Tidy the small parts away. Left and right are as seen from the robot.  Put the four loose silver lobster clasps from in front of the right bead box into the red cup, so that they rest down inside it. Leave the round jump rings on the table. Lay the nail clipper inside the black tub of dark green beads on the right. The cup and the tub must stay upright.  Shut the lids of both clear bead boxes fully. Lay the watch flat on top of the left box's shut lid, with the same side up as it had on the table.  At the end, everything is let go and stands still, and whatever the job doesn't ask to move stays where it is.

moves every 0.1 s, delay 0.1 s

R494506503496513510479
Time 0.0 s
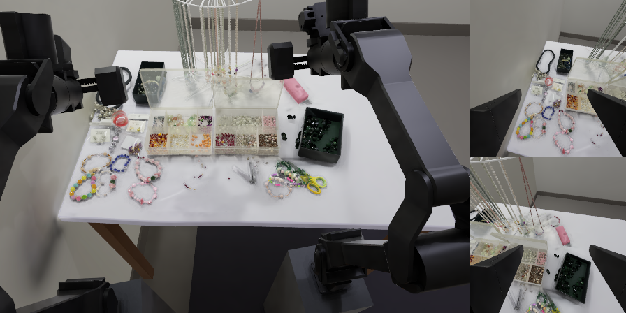C556 R535608382488564576599500515086 L428609362486567573598500519087

R487513505492527520479
R485517506490535526492
R485516507490536526509
R485516507490536526500
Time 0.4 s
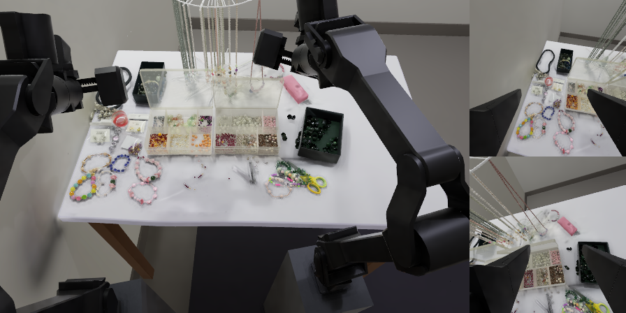C556 R530613384497570572594526479066 L428609362486567573598500519087

R484516507490535526500
R484516507490535527500
R484516507490536527500
R485516508490536526500
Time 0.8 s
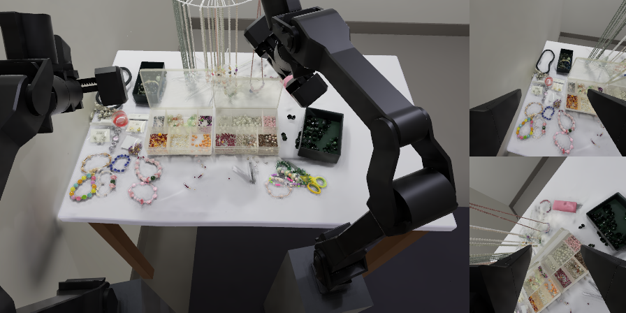C556 R523619387504579561558549434063 L428609362486567573598500519087

R486517508490535526500
R488518509492529522500
R490519510494522517500
R493521512497511508500
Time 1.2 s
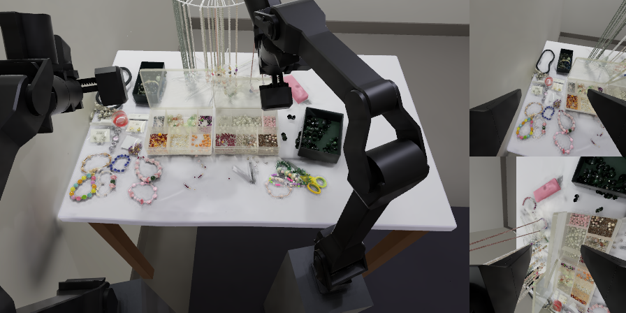C556 R519627391502586550506550414063 L428609362486567573598500519087

R496523514499504503500
R499524514
R500522513
R501512508
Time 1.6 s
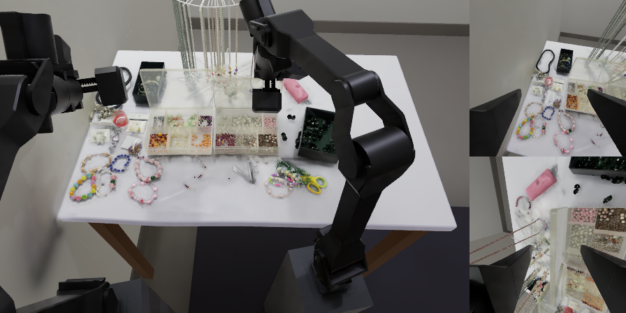C556 R517636396501587549498549413063 L428609362486567573598500519087

R500504503
hold
hold
hold
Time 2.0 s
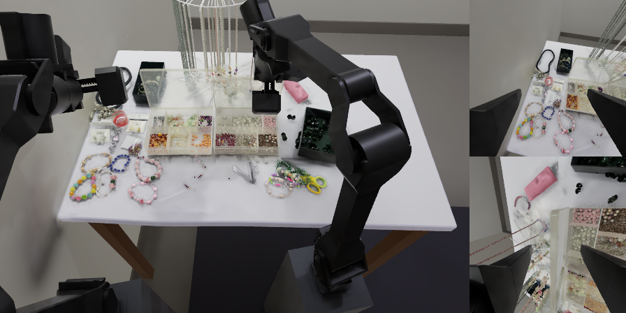C556 R517638398501587549498549413063 L428609362486567573598500519087

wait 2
R501502494500500500477
R502504486500500500477
R501507481500500500488
R501508480500500500509
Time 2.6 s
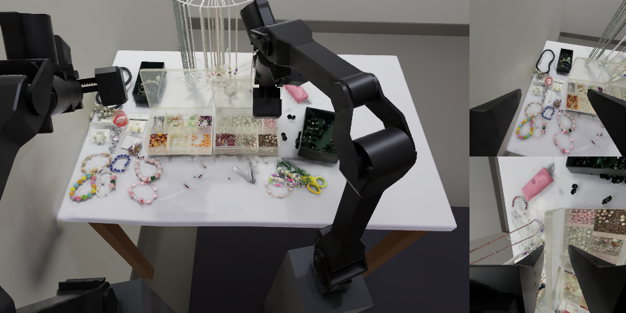C556 R518639394501587549498549413037 L428609362486567573598500519087

R501512477
R501515476
R501520476
R501522478
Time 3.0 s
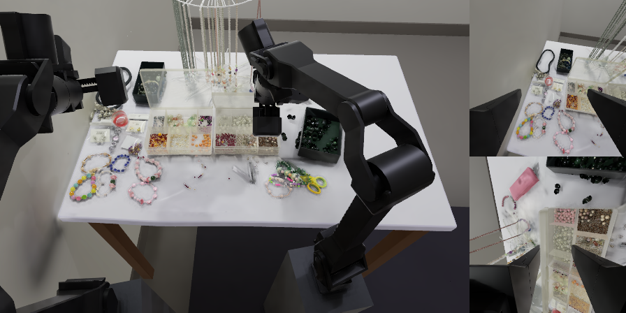C556 R517645385501587549498549413039 L428609362486567573598500519087

R501525481
R501526485
R501525489
R500524491
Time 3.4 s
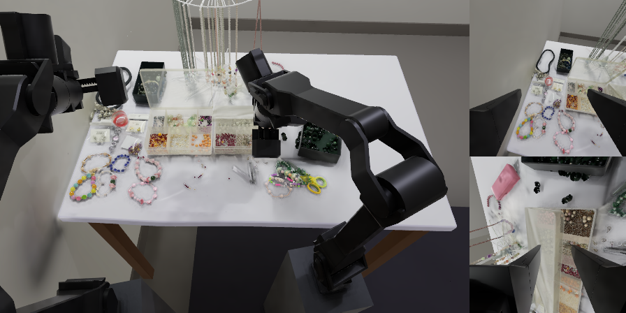C556 R517654378501587549498549413039 L428609362486567573598500519087

R501517490
R501513487
R501506485
R501503485
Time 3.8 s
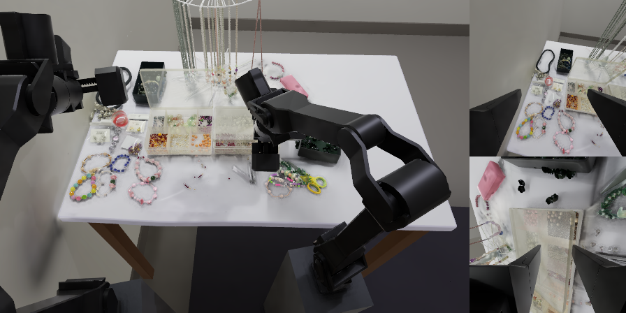C556 R517660373501587549498549413039 L428609362486567573598500519087

R501501491
R501500497
hold
hold
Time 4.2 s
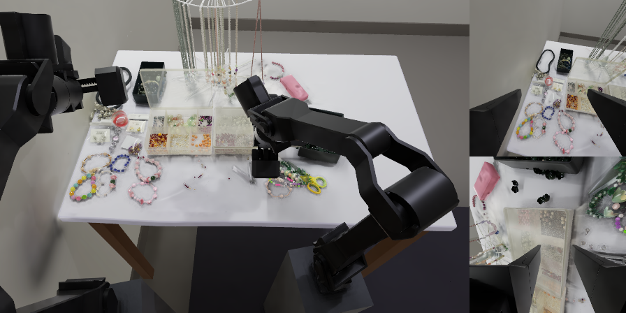C556 R517661370501587549498549413039 L428609362486567573598500519087

R497500494497484495479
R495500488493468491479
R494501485491459488490
R494501485491460489510
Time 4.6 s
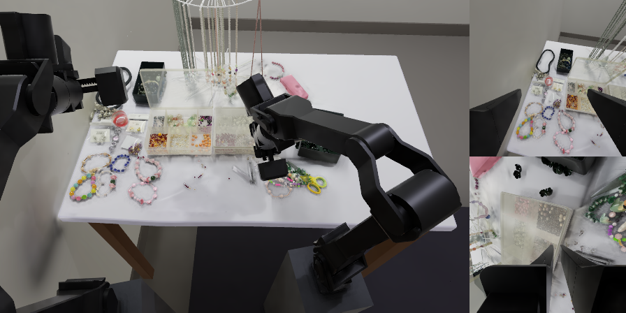C556 R516661367495590542526542413015 L428609362486567573598500519087

R494503486491460489500
R494504487491460489500
R495506488491460489500
R496508489491460488500
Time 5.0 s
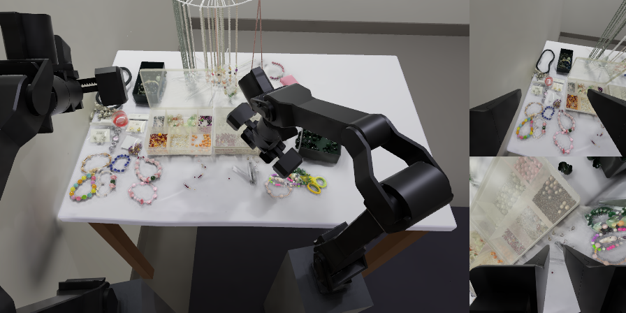C556 R513662362489596525574525437018 L428609362486567573598500519087

R496509490491460488500
R496511490491459489500
R496513491491460489500
R497514491490460489500
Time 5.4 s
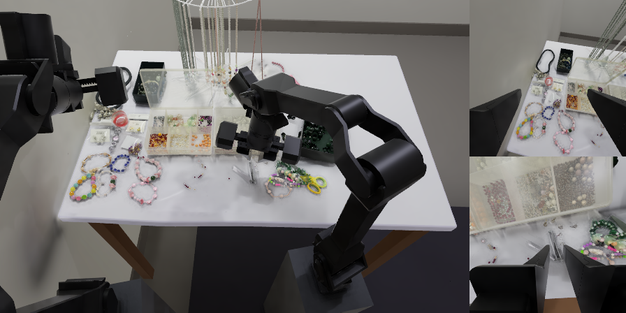C556 R511666357494600506599506485018 L428609362486567573598500519087

R498508495494476493500
R499503499498492498500
hold
hold
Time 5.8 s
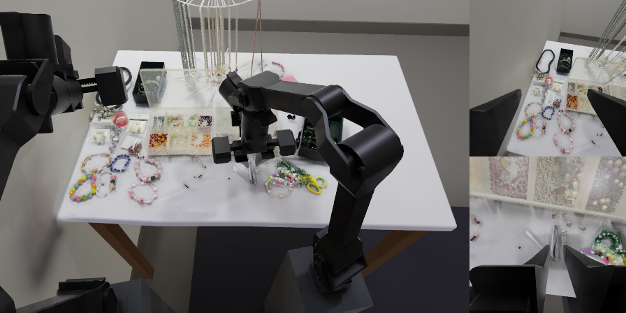C556 R510669356500600498599500513018 L428609362486567573598500519087

hold
hold
R500507499
R499513499
R498513499
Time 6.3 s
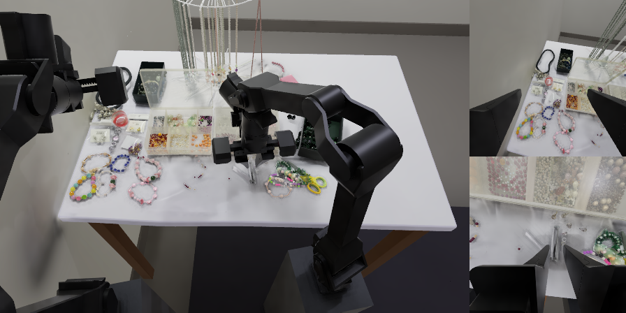C556 R510671356500600498599500513018 L428609362486567573598500519087

R498509499
R498507499
R498506499
R499504499
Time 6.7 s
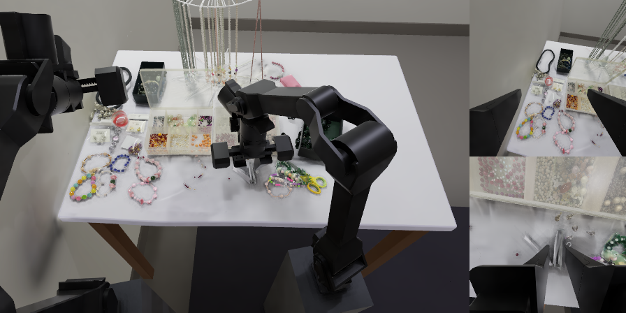C556 R509674355500600498599500513018 L428609362486567573598500519087

hold
hold
hold
R500500500500500500482
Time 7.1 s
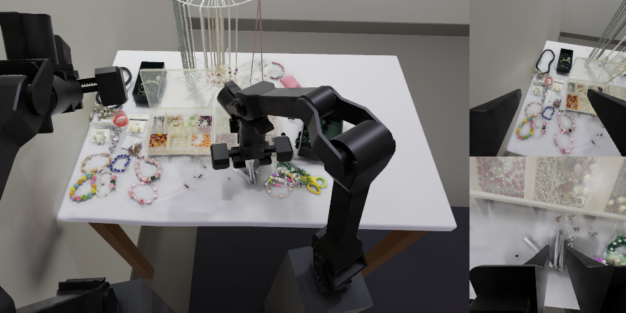C556 R509675355500600498599500513018 L428609362486567573598500519087

R500500500500500500482
R500500500500500499494
R500500500500500500494
R500500500500500500494
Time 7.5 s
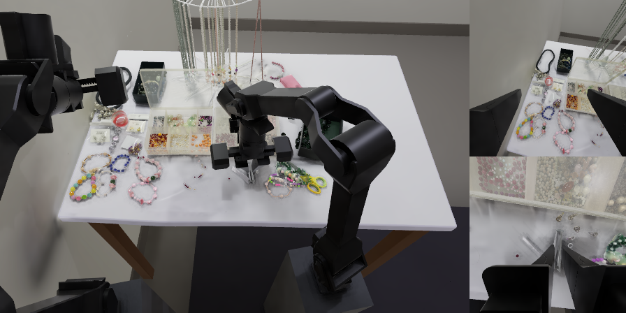C556 R509675355501600498599500513006 L428609362486567573598500519086

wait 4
R500492500
R500484500
R504473503
R508466506
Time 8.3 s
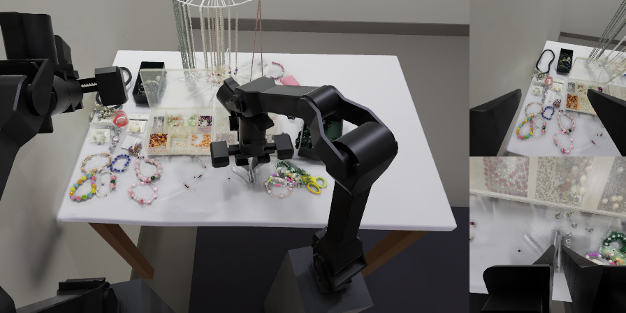C556 R509671355501600497599499513006 L428609362486567573598500519086

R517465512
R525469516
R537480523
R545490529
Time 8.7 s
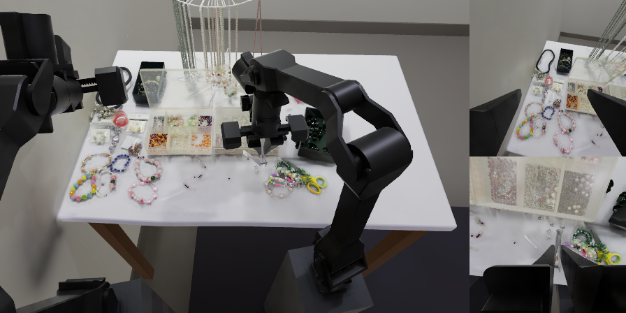C556 R518659360501600497599500513006 L428609362486567573598500519086

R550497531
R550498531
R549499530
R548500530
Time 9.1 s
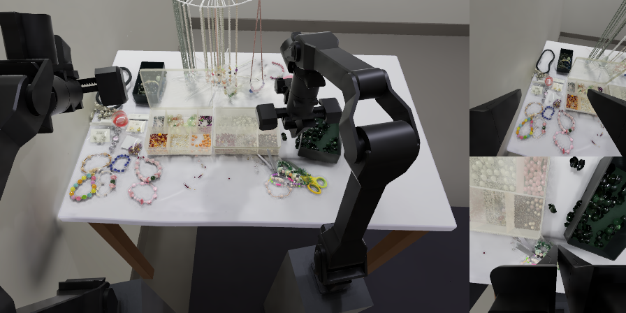C556 R538657371500600497599500513000 L428609362486567573598500519086

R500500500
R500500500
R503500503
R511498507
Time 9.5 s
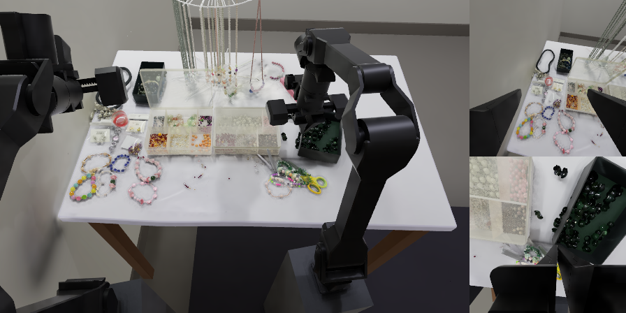C556 R543658374500600497599501513000 L428609362486567573598500519086

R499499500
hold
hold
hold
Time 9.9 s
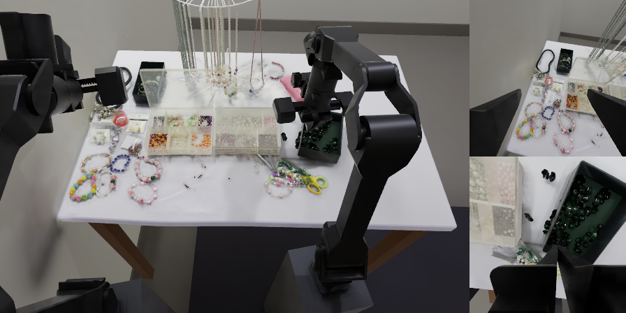C556 R545658375500600497599500513000 L428609362486567573598500519086

hold
R492500494501495503523
R485500488502490506523
R476501480504484510518
R472501476504480512500
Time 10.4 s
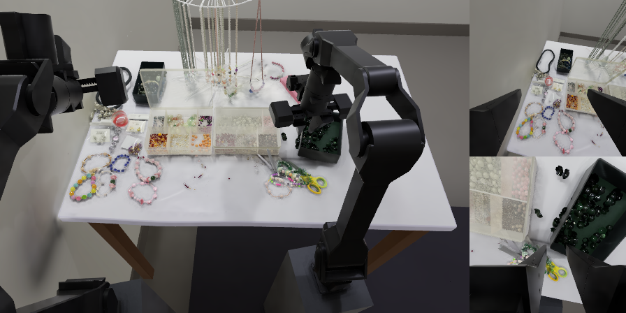C556 R541658372495600500597505522025 L428609362486567573598500519086

R469501473504478513500
R469501474505478514500
R474507479504483511500
R479513485503487508500
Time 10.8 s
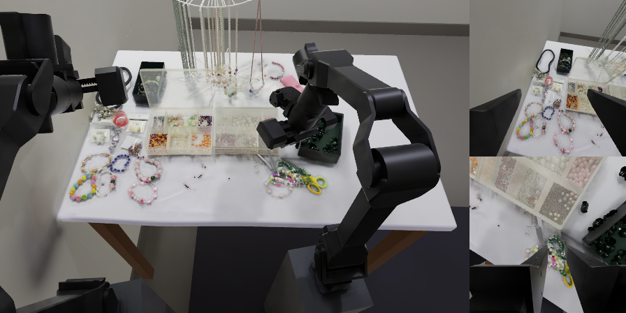C556 R529658362476597503585519550022 L428609362486567573598500519086

R486517492501494504500
R490519497
R495512499
R499504500
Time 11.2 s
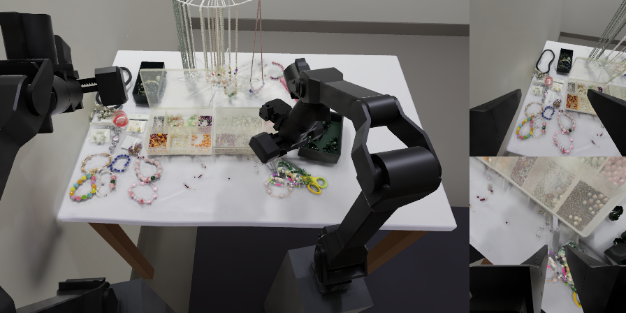C556 R523664360471596503579522557022 L428609362486567573598500519086

hold
hold
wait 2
R498506500
R497513500
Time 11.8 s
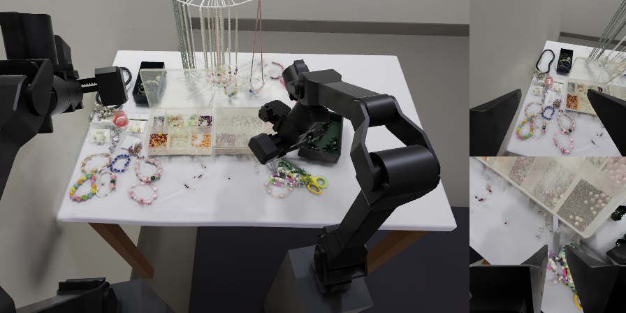C556 R523665360471596503579522556022 L428609362486567573598500519086

R496517500
R496517500
R498510500
R500503499
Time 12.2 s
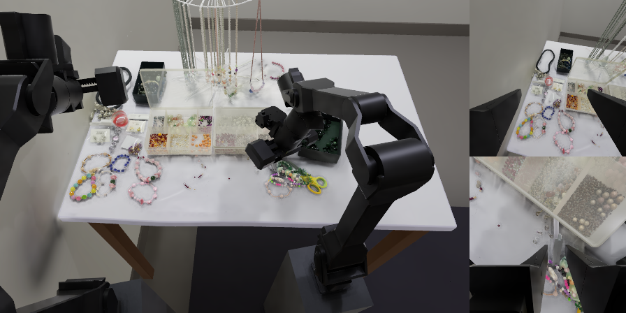C556 R522671360471596503579522557022 L428609362486567573598500519086

hold
hold
hold
R500500500500500500478
R500500499500500500478
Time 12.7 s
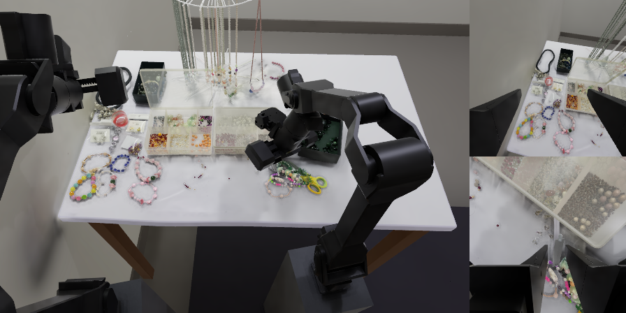C556 R522671360471596503579522557016 L428609362486567573598500519086

R500500500500500500491
R500501500500500500492
R500500500500500500492
R500500500500500500492
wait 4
R500494499
R500487498
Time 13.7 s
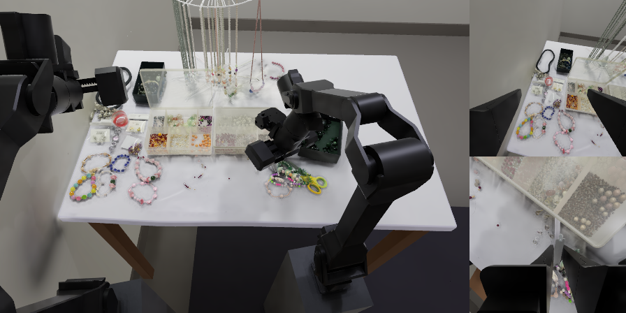C556 R522671359471596503579522557008 L428609362486567573598500519086

R500479496
R501476493
R506471499506494497492
R511469506512489493492
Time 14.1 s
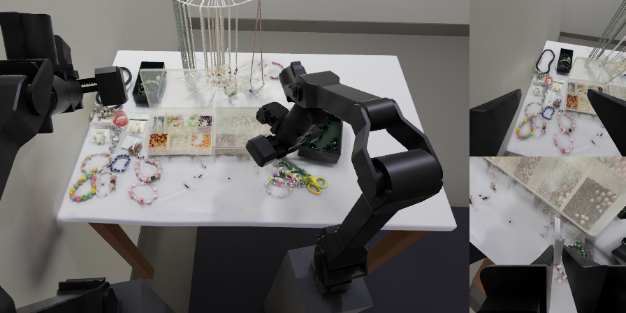C556 R522663358471596503579522557008 L428609362486567573598500519086

R521476517516484490492
R528486523517483490492
R532495527517483490492
R532498528517483490492
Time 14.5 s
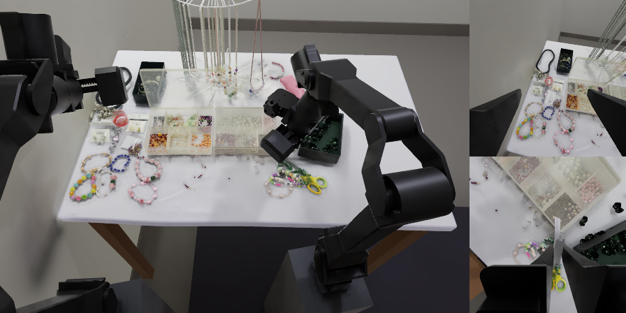C556 R532655364482597518566498575008 L428609362486567573598500519086

R533500527516484490492
R533500527516483490492
R533500528516484490492
R532499528516484490492
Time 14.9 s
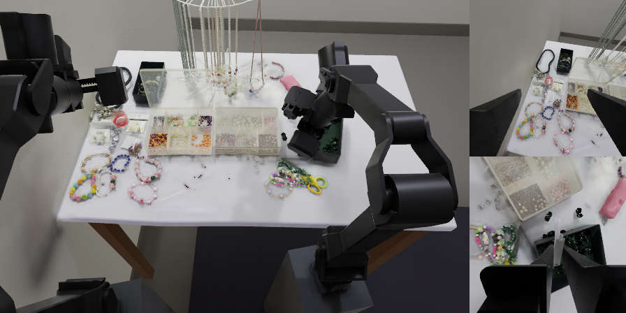C556 R545656374489593536545473585008 L428609362486567573598500519086

R530503526515485491492
R527505524513486492492
R522510518507492495492
R518513514502498499492
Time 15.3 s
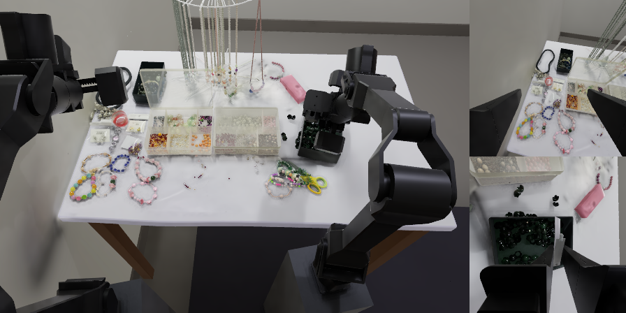C556 R558657383492586550524453585008 L428609362486567573598500519086

R509509507
R503502503
hold
hold
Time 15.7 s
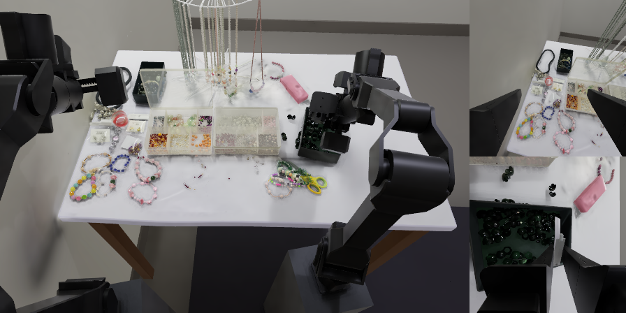C556 R561661386491586551524453585008 L428609362486567573598500519086

hold
R501509501
R502518502
R501520502
R501515501
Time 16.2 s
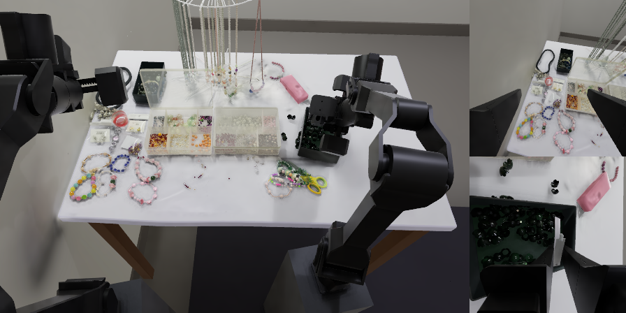C556 R562665386491586551524452585008 L428609362486567573598500519086

R501512501
R500512500
R500507500
R500503500
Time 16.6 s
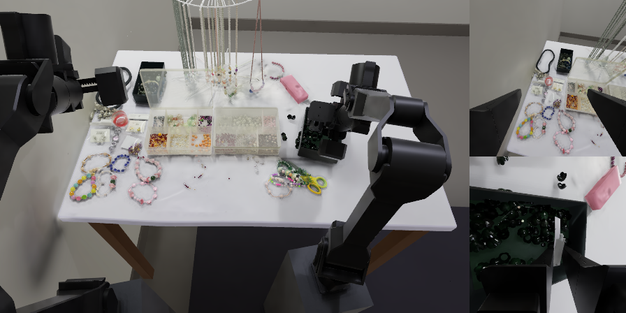C556 R562669387491586551524452585008 L428609362486567573598500519086

hold
hold
R500500499500500500524
R500500500500500500524
R500500500500500500522
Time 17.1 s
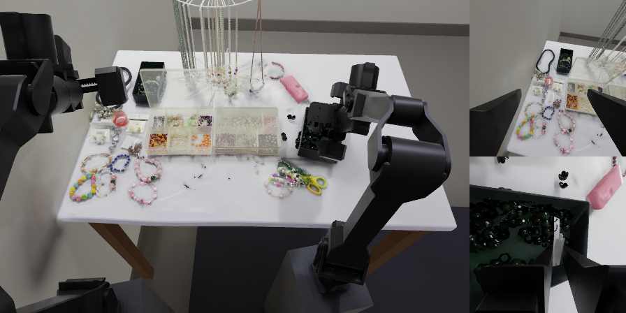C556 R562670387491586551524452585021 L428609362486567573598500519086

hold
hold
hold
hold
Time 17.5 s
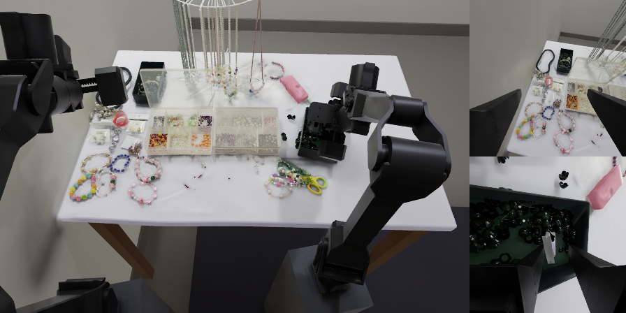C556 R562670387491586551524452585032 L428609362486567573598500519086

hold
R500495495
R501489490
R501487486
R501487486
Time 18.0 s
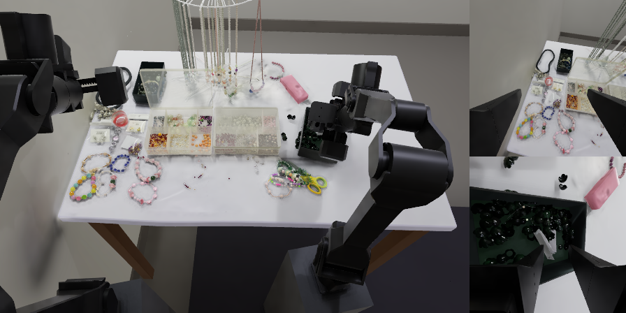C556 R562667384491586551524452585032 L428609362486567573598500519086

R501484488
R502480491
R505473493
R509468494
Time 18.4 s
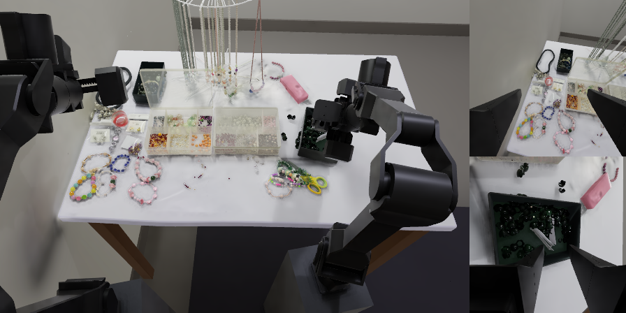C556 R562660380491586551524452585032 L428609362486567573598500519086

R519464493500500500513
R526463492500500500513
R532462491500500500506
R533462491
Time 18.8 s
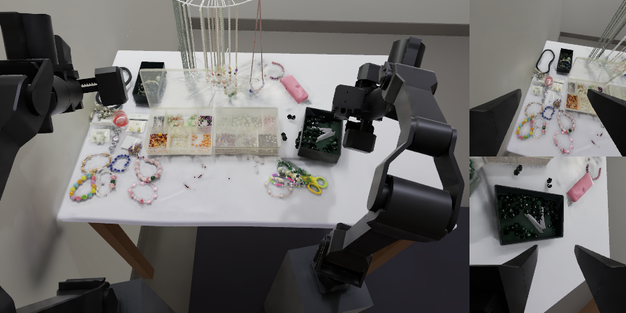C556 R571645377491586551524452584046 L428609362486567573598500519086

R528468493
R522477494
R510489497
R503496499
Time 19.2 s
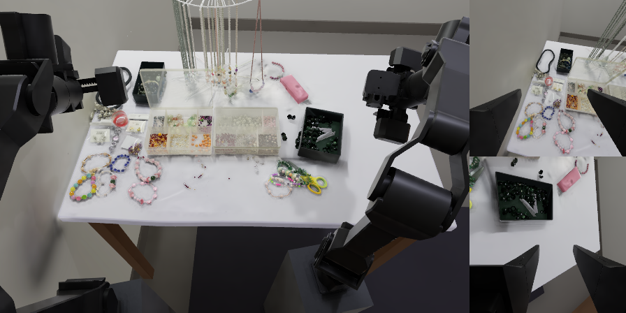C556 R581634374491585551524452584044 L428609362486567573598500519086

hold
hold
hold
L506505509500493492479
L512509518500487484479
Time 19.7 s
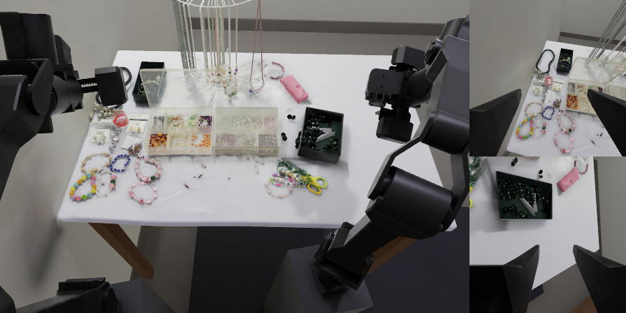C556 R581633374491585551523452584044 L428609362486568572598499521080

L519514527500480475493
L523516533500475471509
L525518536500473469500
L525518537501472468500
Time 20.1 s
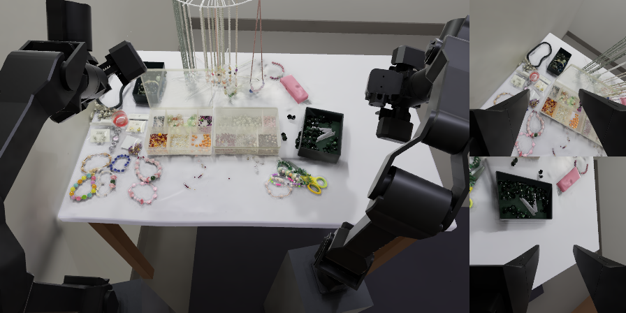C556 R581633374491585551523452585044 L437616373488574567581469549064

L524519537501472468500
L525519538500473467500
L525519537500473467500
L524519536501474468500
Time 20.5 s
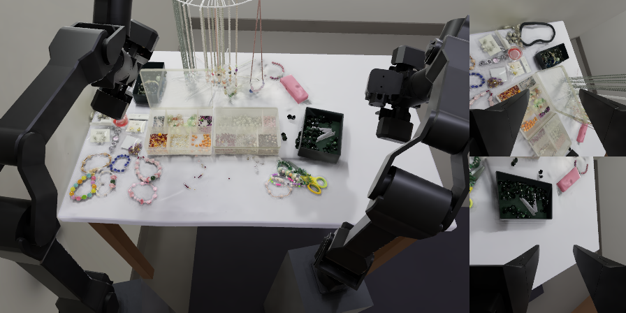C556 R581633374491585551523452585044 L447624387495579561536445575065

L517518529501481478500
L510517524500488486500
L505517521500496494500
L502518519
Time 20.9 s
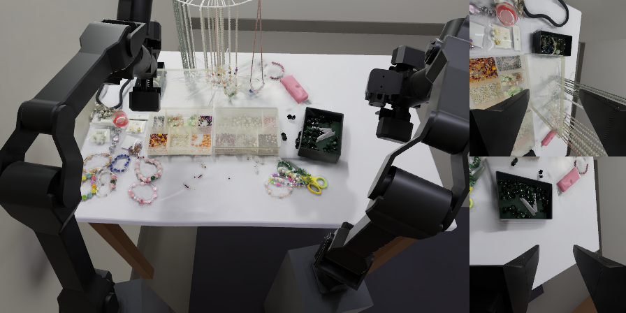C556 R581633374491585551523452585044 L453632397501581559501441581065

L500519517
L500518516
L500509510
L501503504
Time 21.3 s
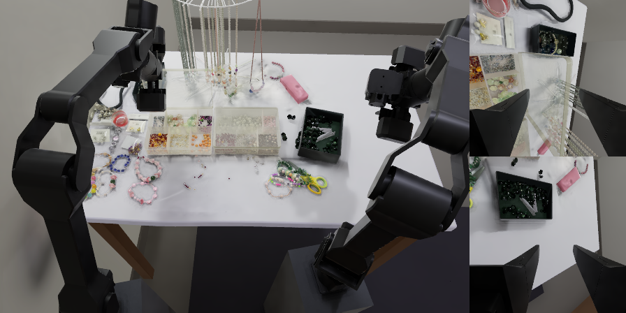C556 R581633374491585551524452585044 L454640404502581559500441581065

hold
hold
hold
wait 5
L499499493500500501475
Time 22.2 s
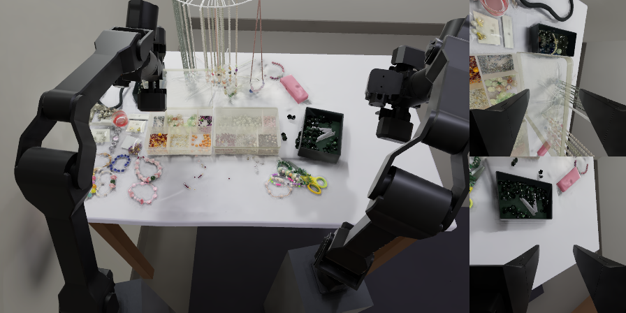C556 R581633374491585551524452585044 L454640404502581559500441581065

L501500485500500500475
L501501479500500500489
L501501478500500500510
L501505475
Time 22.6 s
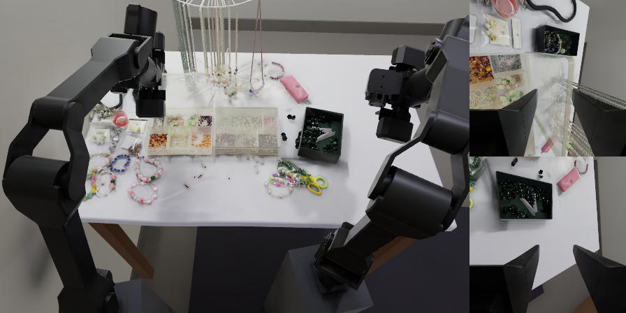C556 R581633374491585551524452585044 L454640398502580559501441580041

L501506473
L501513471
L501516471
L501520473
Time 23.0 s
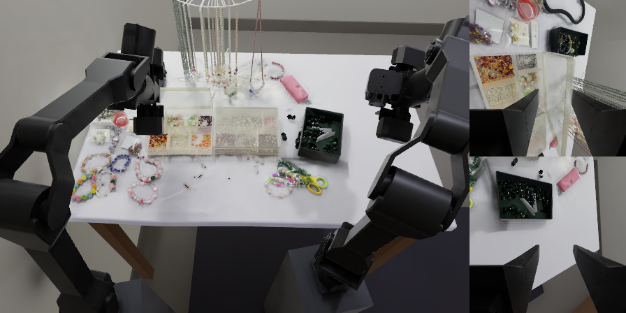C556 R581633374491585551524452585044 L454642387502580560501440580040

L501524475
L500527479
L501526482
L500524487
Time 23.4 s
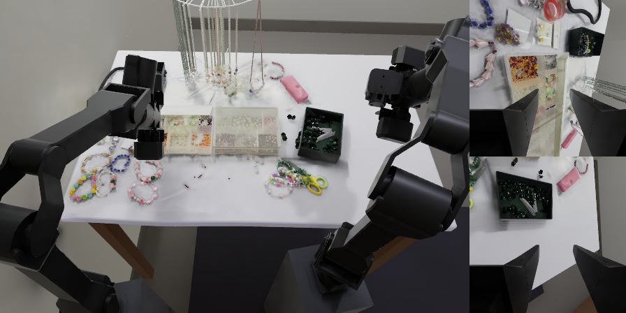C556 R581633374491585551524452585044 L454652378502580560501440580040

L500524490
L500518489
L501514487
L501508485
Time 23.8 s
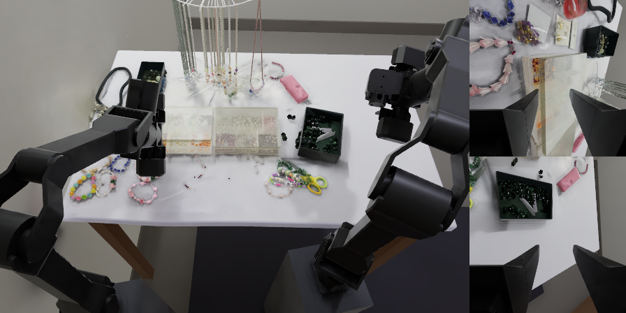C556 R581633374491585551524452585044 L454660373502580560501440580040

L500504483
L499501489
L500500497
hold
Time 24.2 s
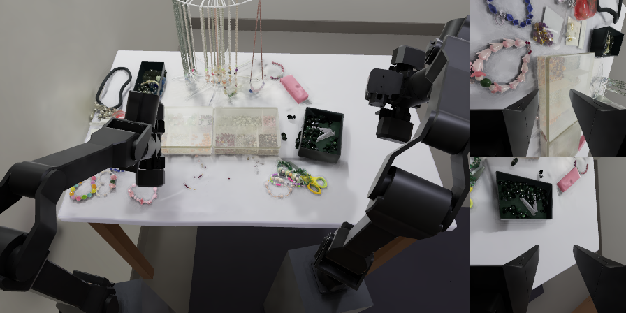C556 R581633374491585551524452585044 L453661368502580560501440580040

hold
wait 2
L491498501495512510493
L484495502489524520493
L479493503486532527500
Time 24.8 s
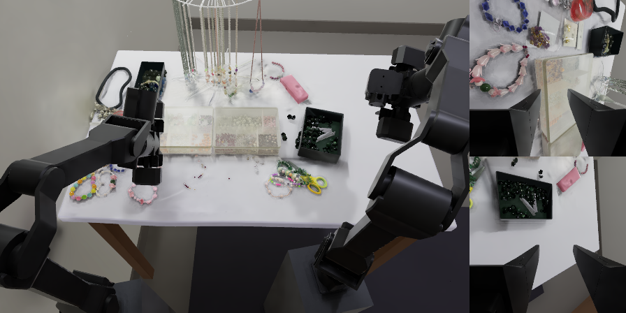C556 R581633374491585551524452585044 L451660369501582557513444582033

L479493503486532526500
L479494503486532526500
L480495503486532527500
L481496503486532527500
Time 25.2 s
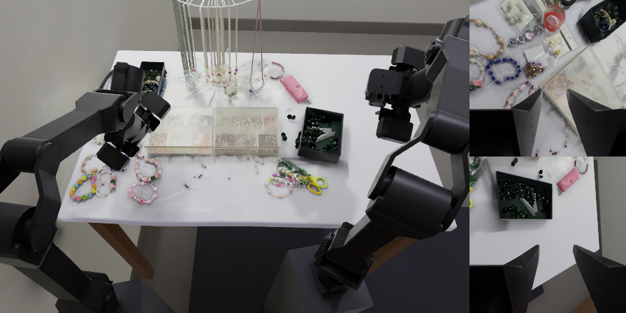C556 R581633374491585551524452585044 L443657370493590542565472571032

L481497503486532527500
L480498503489524519500
L478499503493515512500
L470506505497506505500
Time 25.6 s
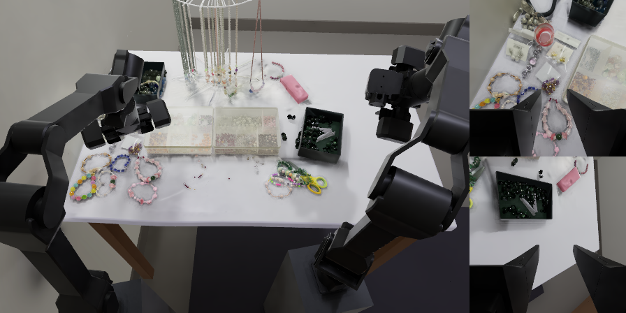C556 R581633374491585551524452585044 L436656372480592534591505540032

L464513507
L469520509
L479525509
L488526510
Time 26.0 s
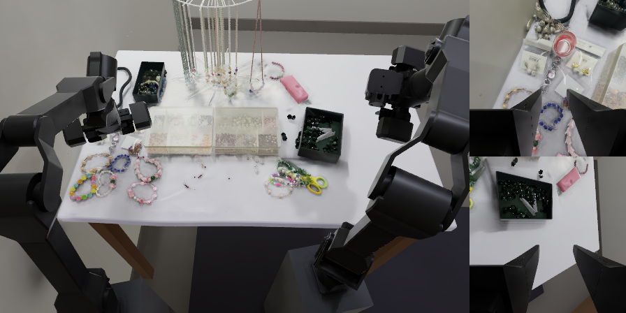C556 R581633374491585551524452585044 L424662375479592533592508537032

L492524510
L496514505
L499505502
hold
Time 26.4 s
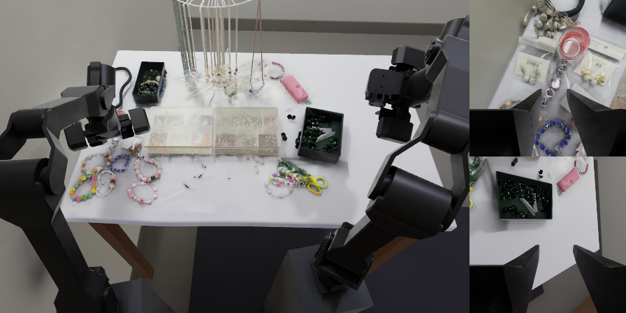C556 R581633374491585551524452585044 L421670378479592533592507538032

hold
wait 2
L500504501
L499506504
L499507505
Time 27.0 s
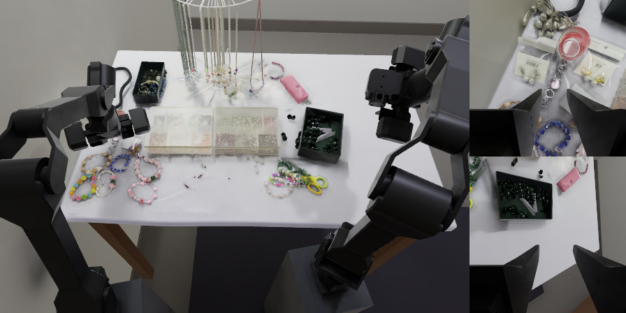C556 R581633374491585551524452585044 L421670379479592533592507537032

L498507506
L498506506
L498507505
L499504503
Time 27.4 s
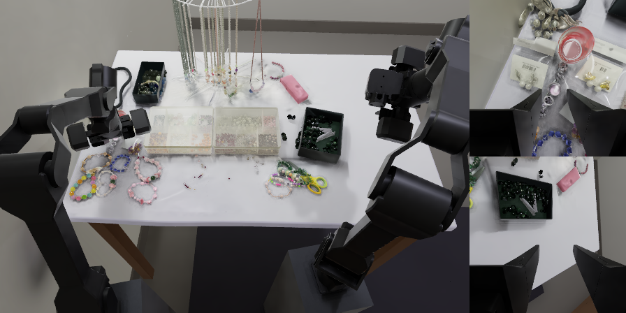C556 R581633374491585551524452585044 L421673381479592533592507537032

hold
hold
hold
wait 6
L500500500500500500477
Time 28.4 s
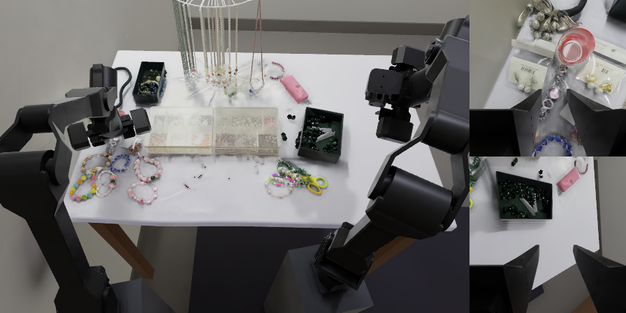C556 R581633374491585551524452585044 L420674381479592534592507537032

L500500500500500500477
L499500500500500500490
L500500500500500500495
L500500500500500500495
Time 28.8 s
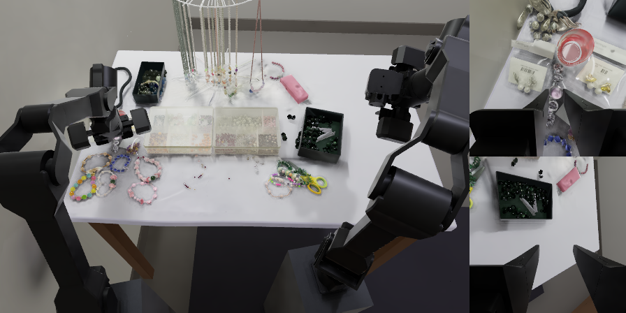C556 R581633374491585551524452585044 L421673382479592534593507537014

L500500500500500500495
L500500500500500500504
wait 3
L500493499
L500486499
L500474498
L500466498
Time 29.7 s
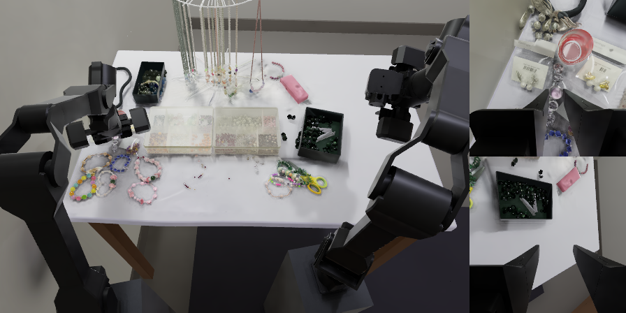C556 R581633374491585551524452585044 L421671381479592533593507537014

L509464499
L517465500
L533477504
L543489508
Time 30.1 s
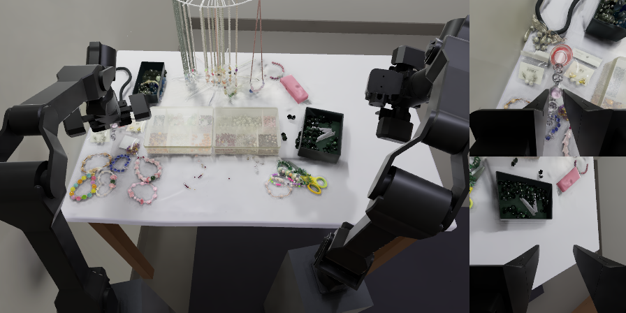C556 R581633374491585551524452585044 L425658381479592533593508537014

L548495511501500499500
L548496510
L547496510
L547497510
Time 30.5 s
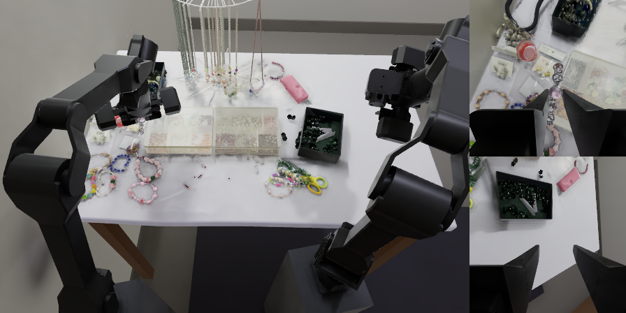C556 R581633374491585551524452585044 L444657383479592533593508537014

L537503508501501499500
L527508506
L513513503
L505514502
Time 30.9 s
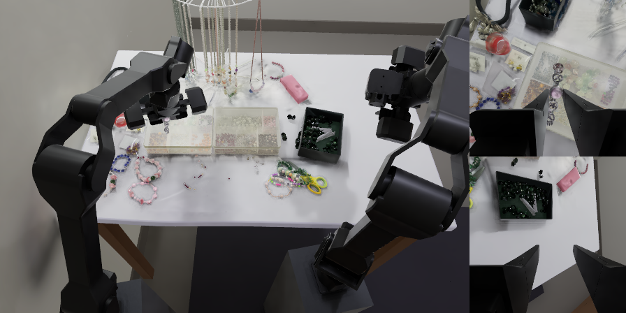C556 R581633374491585551524452585044 L457659385480592533593507536014

L501511501
L500506501
hold
hold
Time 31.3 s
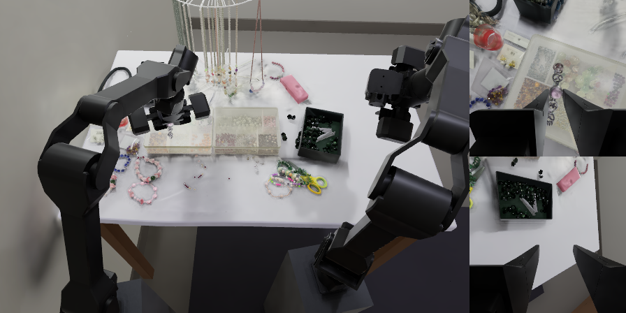C556 R581633374491585551524452585044 L458664385480592533593507536014

hold
hold
hold
L500499501501500500517
L500499501501500500517
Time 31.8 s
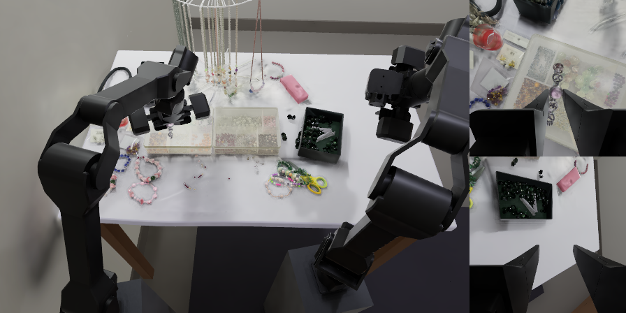C556 R581633374491585551524452585044 L458664385480592533593507536017

L500500500500500500510
hold
hold
hold
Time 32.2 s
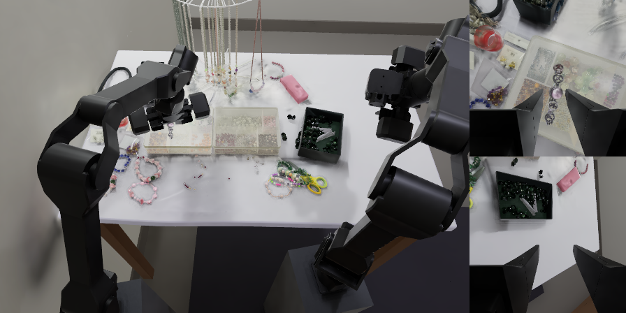C556 R581633374491585551524452585044 L458663385480592534593507536029

hold
L501496498
L502491496
L503487495
L503487495
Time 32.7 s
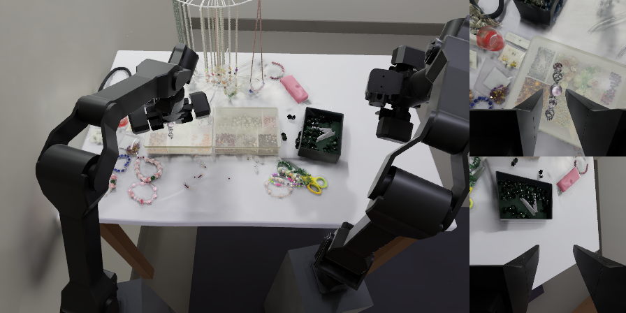C556 R581633374491585551524452585044 L458661384480592534593507536029

L502492497
L500497499
hold
hold
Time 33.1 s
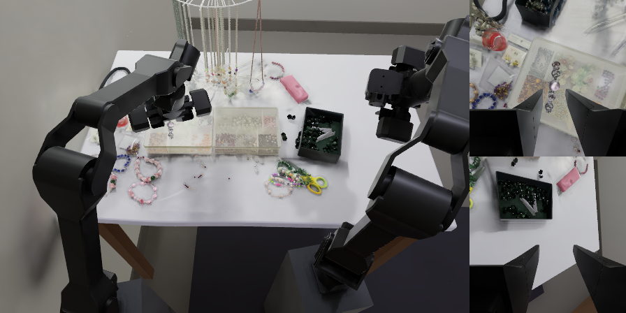C556 R581633374491585551524452585044 L459658383480592534593507536029

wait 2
L511501494497513502486
L522500489494526503486
L531500485492537504500
L534500484491541503505
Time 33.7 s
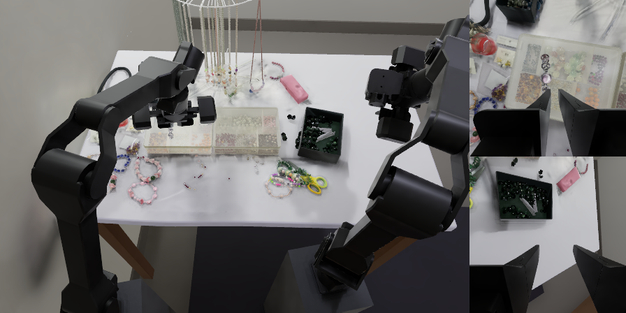C556 R581633374491585551524452585044 L464658380486593533599510514013

L535501483490543504500
L536501482490543504500
L536501482490543504500
L535501483490543504500
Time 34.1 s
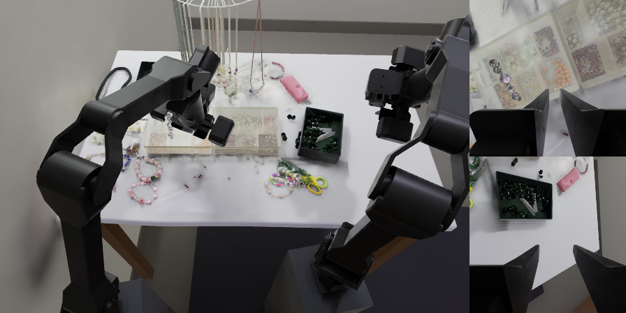C556 R581633374491585551524452585044 L478658373499597524588512455014

L535501483490543504500
L535501483490543504500
L536503484490543504500
L535504486490543504500
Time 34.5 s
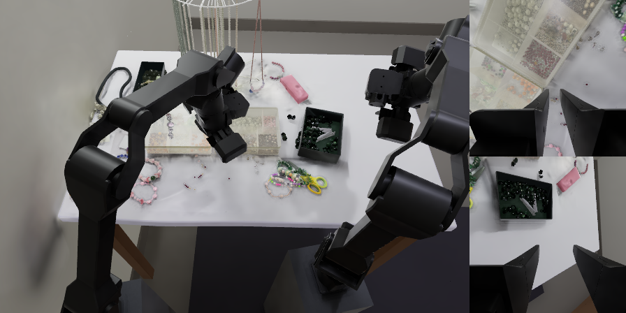C556 R581633374491585551524452585044 L492659366505600508547505412014

L535509489493531502500
L535513492496518501500
L535519497498507501500
L534523500
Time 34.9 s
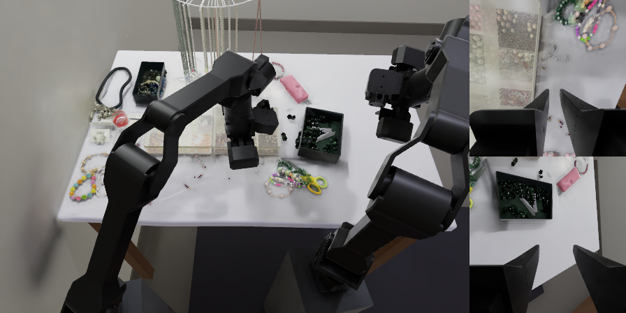C556 R581633374491585551524452585044 L505663361504600498510497401014

L529522502
L524518503
L513510502
L505503501
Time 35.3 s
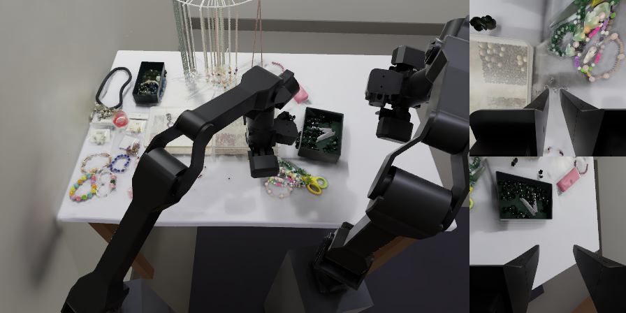C556 R581633374491585551524452585044 L516671361503600497509496400014

hold
hold
hold
hold
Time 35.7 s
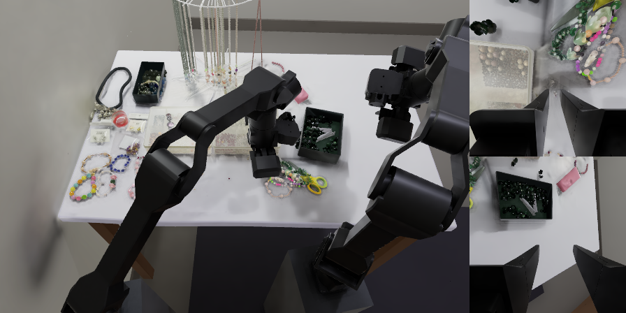C556 R581633374491585551524452585044 L517671361503600497509497400014

L504505501
L508509503
L507509502
L504505501
L501505500
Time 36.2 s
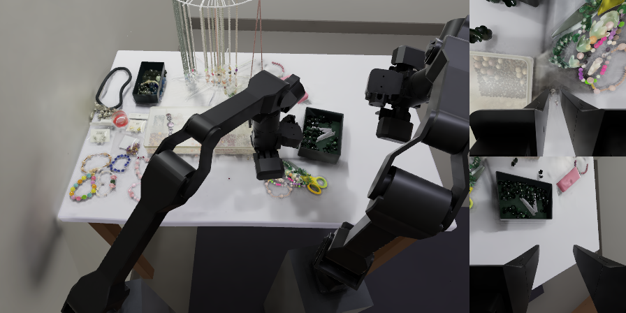C556 R581633374491585551524452585044 L519674361503600497509496400014

L500505500
L500504499
L500502499
hold
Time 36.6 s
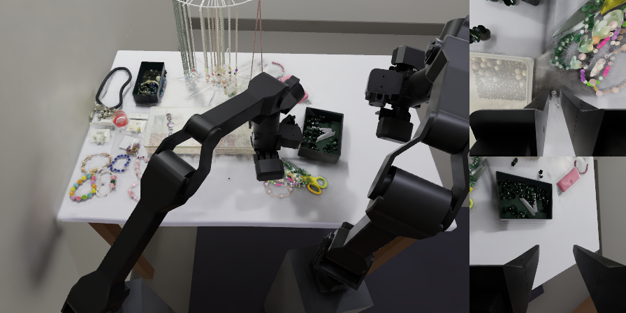C556 R581633374491585551524452585044 L519675361503600497509497400014

hold
L500501500500500500486
L499501500500499500486
hold
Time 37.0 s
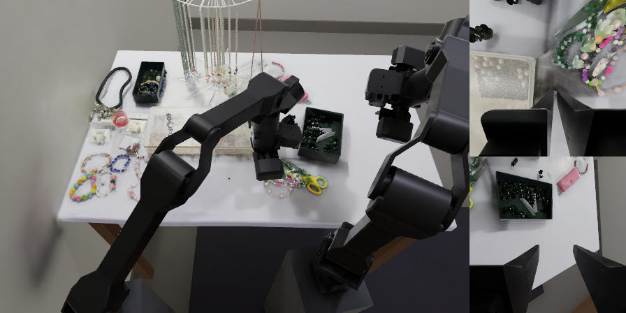C556 R581633374491585551524452585044 L519675362503600498509498400003

hold
hold
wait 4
L500494499
L500487499
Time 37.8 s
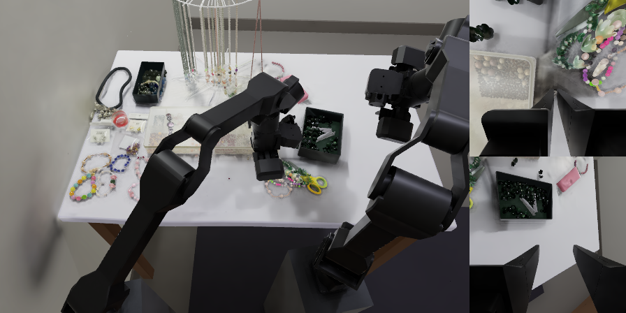C556 R581633374491585551524452585044 L519675362503600498510498401003

L499476500502500498498
L498468501503500497498
L484465501501500499498
L471464502
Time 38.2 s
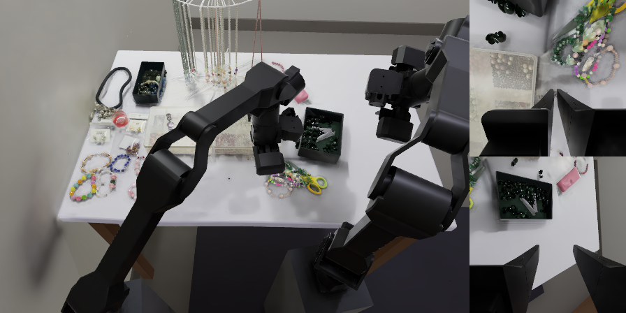C556 R581633374491585551524452585044 L518666362505600499510498401003

L456475506501487501498
L451485512503473500498
L447493517504462500498
L445496519505458500498
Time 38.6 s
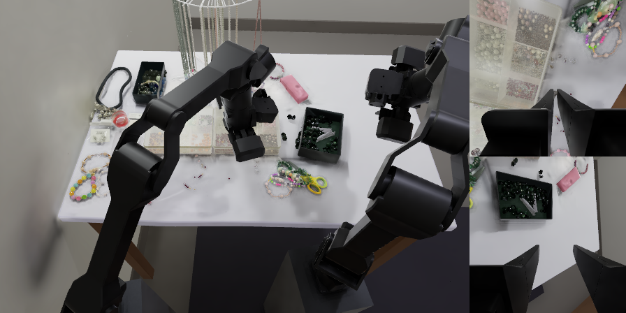C556 R581633374491585551524452585044 L501658365504600501533499406003

L445498520506457499498
L444499520506456499498
L444498520506456500498
L444498520506456500498
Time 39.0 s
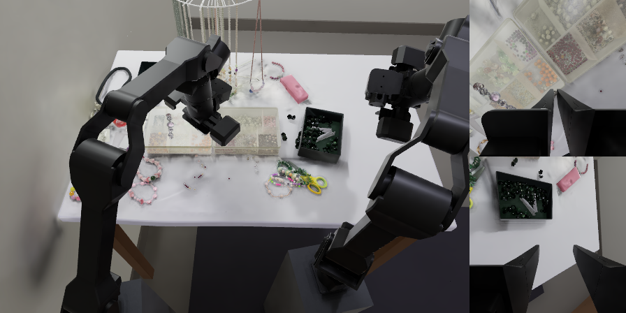C556 R581633374491585551524452585044 L479658374499600509581506441003

L444498520506457500498
L445499520506457499498
L444498520506456499498
L445498521506457500498
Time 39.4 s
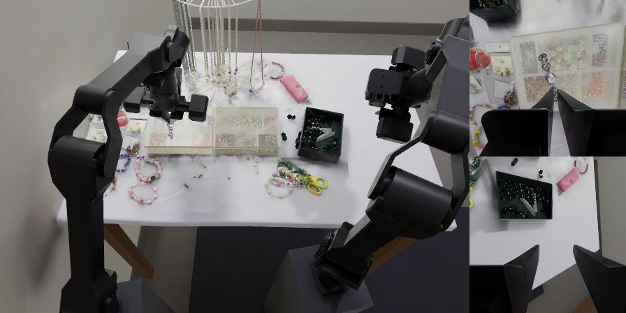C556 R581633374491585551524452585044 L457658383491599514600510498003

L445498521506457500498
L446498520506457500498
L453503517505467500498
L460507514504478500498
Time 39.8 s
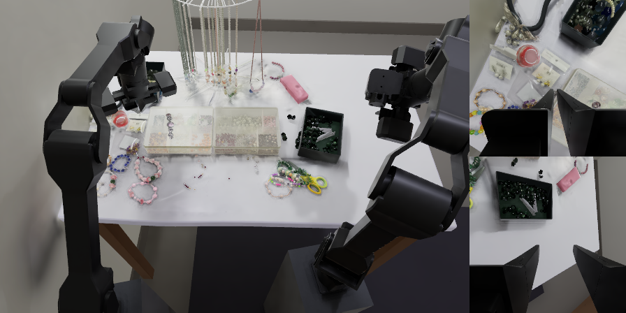C556 R581633374491585551524452585044 L436658392481597512583509555003

L469512511502491500498
L474514510501497500498
L484515506
L493515503
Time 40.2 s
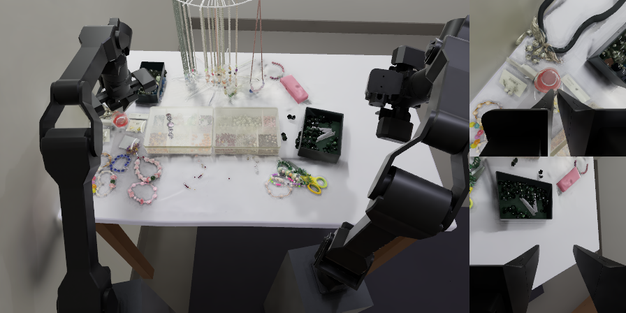C556 R581633374491585551524452585044 L424664396479597511575509566003

L499508502
hold
L500497501
L500498500
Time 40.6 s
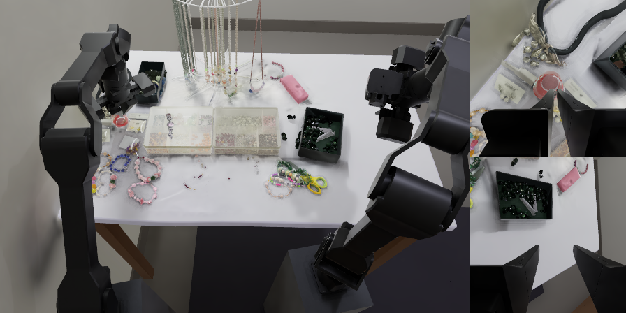C556 R581633374491585551524452585044 L423668397480597511575508565003

L500498501
L500498500
hold
hold
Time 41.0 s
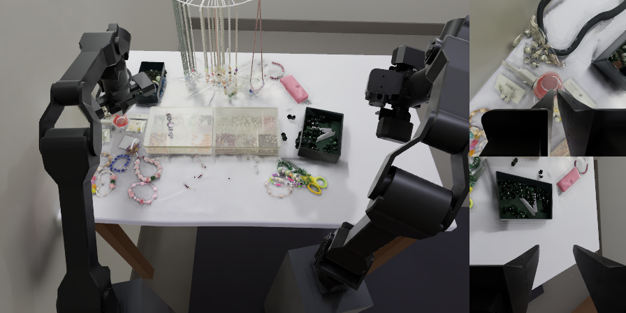C556 R581633374491585551524452585044 L423667397479597511575508565003

hold
hold
L497495500
L495489500
L494496500
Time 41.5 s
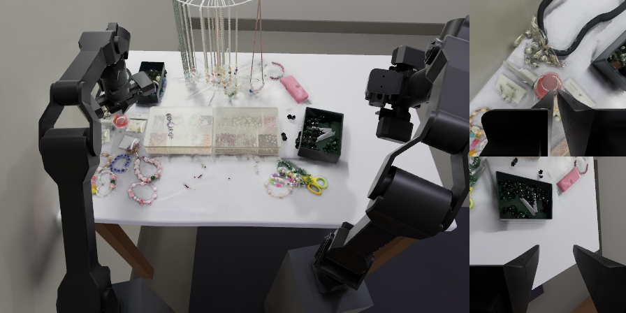C556 R581633374491585551524452585044 L423666397479597512575508566003

L493506500
L495508500
L498503500
hold
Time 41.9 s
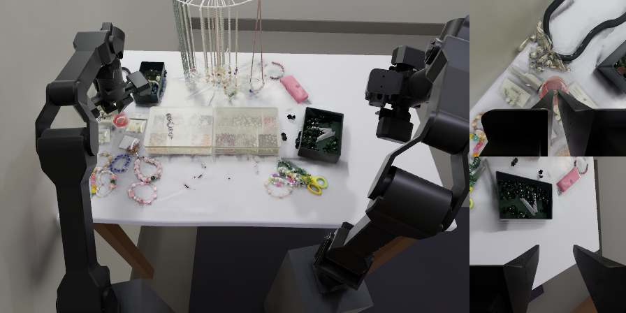C556 R581633374491585551524452585044 L421667397480597512575508566003

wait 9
L500503501
L500507501
L500509501
L500510501
L500505501500500500514
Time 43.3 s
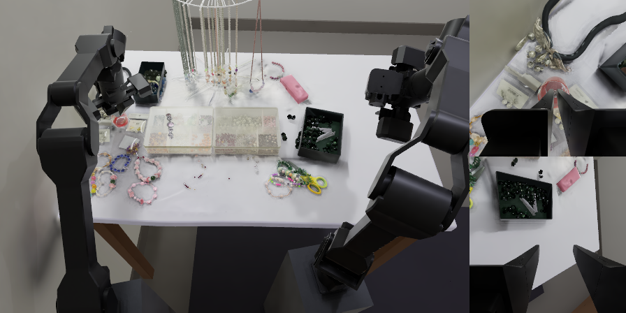C556 R581633374491585551524452585044 L421669397480597512575508566003

L500502501500500500507
L500500500500500500506
L500500500500500500495
L500500500500500500506
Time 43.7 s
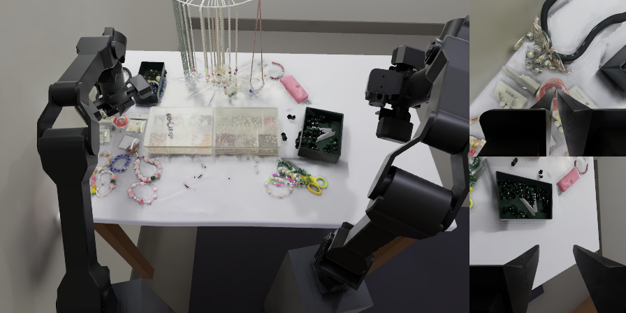C556 R581633374491585551524452585044 L421670397480597512575508566007

hold
hold
hold
hold
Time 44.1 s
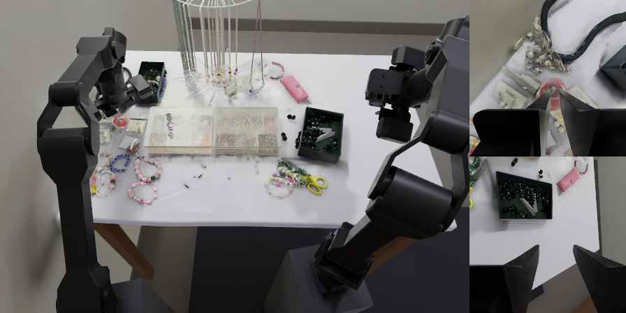C556 R581633374491585551524452585044 L421670397480597512575508566010

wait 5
L501490500
L502480499
L513474494
L525474490
L541481484499506499510
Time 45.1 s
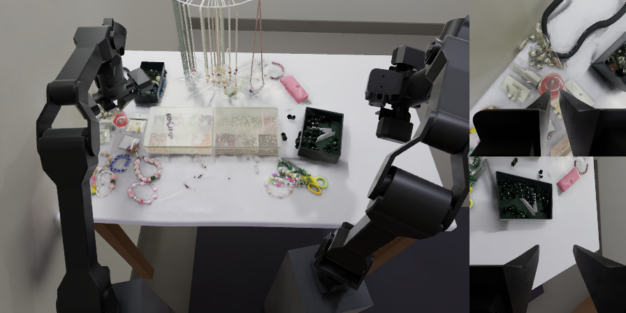C556 R581633374491585551524452585044 L424662396479597512575508565010

L550487478497513499510
L557495475495519498500
L559500475494522497500
L560501475494524497500
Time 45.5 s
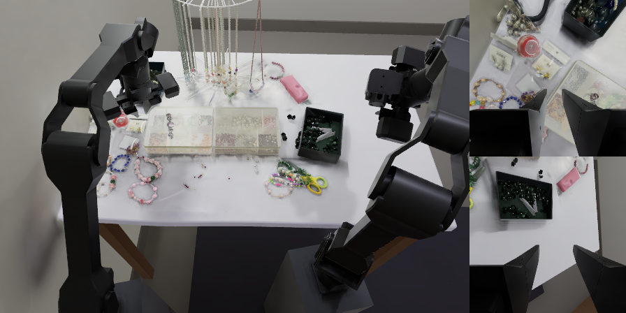C556 R581633374491585551524452585044 L444657387483598511586509550019

L560502474494524497500
L560501475495523497500
L559502475494523497500
L560501475494524497500
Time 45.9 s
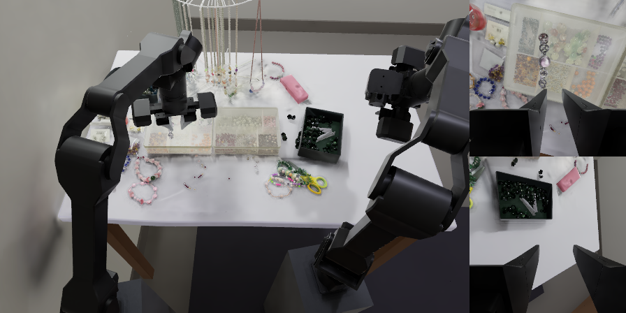C556 R581633374491585551524452585044 L467658376491599507598508518019

L560501474494524497500
L558503476495523497500
L556505478495522497500
L548511486496515498500
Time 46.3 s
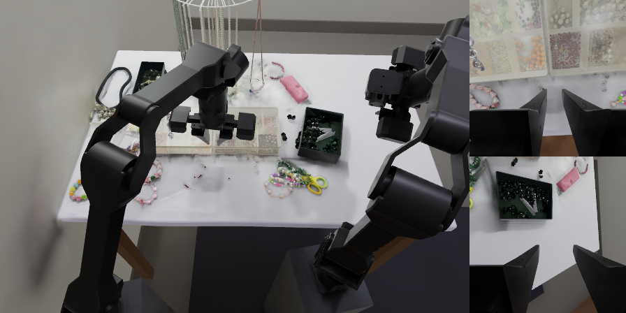C556 R581633374491585551524452585044 L490658365496600501599504485019

L542515491498508499500
L536522496
L533524499
L528523501
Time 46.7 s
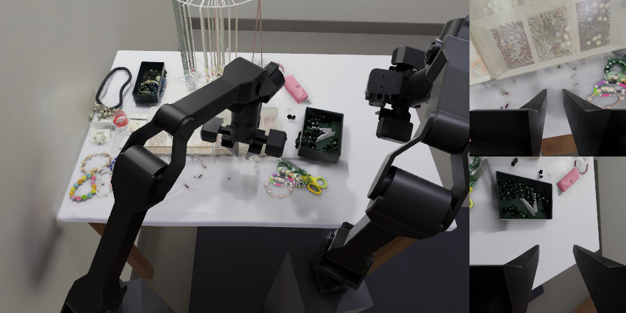C556 R581633374491585551524452585044 L507665360497600498597502474019

L524519501
L514510501
L504503501
hold
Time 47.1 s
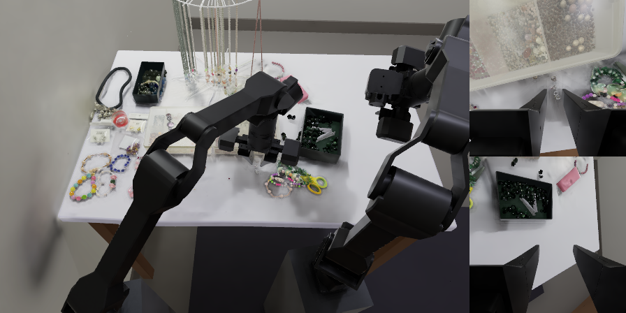C556 R581633374491585551524452585044 L514672360497600498597502474019

hold
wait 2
L500504501
L500507502
L500508501
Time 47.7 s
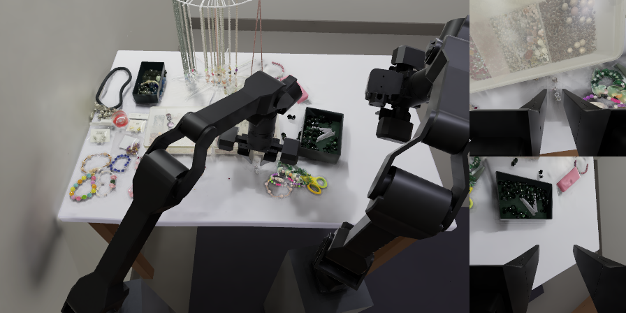C556 R581633374491585551524452585044 L514673360497600499597502475019

L499506500
L500504500
L500505500
L500503500
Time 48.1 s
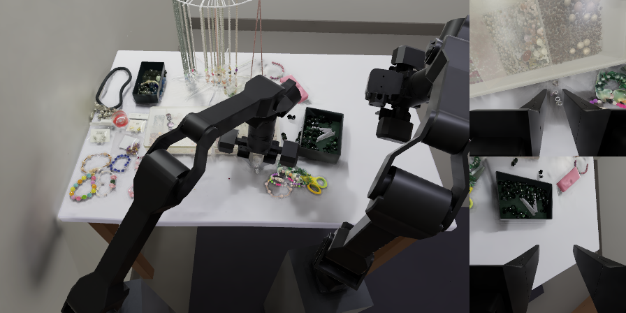C556 R581633374491585551524452585044 L514675360497600499597502475019

hold
hold
hold
L500501500500500500481
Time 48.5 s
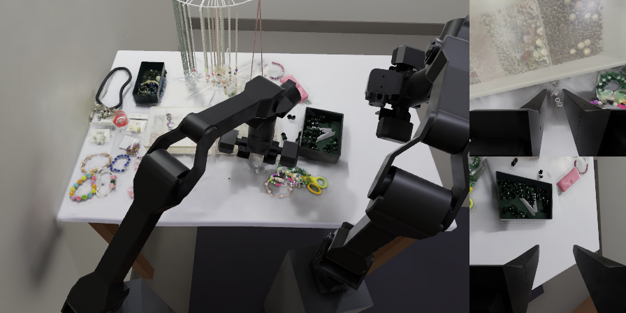C556 R581633374491585551524452585044 L514675360497600499597502475019

L500500500500500500481
L499500500500500500494
L499500501500499500495
L499501500500499500495
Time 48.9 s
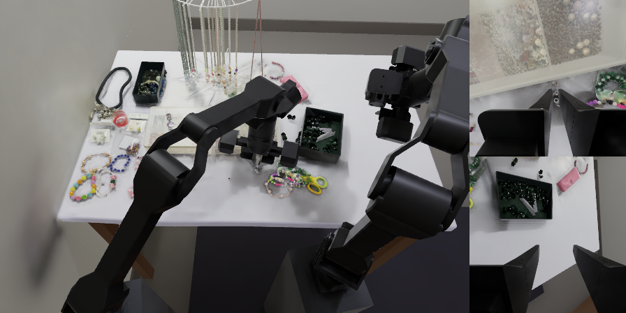C556 R581633374491585551524452585044 L514675360498600499597502475006

hold
hold
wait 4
L500494500
L500487500
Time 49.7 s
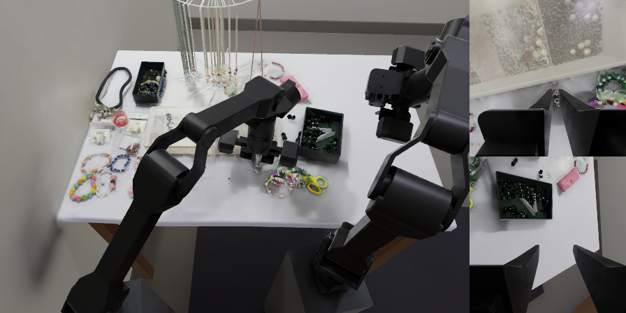C556 R581633374491585551524452585044 L514675360498600499597502475006

L498476500
L496468500
L481464501
L467464501
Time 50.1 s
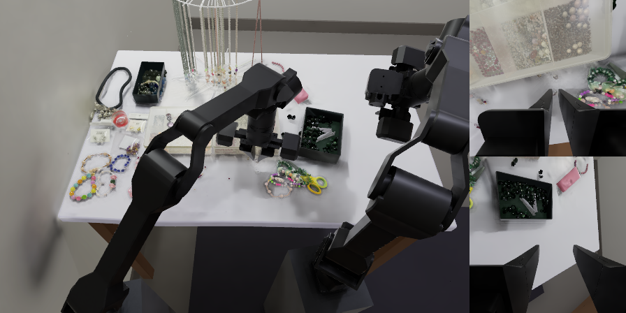C556 R581633374491585551524452585044 L513666361497600498597502475006

L452474509502493501495
L445484515503485502495
L440494520505480502495
L439497523506478502495
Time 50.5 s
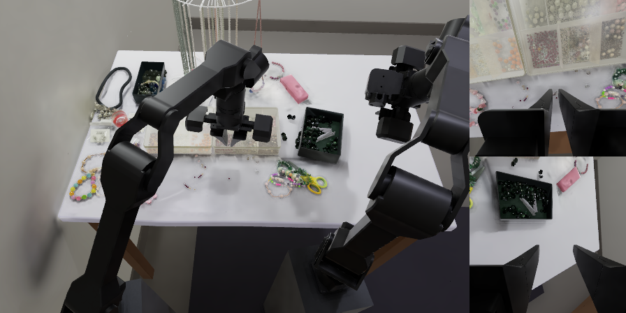C556 R581633374491585551524452585044 L494657366496600501599504488006

L438499523506478503495
L439499524506478503495
L439498523506478503495
L439498524506478502495
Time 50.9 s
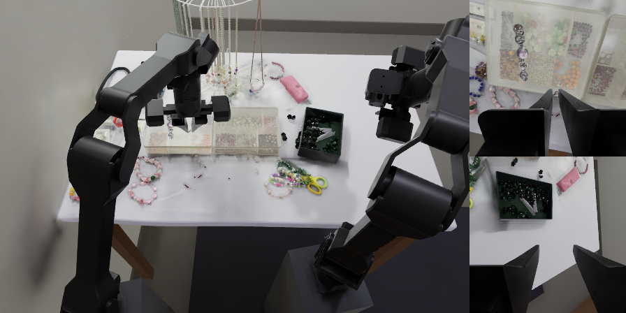C556 R581633374491585551524452585044 L469657376490599507598508519006

L438498524506478502495
L438498524506478502495
L439498523506478503495
L441499523505479503495
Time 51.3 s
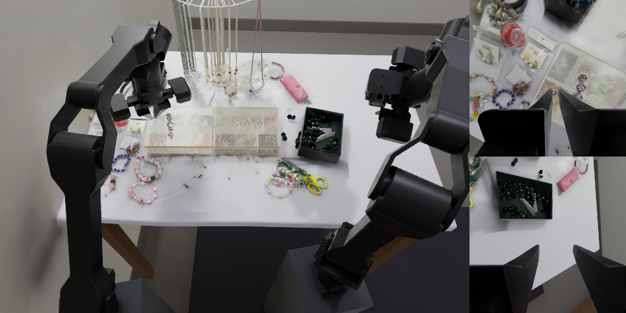C556 R581633374491585551524452585044 L445657387484598510587509548006

L451503519504484502495
L459507516503489501495
L468513512502495501495
L474515511
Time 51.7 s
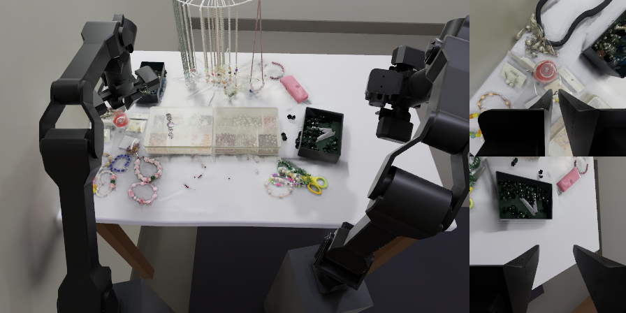C556 R581633374491585551524452585044 L427660395479597511575508566006

L484515507
L493514504
L499508501
L500502500
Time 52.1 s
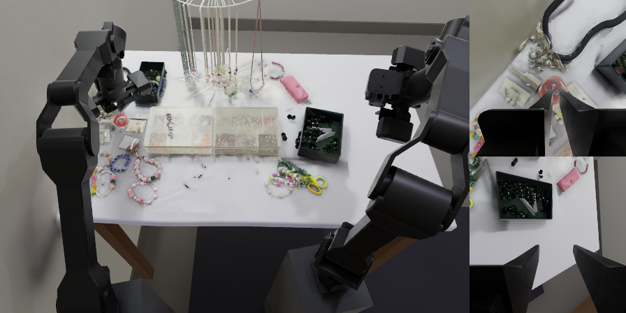C556 R581633374491585551524452585044 L421667397479597512575509566006

hold
hold
L501498501
hold
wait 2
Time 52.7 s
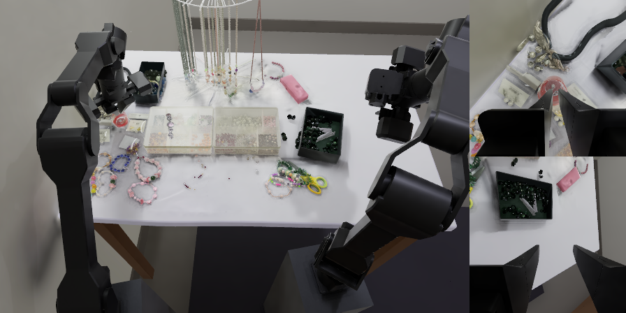C556 R581633374491585551524452585044 L421667397479597512575508566006

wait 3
L500503500
L499507500
L499509500
L499508500
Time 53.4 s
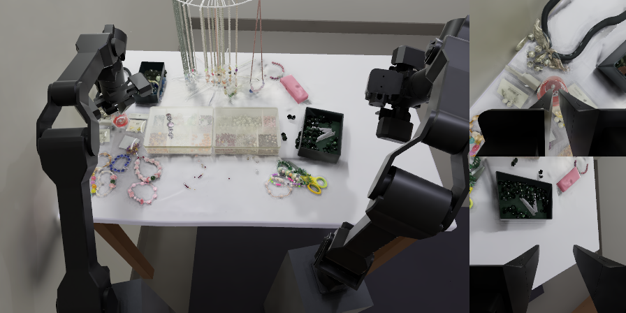C556 R581633374491585551524452585044 L421668397479597512575508566006

L499505500500500500514
L500502500500500500507
L500501500499500500506
L500501500499500500495
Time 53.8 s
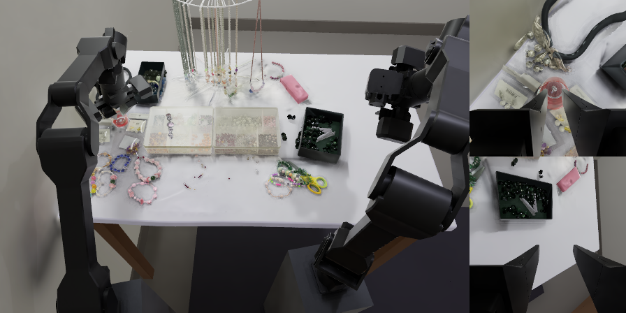C556 R581633374491585551524452585044 L421670397479597512575508566012

L500500500500500500505
hold
hold
hold
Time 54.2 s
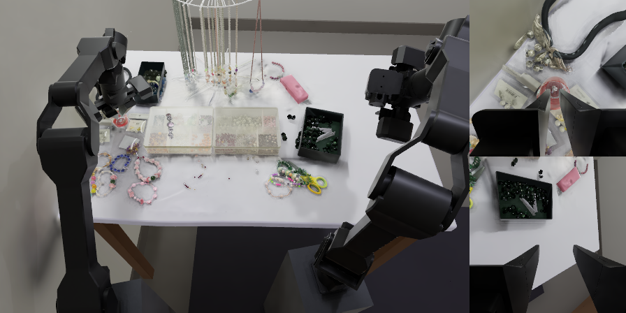C556 R581633374491585551524452585044 L421670397479597512575508566011

hold
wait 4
L501489500
L502478500
L517473493
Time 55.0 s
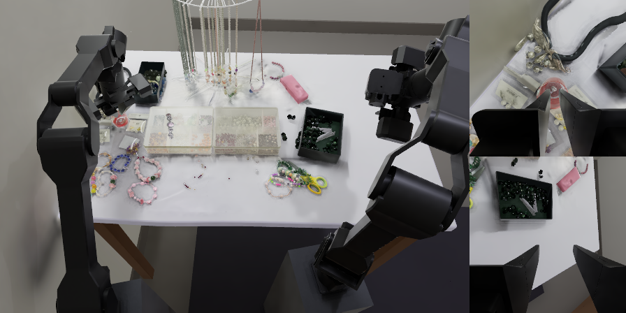C556 R581633374491585551524452585044 L421667397479597512575508566011

L531474486
L548483479499507499489
L556491475497514497489
L561498472496519497500
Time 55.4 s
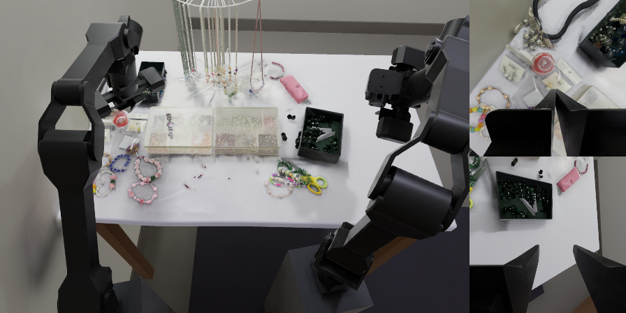C556 R581633374491585551524452585044 L434658390480597512578508562000

L563500472496520497500
L563501472496520497500
L563501472496520496500
L563501472496520497500
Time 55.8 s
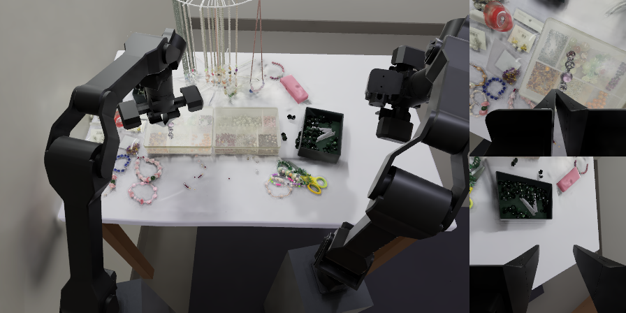C556 R581633374491585551524452585044 L459658378488599510593507537000

L563501472496520497500
L562502473496520497500
L560504473496519497500
L553509481497514497500
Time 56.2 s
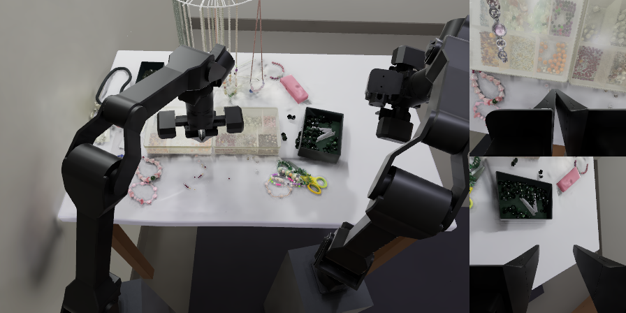C556 R581633374491585551524452585044 L483658366495600507599504510000

L546515489498509498500
L539521496499503499500
L536525499
L531524500
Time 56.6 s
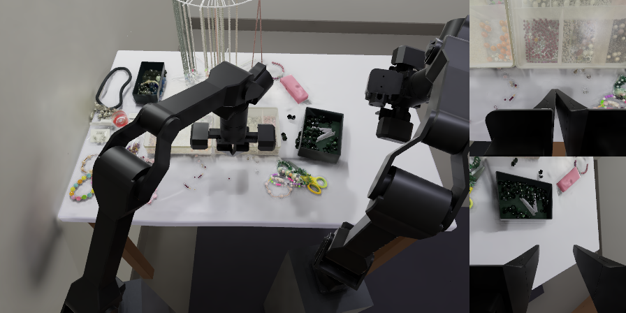C556 R581633374491585551524452585044 L501665361498600505600503499000

L526521501
L514511502
L504504501
hold
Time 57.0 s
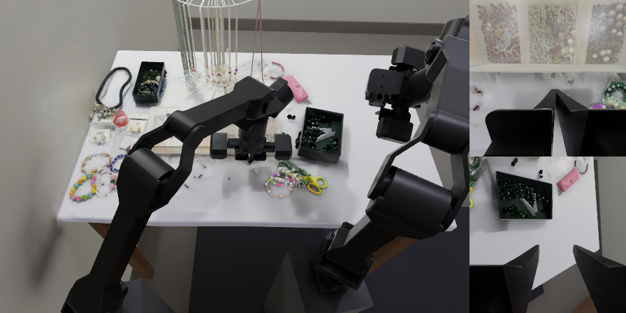C556 R581633374491585551524452585044 L509672361497600505600503499000

hold
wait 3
L500501505
L500501511
L500502512
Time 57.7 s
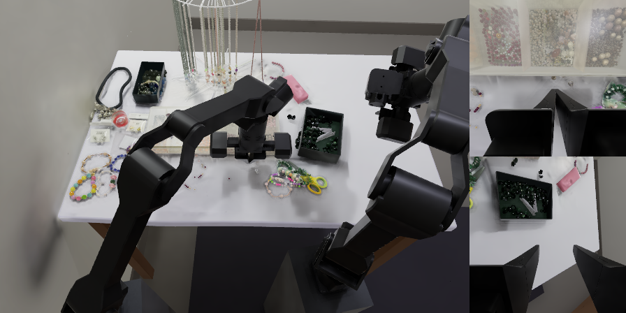C556 R581633374491585551524452585044 L509672362497600505600503499000

L499503510
L500504505
L500504502
L500505500
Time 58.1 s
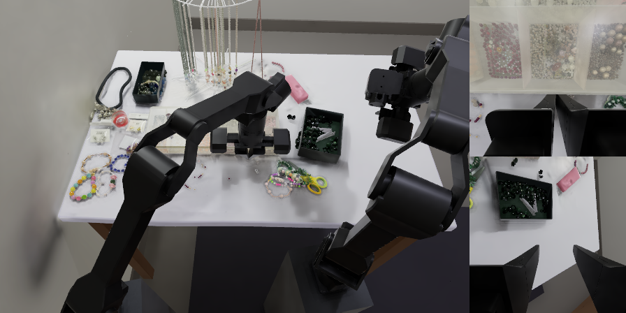C556 R581633374491585551524452585044 L509673365497600505600503499000

L500505500
L501503500
hold
hold
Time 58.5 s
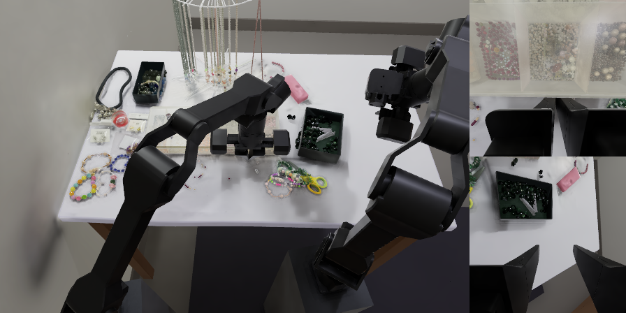C556 R581633374491585551524452585044 L509675365497600505600503499000

hold
hold
L498501496
L497500494
L497500494
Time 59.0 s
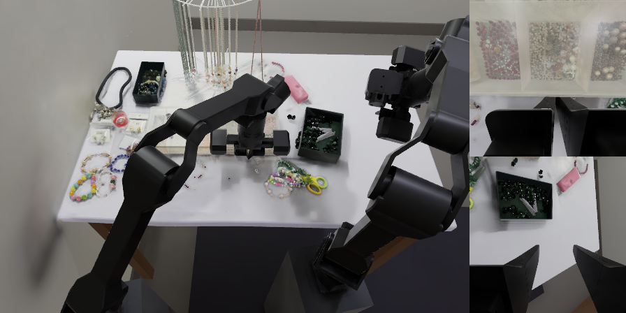C556 R581633374491585551524452585044 L509675365497600505600503499000

L498501496
L499497498
L499494499
L500492497496509501515
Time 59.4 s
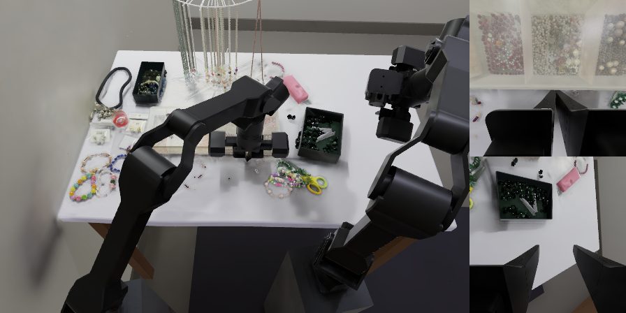C556 R581633374491585551524452585044 L508674363497600505600503499000

L501491494492518501515
L501493496494514500513
L500498498498505500500
hold
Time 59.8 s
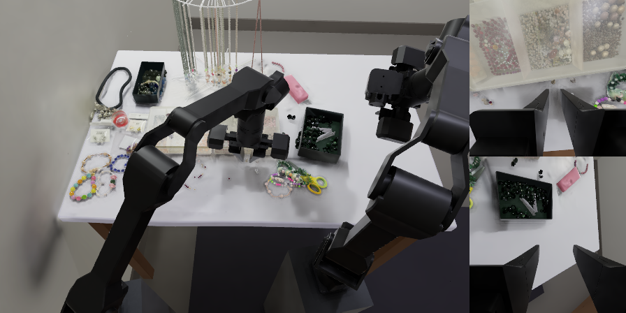C556 R581633374491585551524452585044 L508671362497600498598503483014

hold
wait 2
L499505503
L499509506
L499508505
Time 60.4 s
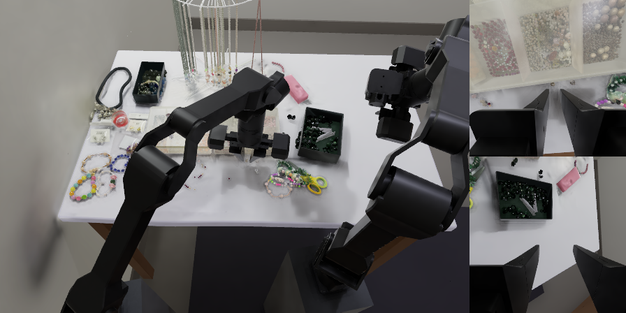C556 R581633374491585551524452585044 L508672363497600498599503483014

L500506502
L500505500
L500505500
L500503500
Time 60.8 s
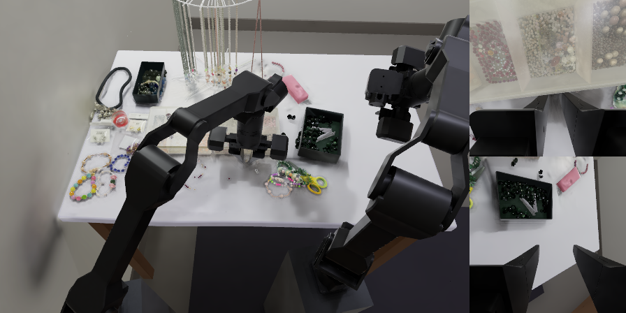C556 R581633374491585551524452585044 L508675363497600498599503483014

hold
hold
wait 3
L500501500500500500487
L500501500500500500486
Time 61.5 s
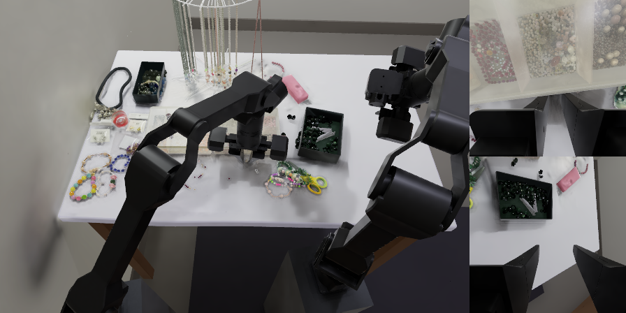C556 R581633374491585551524452585044 L508675363497600499599502483009

hold
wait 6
L500493500
L500486500
L497474497
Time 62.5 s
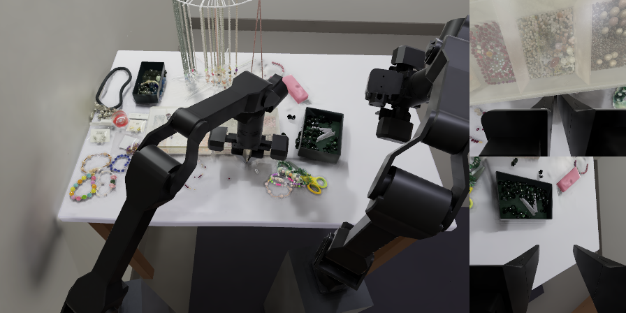C556 R581633374491585551524452585044 L508674364497600499599503484003

L496466494
L480463496
L464465500
L448477510502491501498
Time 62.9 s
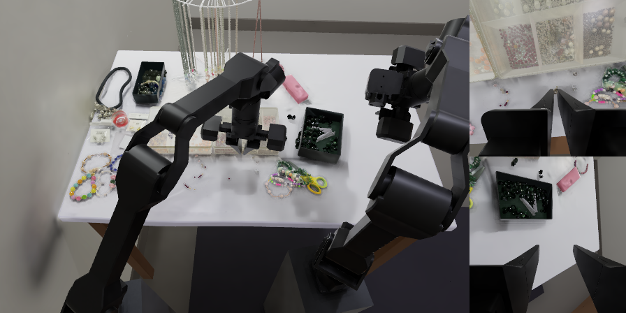C556 R581633374491585551524452585044 L503662363497600498599503483003

L441487517505482502498
L437496522506477503498
L436498524506477503498
L436498525506477503498
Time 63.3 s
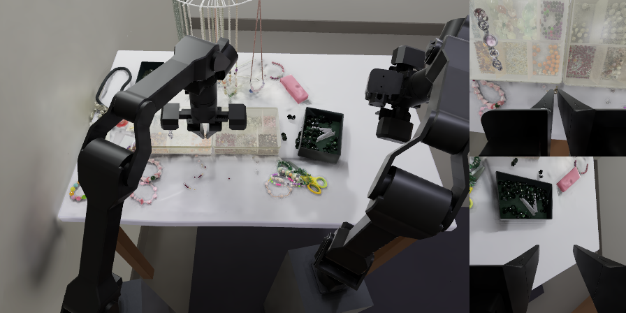C556 R581633374491585551524452585044 L479657371494600503600506507003

L436499525506477503498
L437499525507477503498
L436499525507477503498
L436499526506477503498
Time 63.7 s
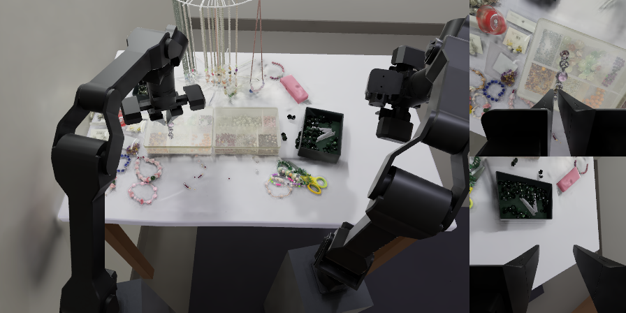C556 R581633374491585551524452585044 L454657382487599509592509538003

L437499525506478503498
L447502522505483503498
L455506518504487502498
L466512514502494501498
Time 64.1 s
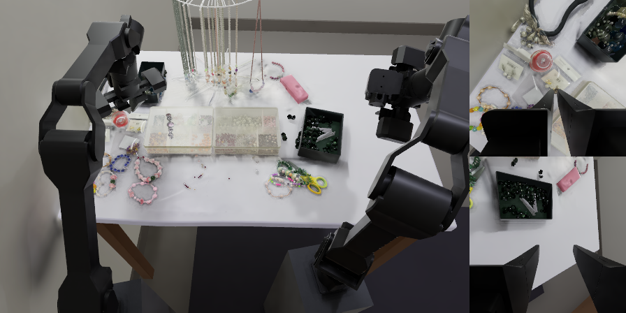C556 R581633374491585551524452585044 L431659392480597511577509563003

L472516512
L483517507
L493516504
L500509502
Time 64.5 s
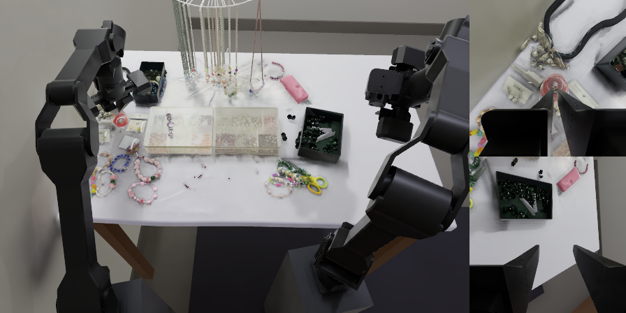C556 R581633374491585551524452585044 L421666396479597511575509565003

L501502501
L501498501
hold
L501498500
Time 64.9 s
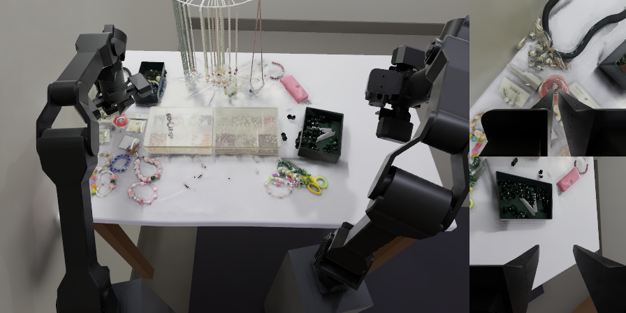C556 R581633374491585551524452585044 L421668396479597511575509565003

L501498500
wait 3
L500502501
L499506501
L499509501
L499509500
L500506500500500500514
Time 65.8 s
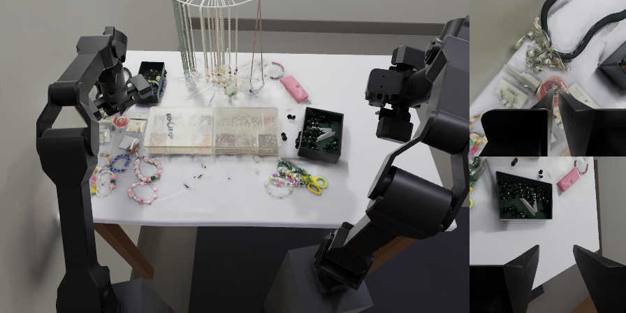C556 R581633374491585551524452585044 L421669397479597512575508565003

L500503500500500500507
L500501499500500500506
L500499500500500500495
L500500500500500500505
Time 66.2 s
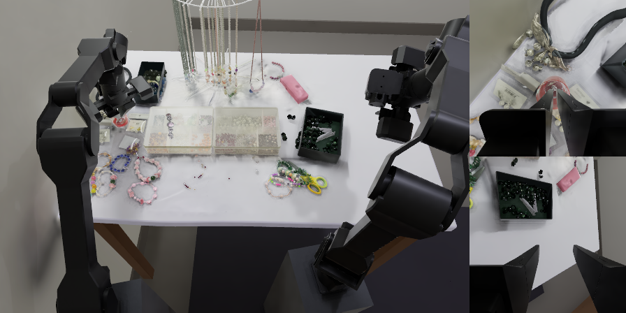C556 R581633374491585551524452585044 L421670397479597512575508565008

hold
hold
hold
hold
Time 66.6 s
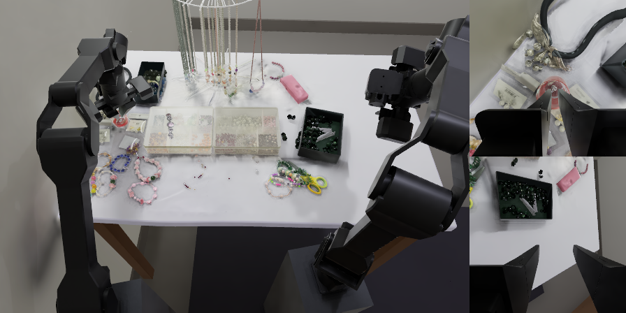C556 R581633374491585551524452585044 L421670397479597512575508565008

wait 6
L500490500
L501480499
L513474495
L524474489
L540480484499504499511
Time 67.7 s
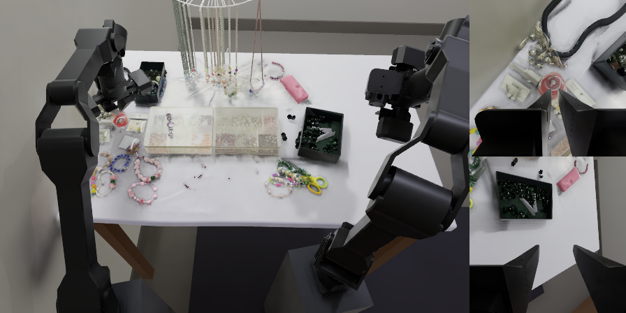C556 R581633374491585551524452585044 L424663396479597512575508565008

L549487479499509499511
L556495476498514498500
L559499475498517498500
L559500475498517498500
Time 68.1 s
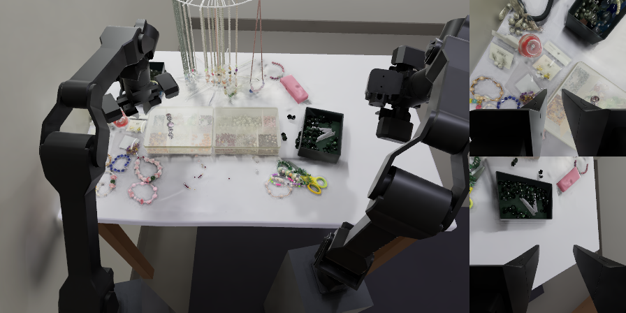C556 R581633374491585551524452585044 L443658386482598513584508554018

L559501475498517498500
L559501475498517497500
L559501475498518497500
L559500475498518498500
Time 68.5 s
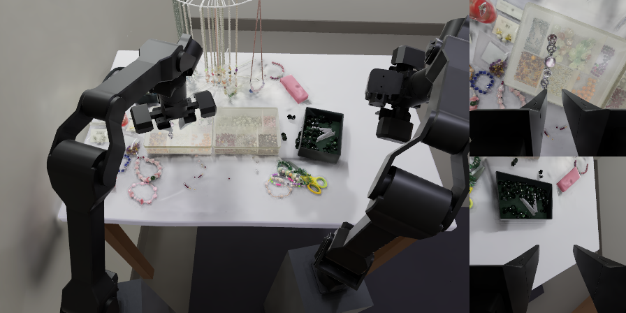C556 R581633374491585551524452585044 L466658375489598513594506532018

L559501476498518498500
L557502478499517497500
L555505479499517497500
L547511486499511499500
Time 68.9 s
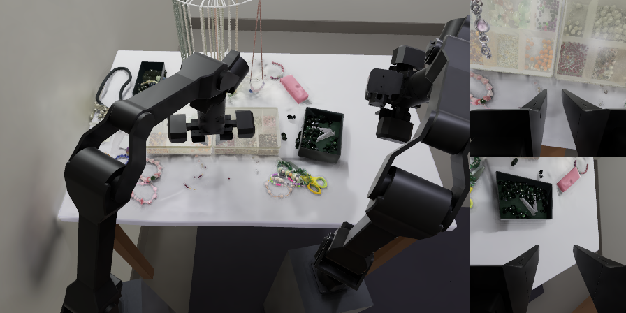C556 R581633374491585551524452585044 L489659365495599513600504508018

L541516493499505500500
L535521499
L533523502
L528522503
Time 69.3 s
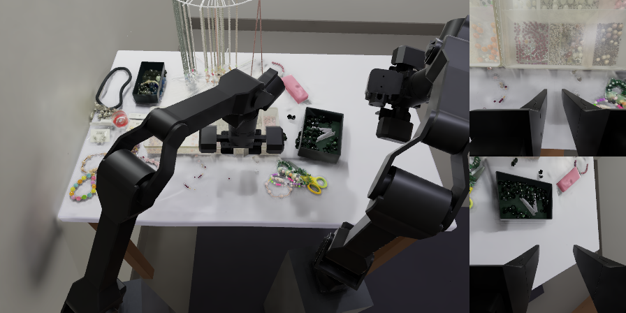C556 R581633374491585551524452585044 L505666361497599512600503500018

L524519502
L513510501
L504503501
hold
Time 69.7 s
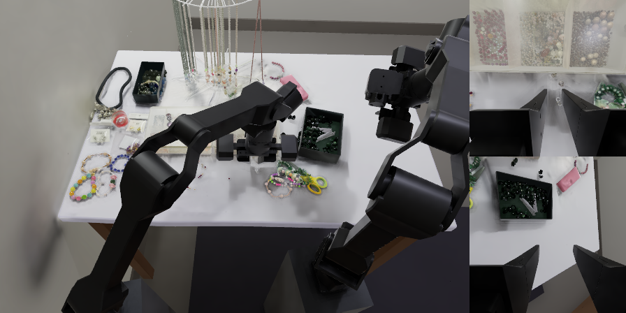C556 R581633374491585551524452585044 L513672361496599512600504500018

hold
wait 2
L500501506
L500503511
L500504512
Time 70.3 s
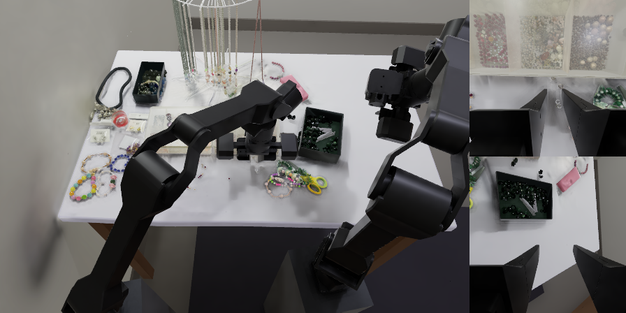C556 R581633374491585551524452585044 L513672363496599512600503501018

L500504510
L500504506
L501505502
L500505500
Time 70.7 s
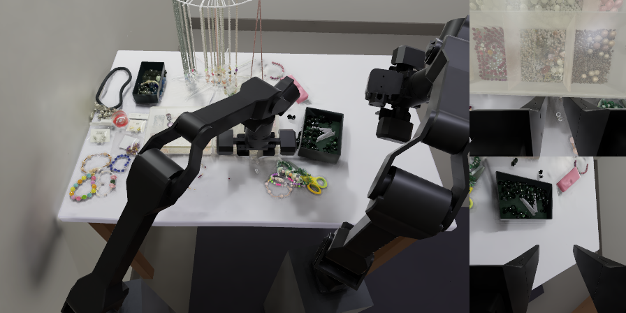C556 R581633374491585551524452585044 L512674366496599512600504501018

L500506500
L500503500
hold
L501502499
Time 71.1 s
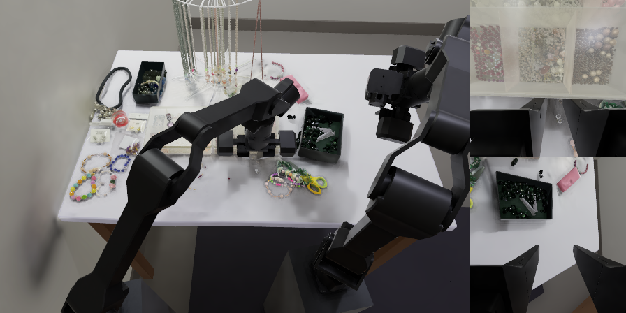C556 R581633374491585551524452585044 L513675366496599512600503501018

L501502499
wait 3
L500501500500500500482
L500501500500500500482
L499502499500500500494
L499501500500500500494
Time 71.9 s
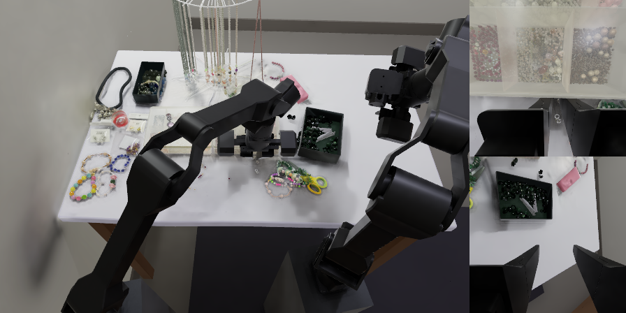C556 R581633374491585551524452585044 L513675366497599513600503501006

L499501500500500500494
hold
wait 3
L500495499
L500488499
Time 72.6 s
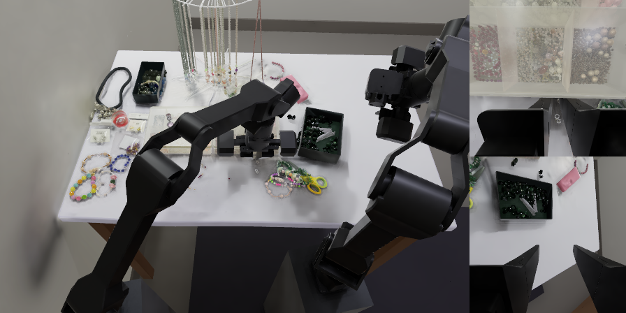C556 R581633374491585551524452585044 L513675366497599513600503501006

L498478495
L498470490
L485465492
L471465495
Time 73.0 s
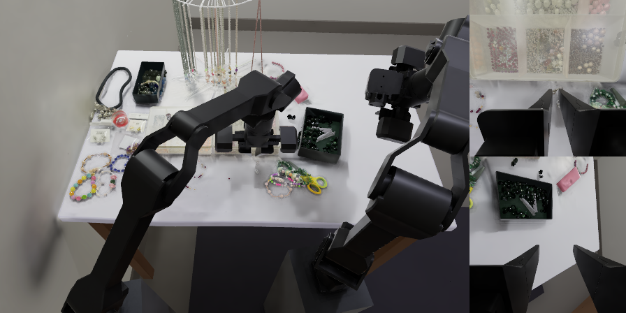C556 R581633374491585551524452585044 L511666364496599512600503501006

L455474505501495500494
L447483511501490501494
L441493518501486502494
L438497521502484502494
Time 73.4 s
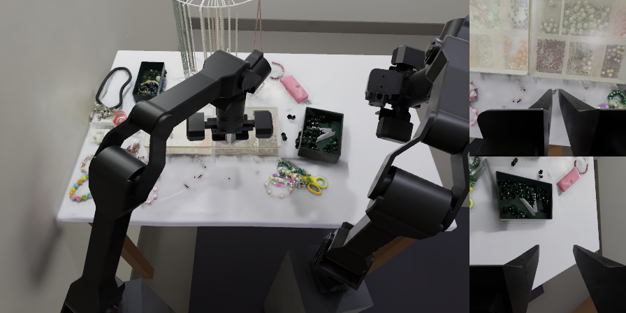C556 R581633374491585551524452585044 L494657367495599512599504509006

L438499522503483502494
L439499523503483502494
L439498523502483502494
L438499523502484502494
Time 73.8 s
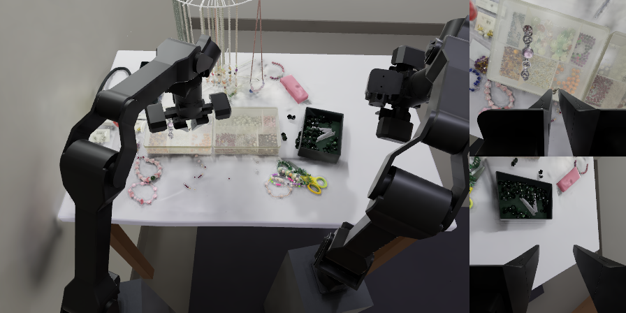C556 R581633374491585551524452585044 L469657377489598513594507532006

L438499522502484502494
L439499522503483502494
L440499522503483502494
L441500521502484502494
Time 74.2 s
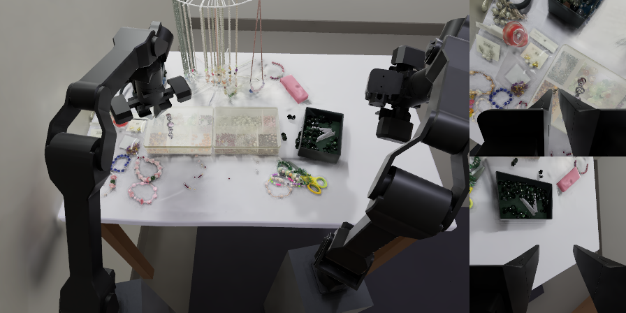C556 R581633374491585551524452585044 L445658387483598513584508553006

L450503518502489501494
L459507515501492501495
L470513512501496501495
L474516511
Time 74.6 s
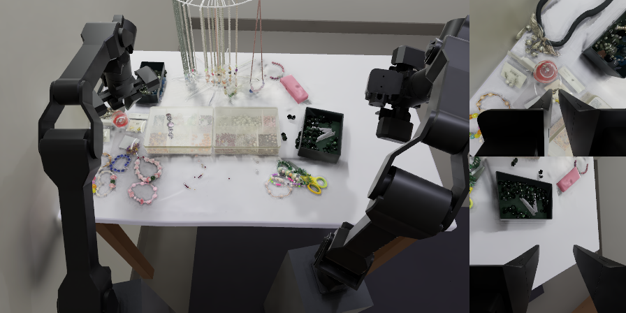C556 R581633374491585551524452585044 L427661394479597511575508566006

L484516506
L493514503
L499508501
L501502501
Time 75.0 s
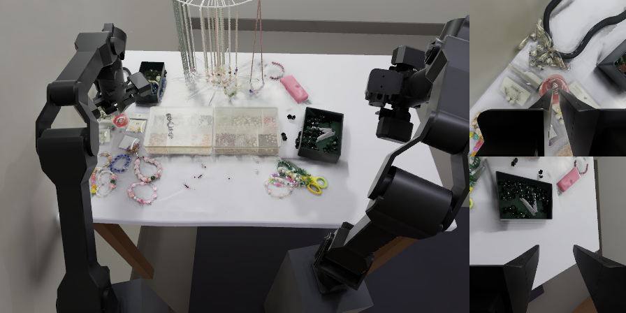C556 R581633374491585551524452585044 L421667396479597511575509566006

hold
L501498501
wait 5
L499503500
L499505501
L498507501
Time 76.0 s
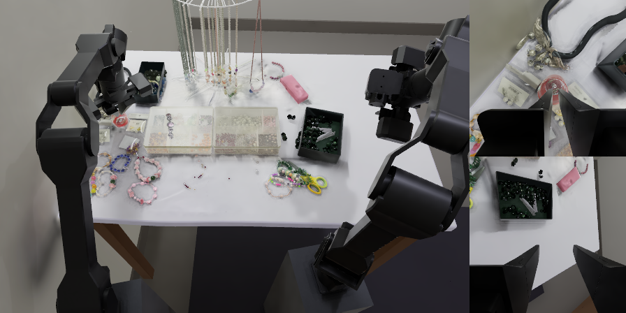C556 R581633374491585551524452585044 L421668397479597512575508566006

L499507501
L499505500499500500514
L500502500499500500507
L500501500500500500506
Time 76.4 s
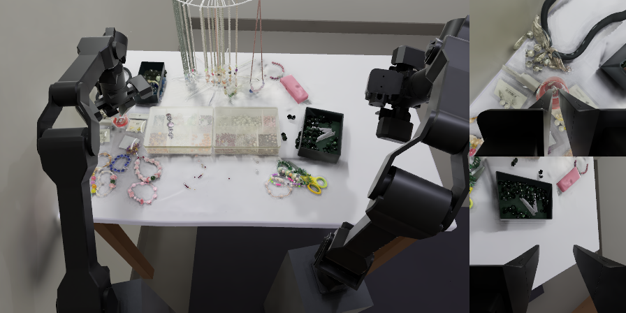C556 R581633374491585551524452585044 L421670397479597512575508566013

L500501499500500500495
L500500499500500500505
hold
hold
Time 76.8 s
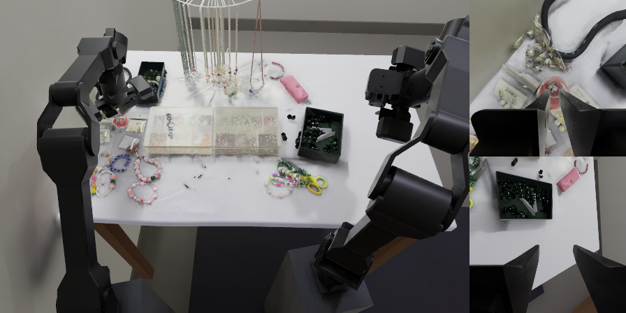C556 R581633374491585551524452585044 L421670397479597512575508566011

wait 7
L500490499
L501478499
L504466494
L508461488
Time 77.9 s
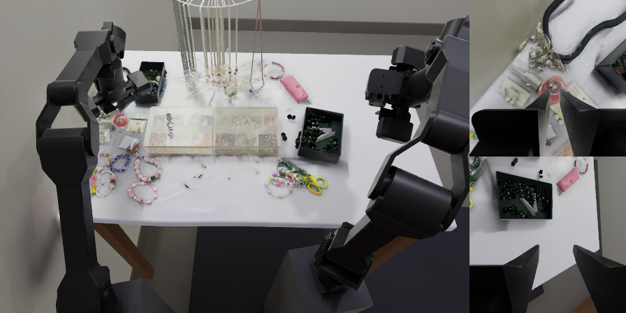C556 R581633374491585551524452585044 L421664396479597511575508566011

L512459480501500500534
L515458475500500500534
L514466477500500500519
L511473481
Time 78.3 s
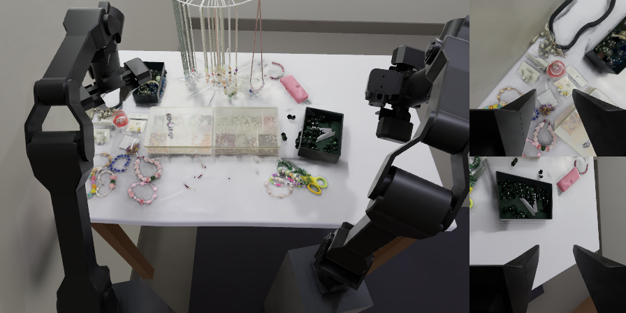C556 R581633374491585551524452585044 L426648389479597512575508565046

L506487490
L502496497
hold
hold
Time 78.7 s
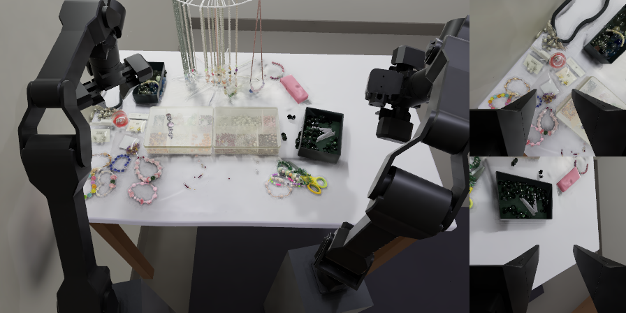C556 R581633374491585551524452585044 L428643385479597512575508565045

hold
hold
hold
hold
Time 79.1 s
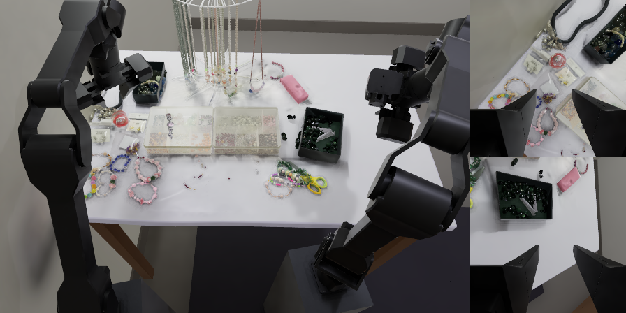C556 R581633374491585551524452585044 L428643385479597512575508566045

hold
hold
hold
hold
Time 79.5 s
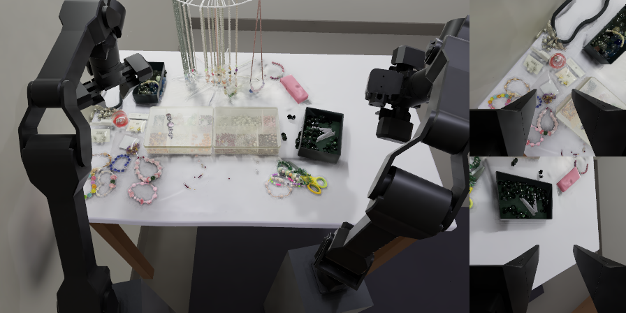C556 R581633374491585551524452585044 L428643385479597512575508566045

hold
hold
hold
hold
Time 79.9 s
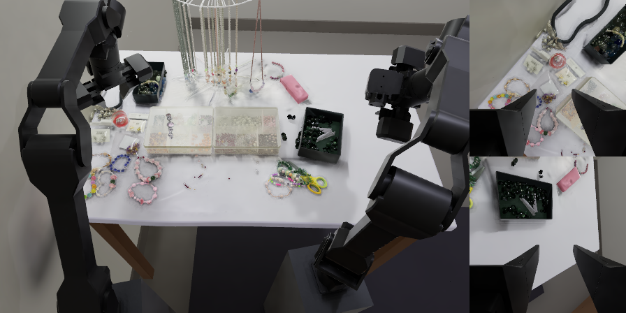C556 R581633374491585551524452585044 L428643385479597512575508566045

done
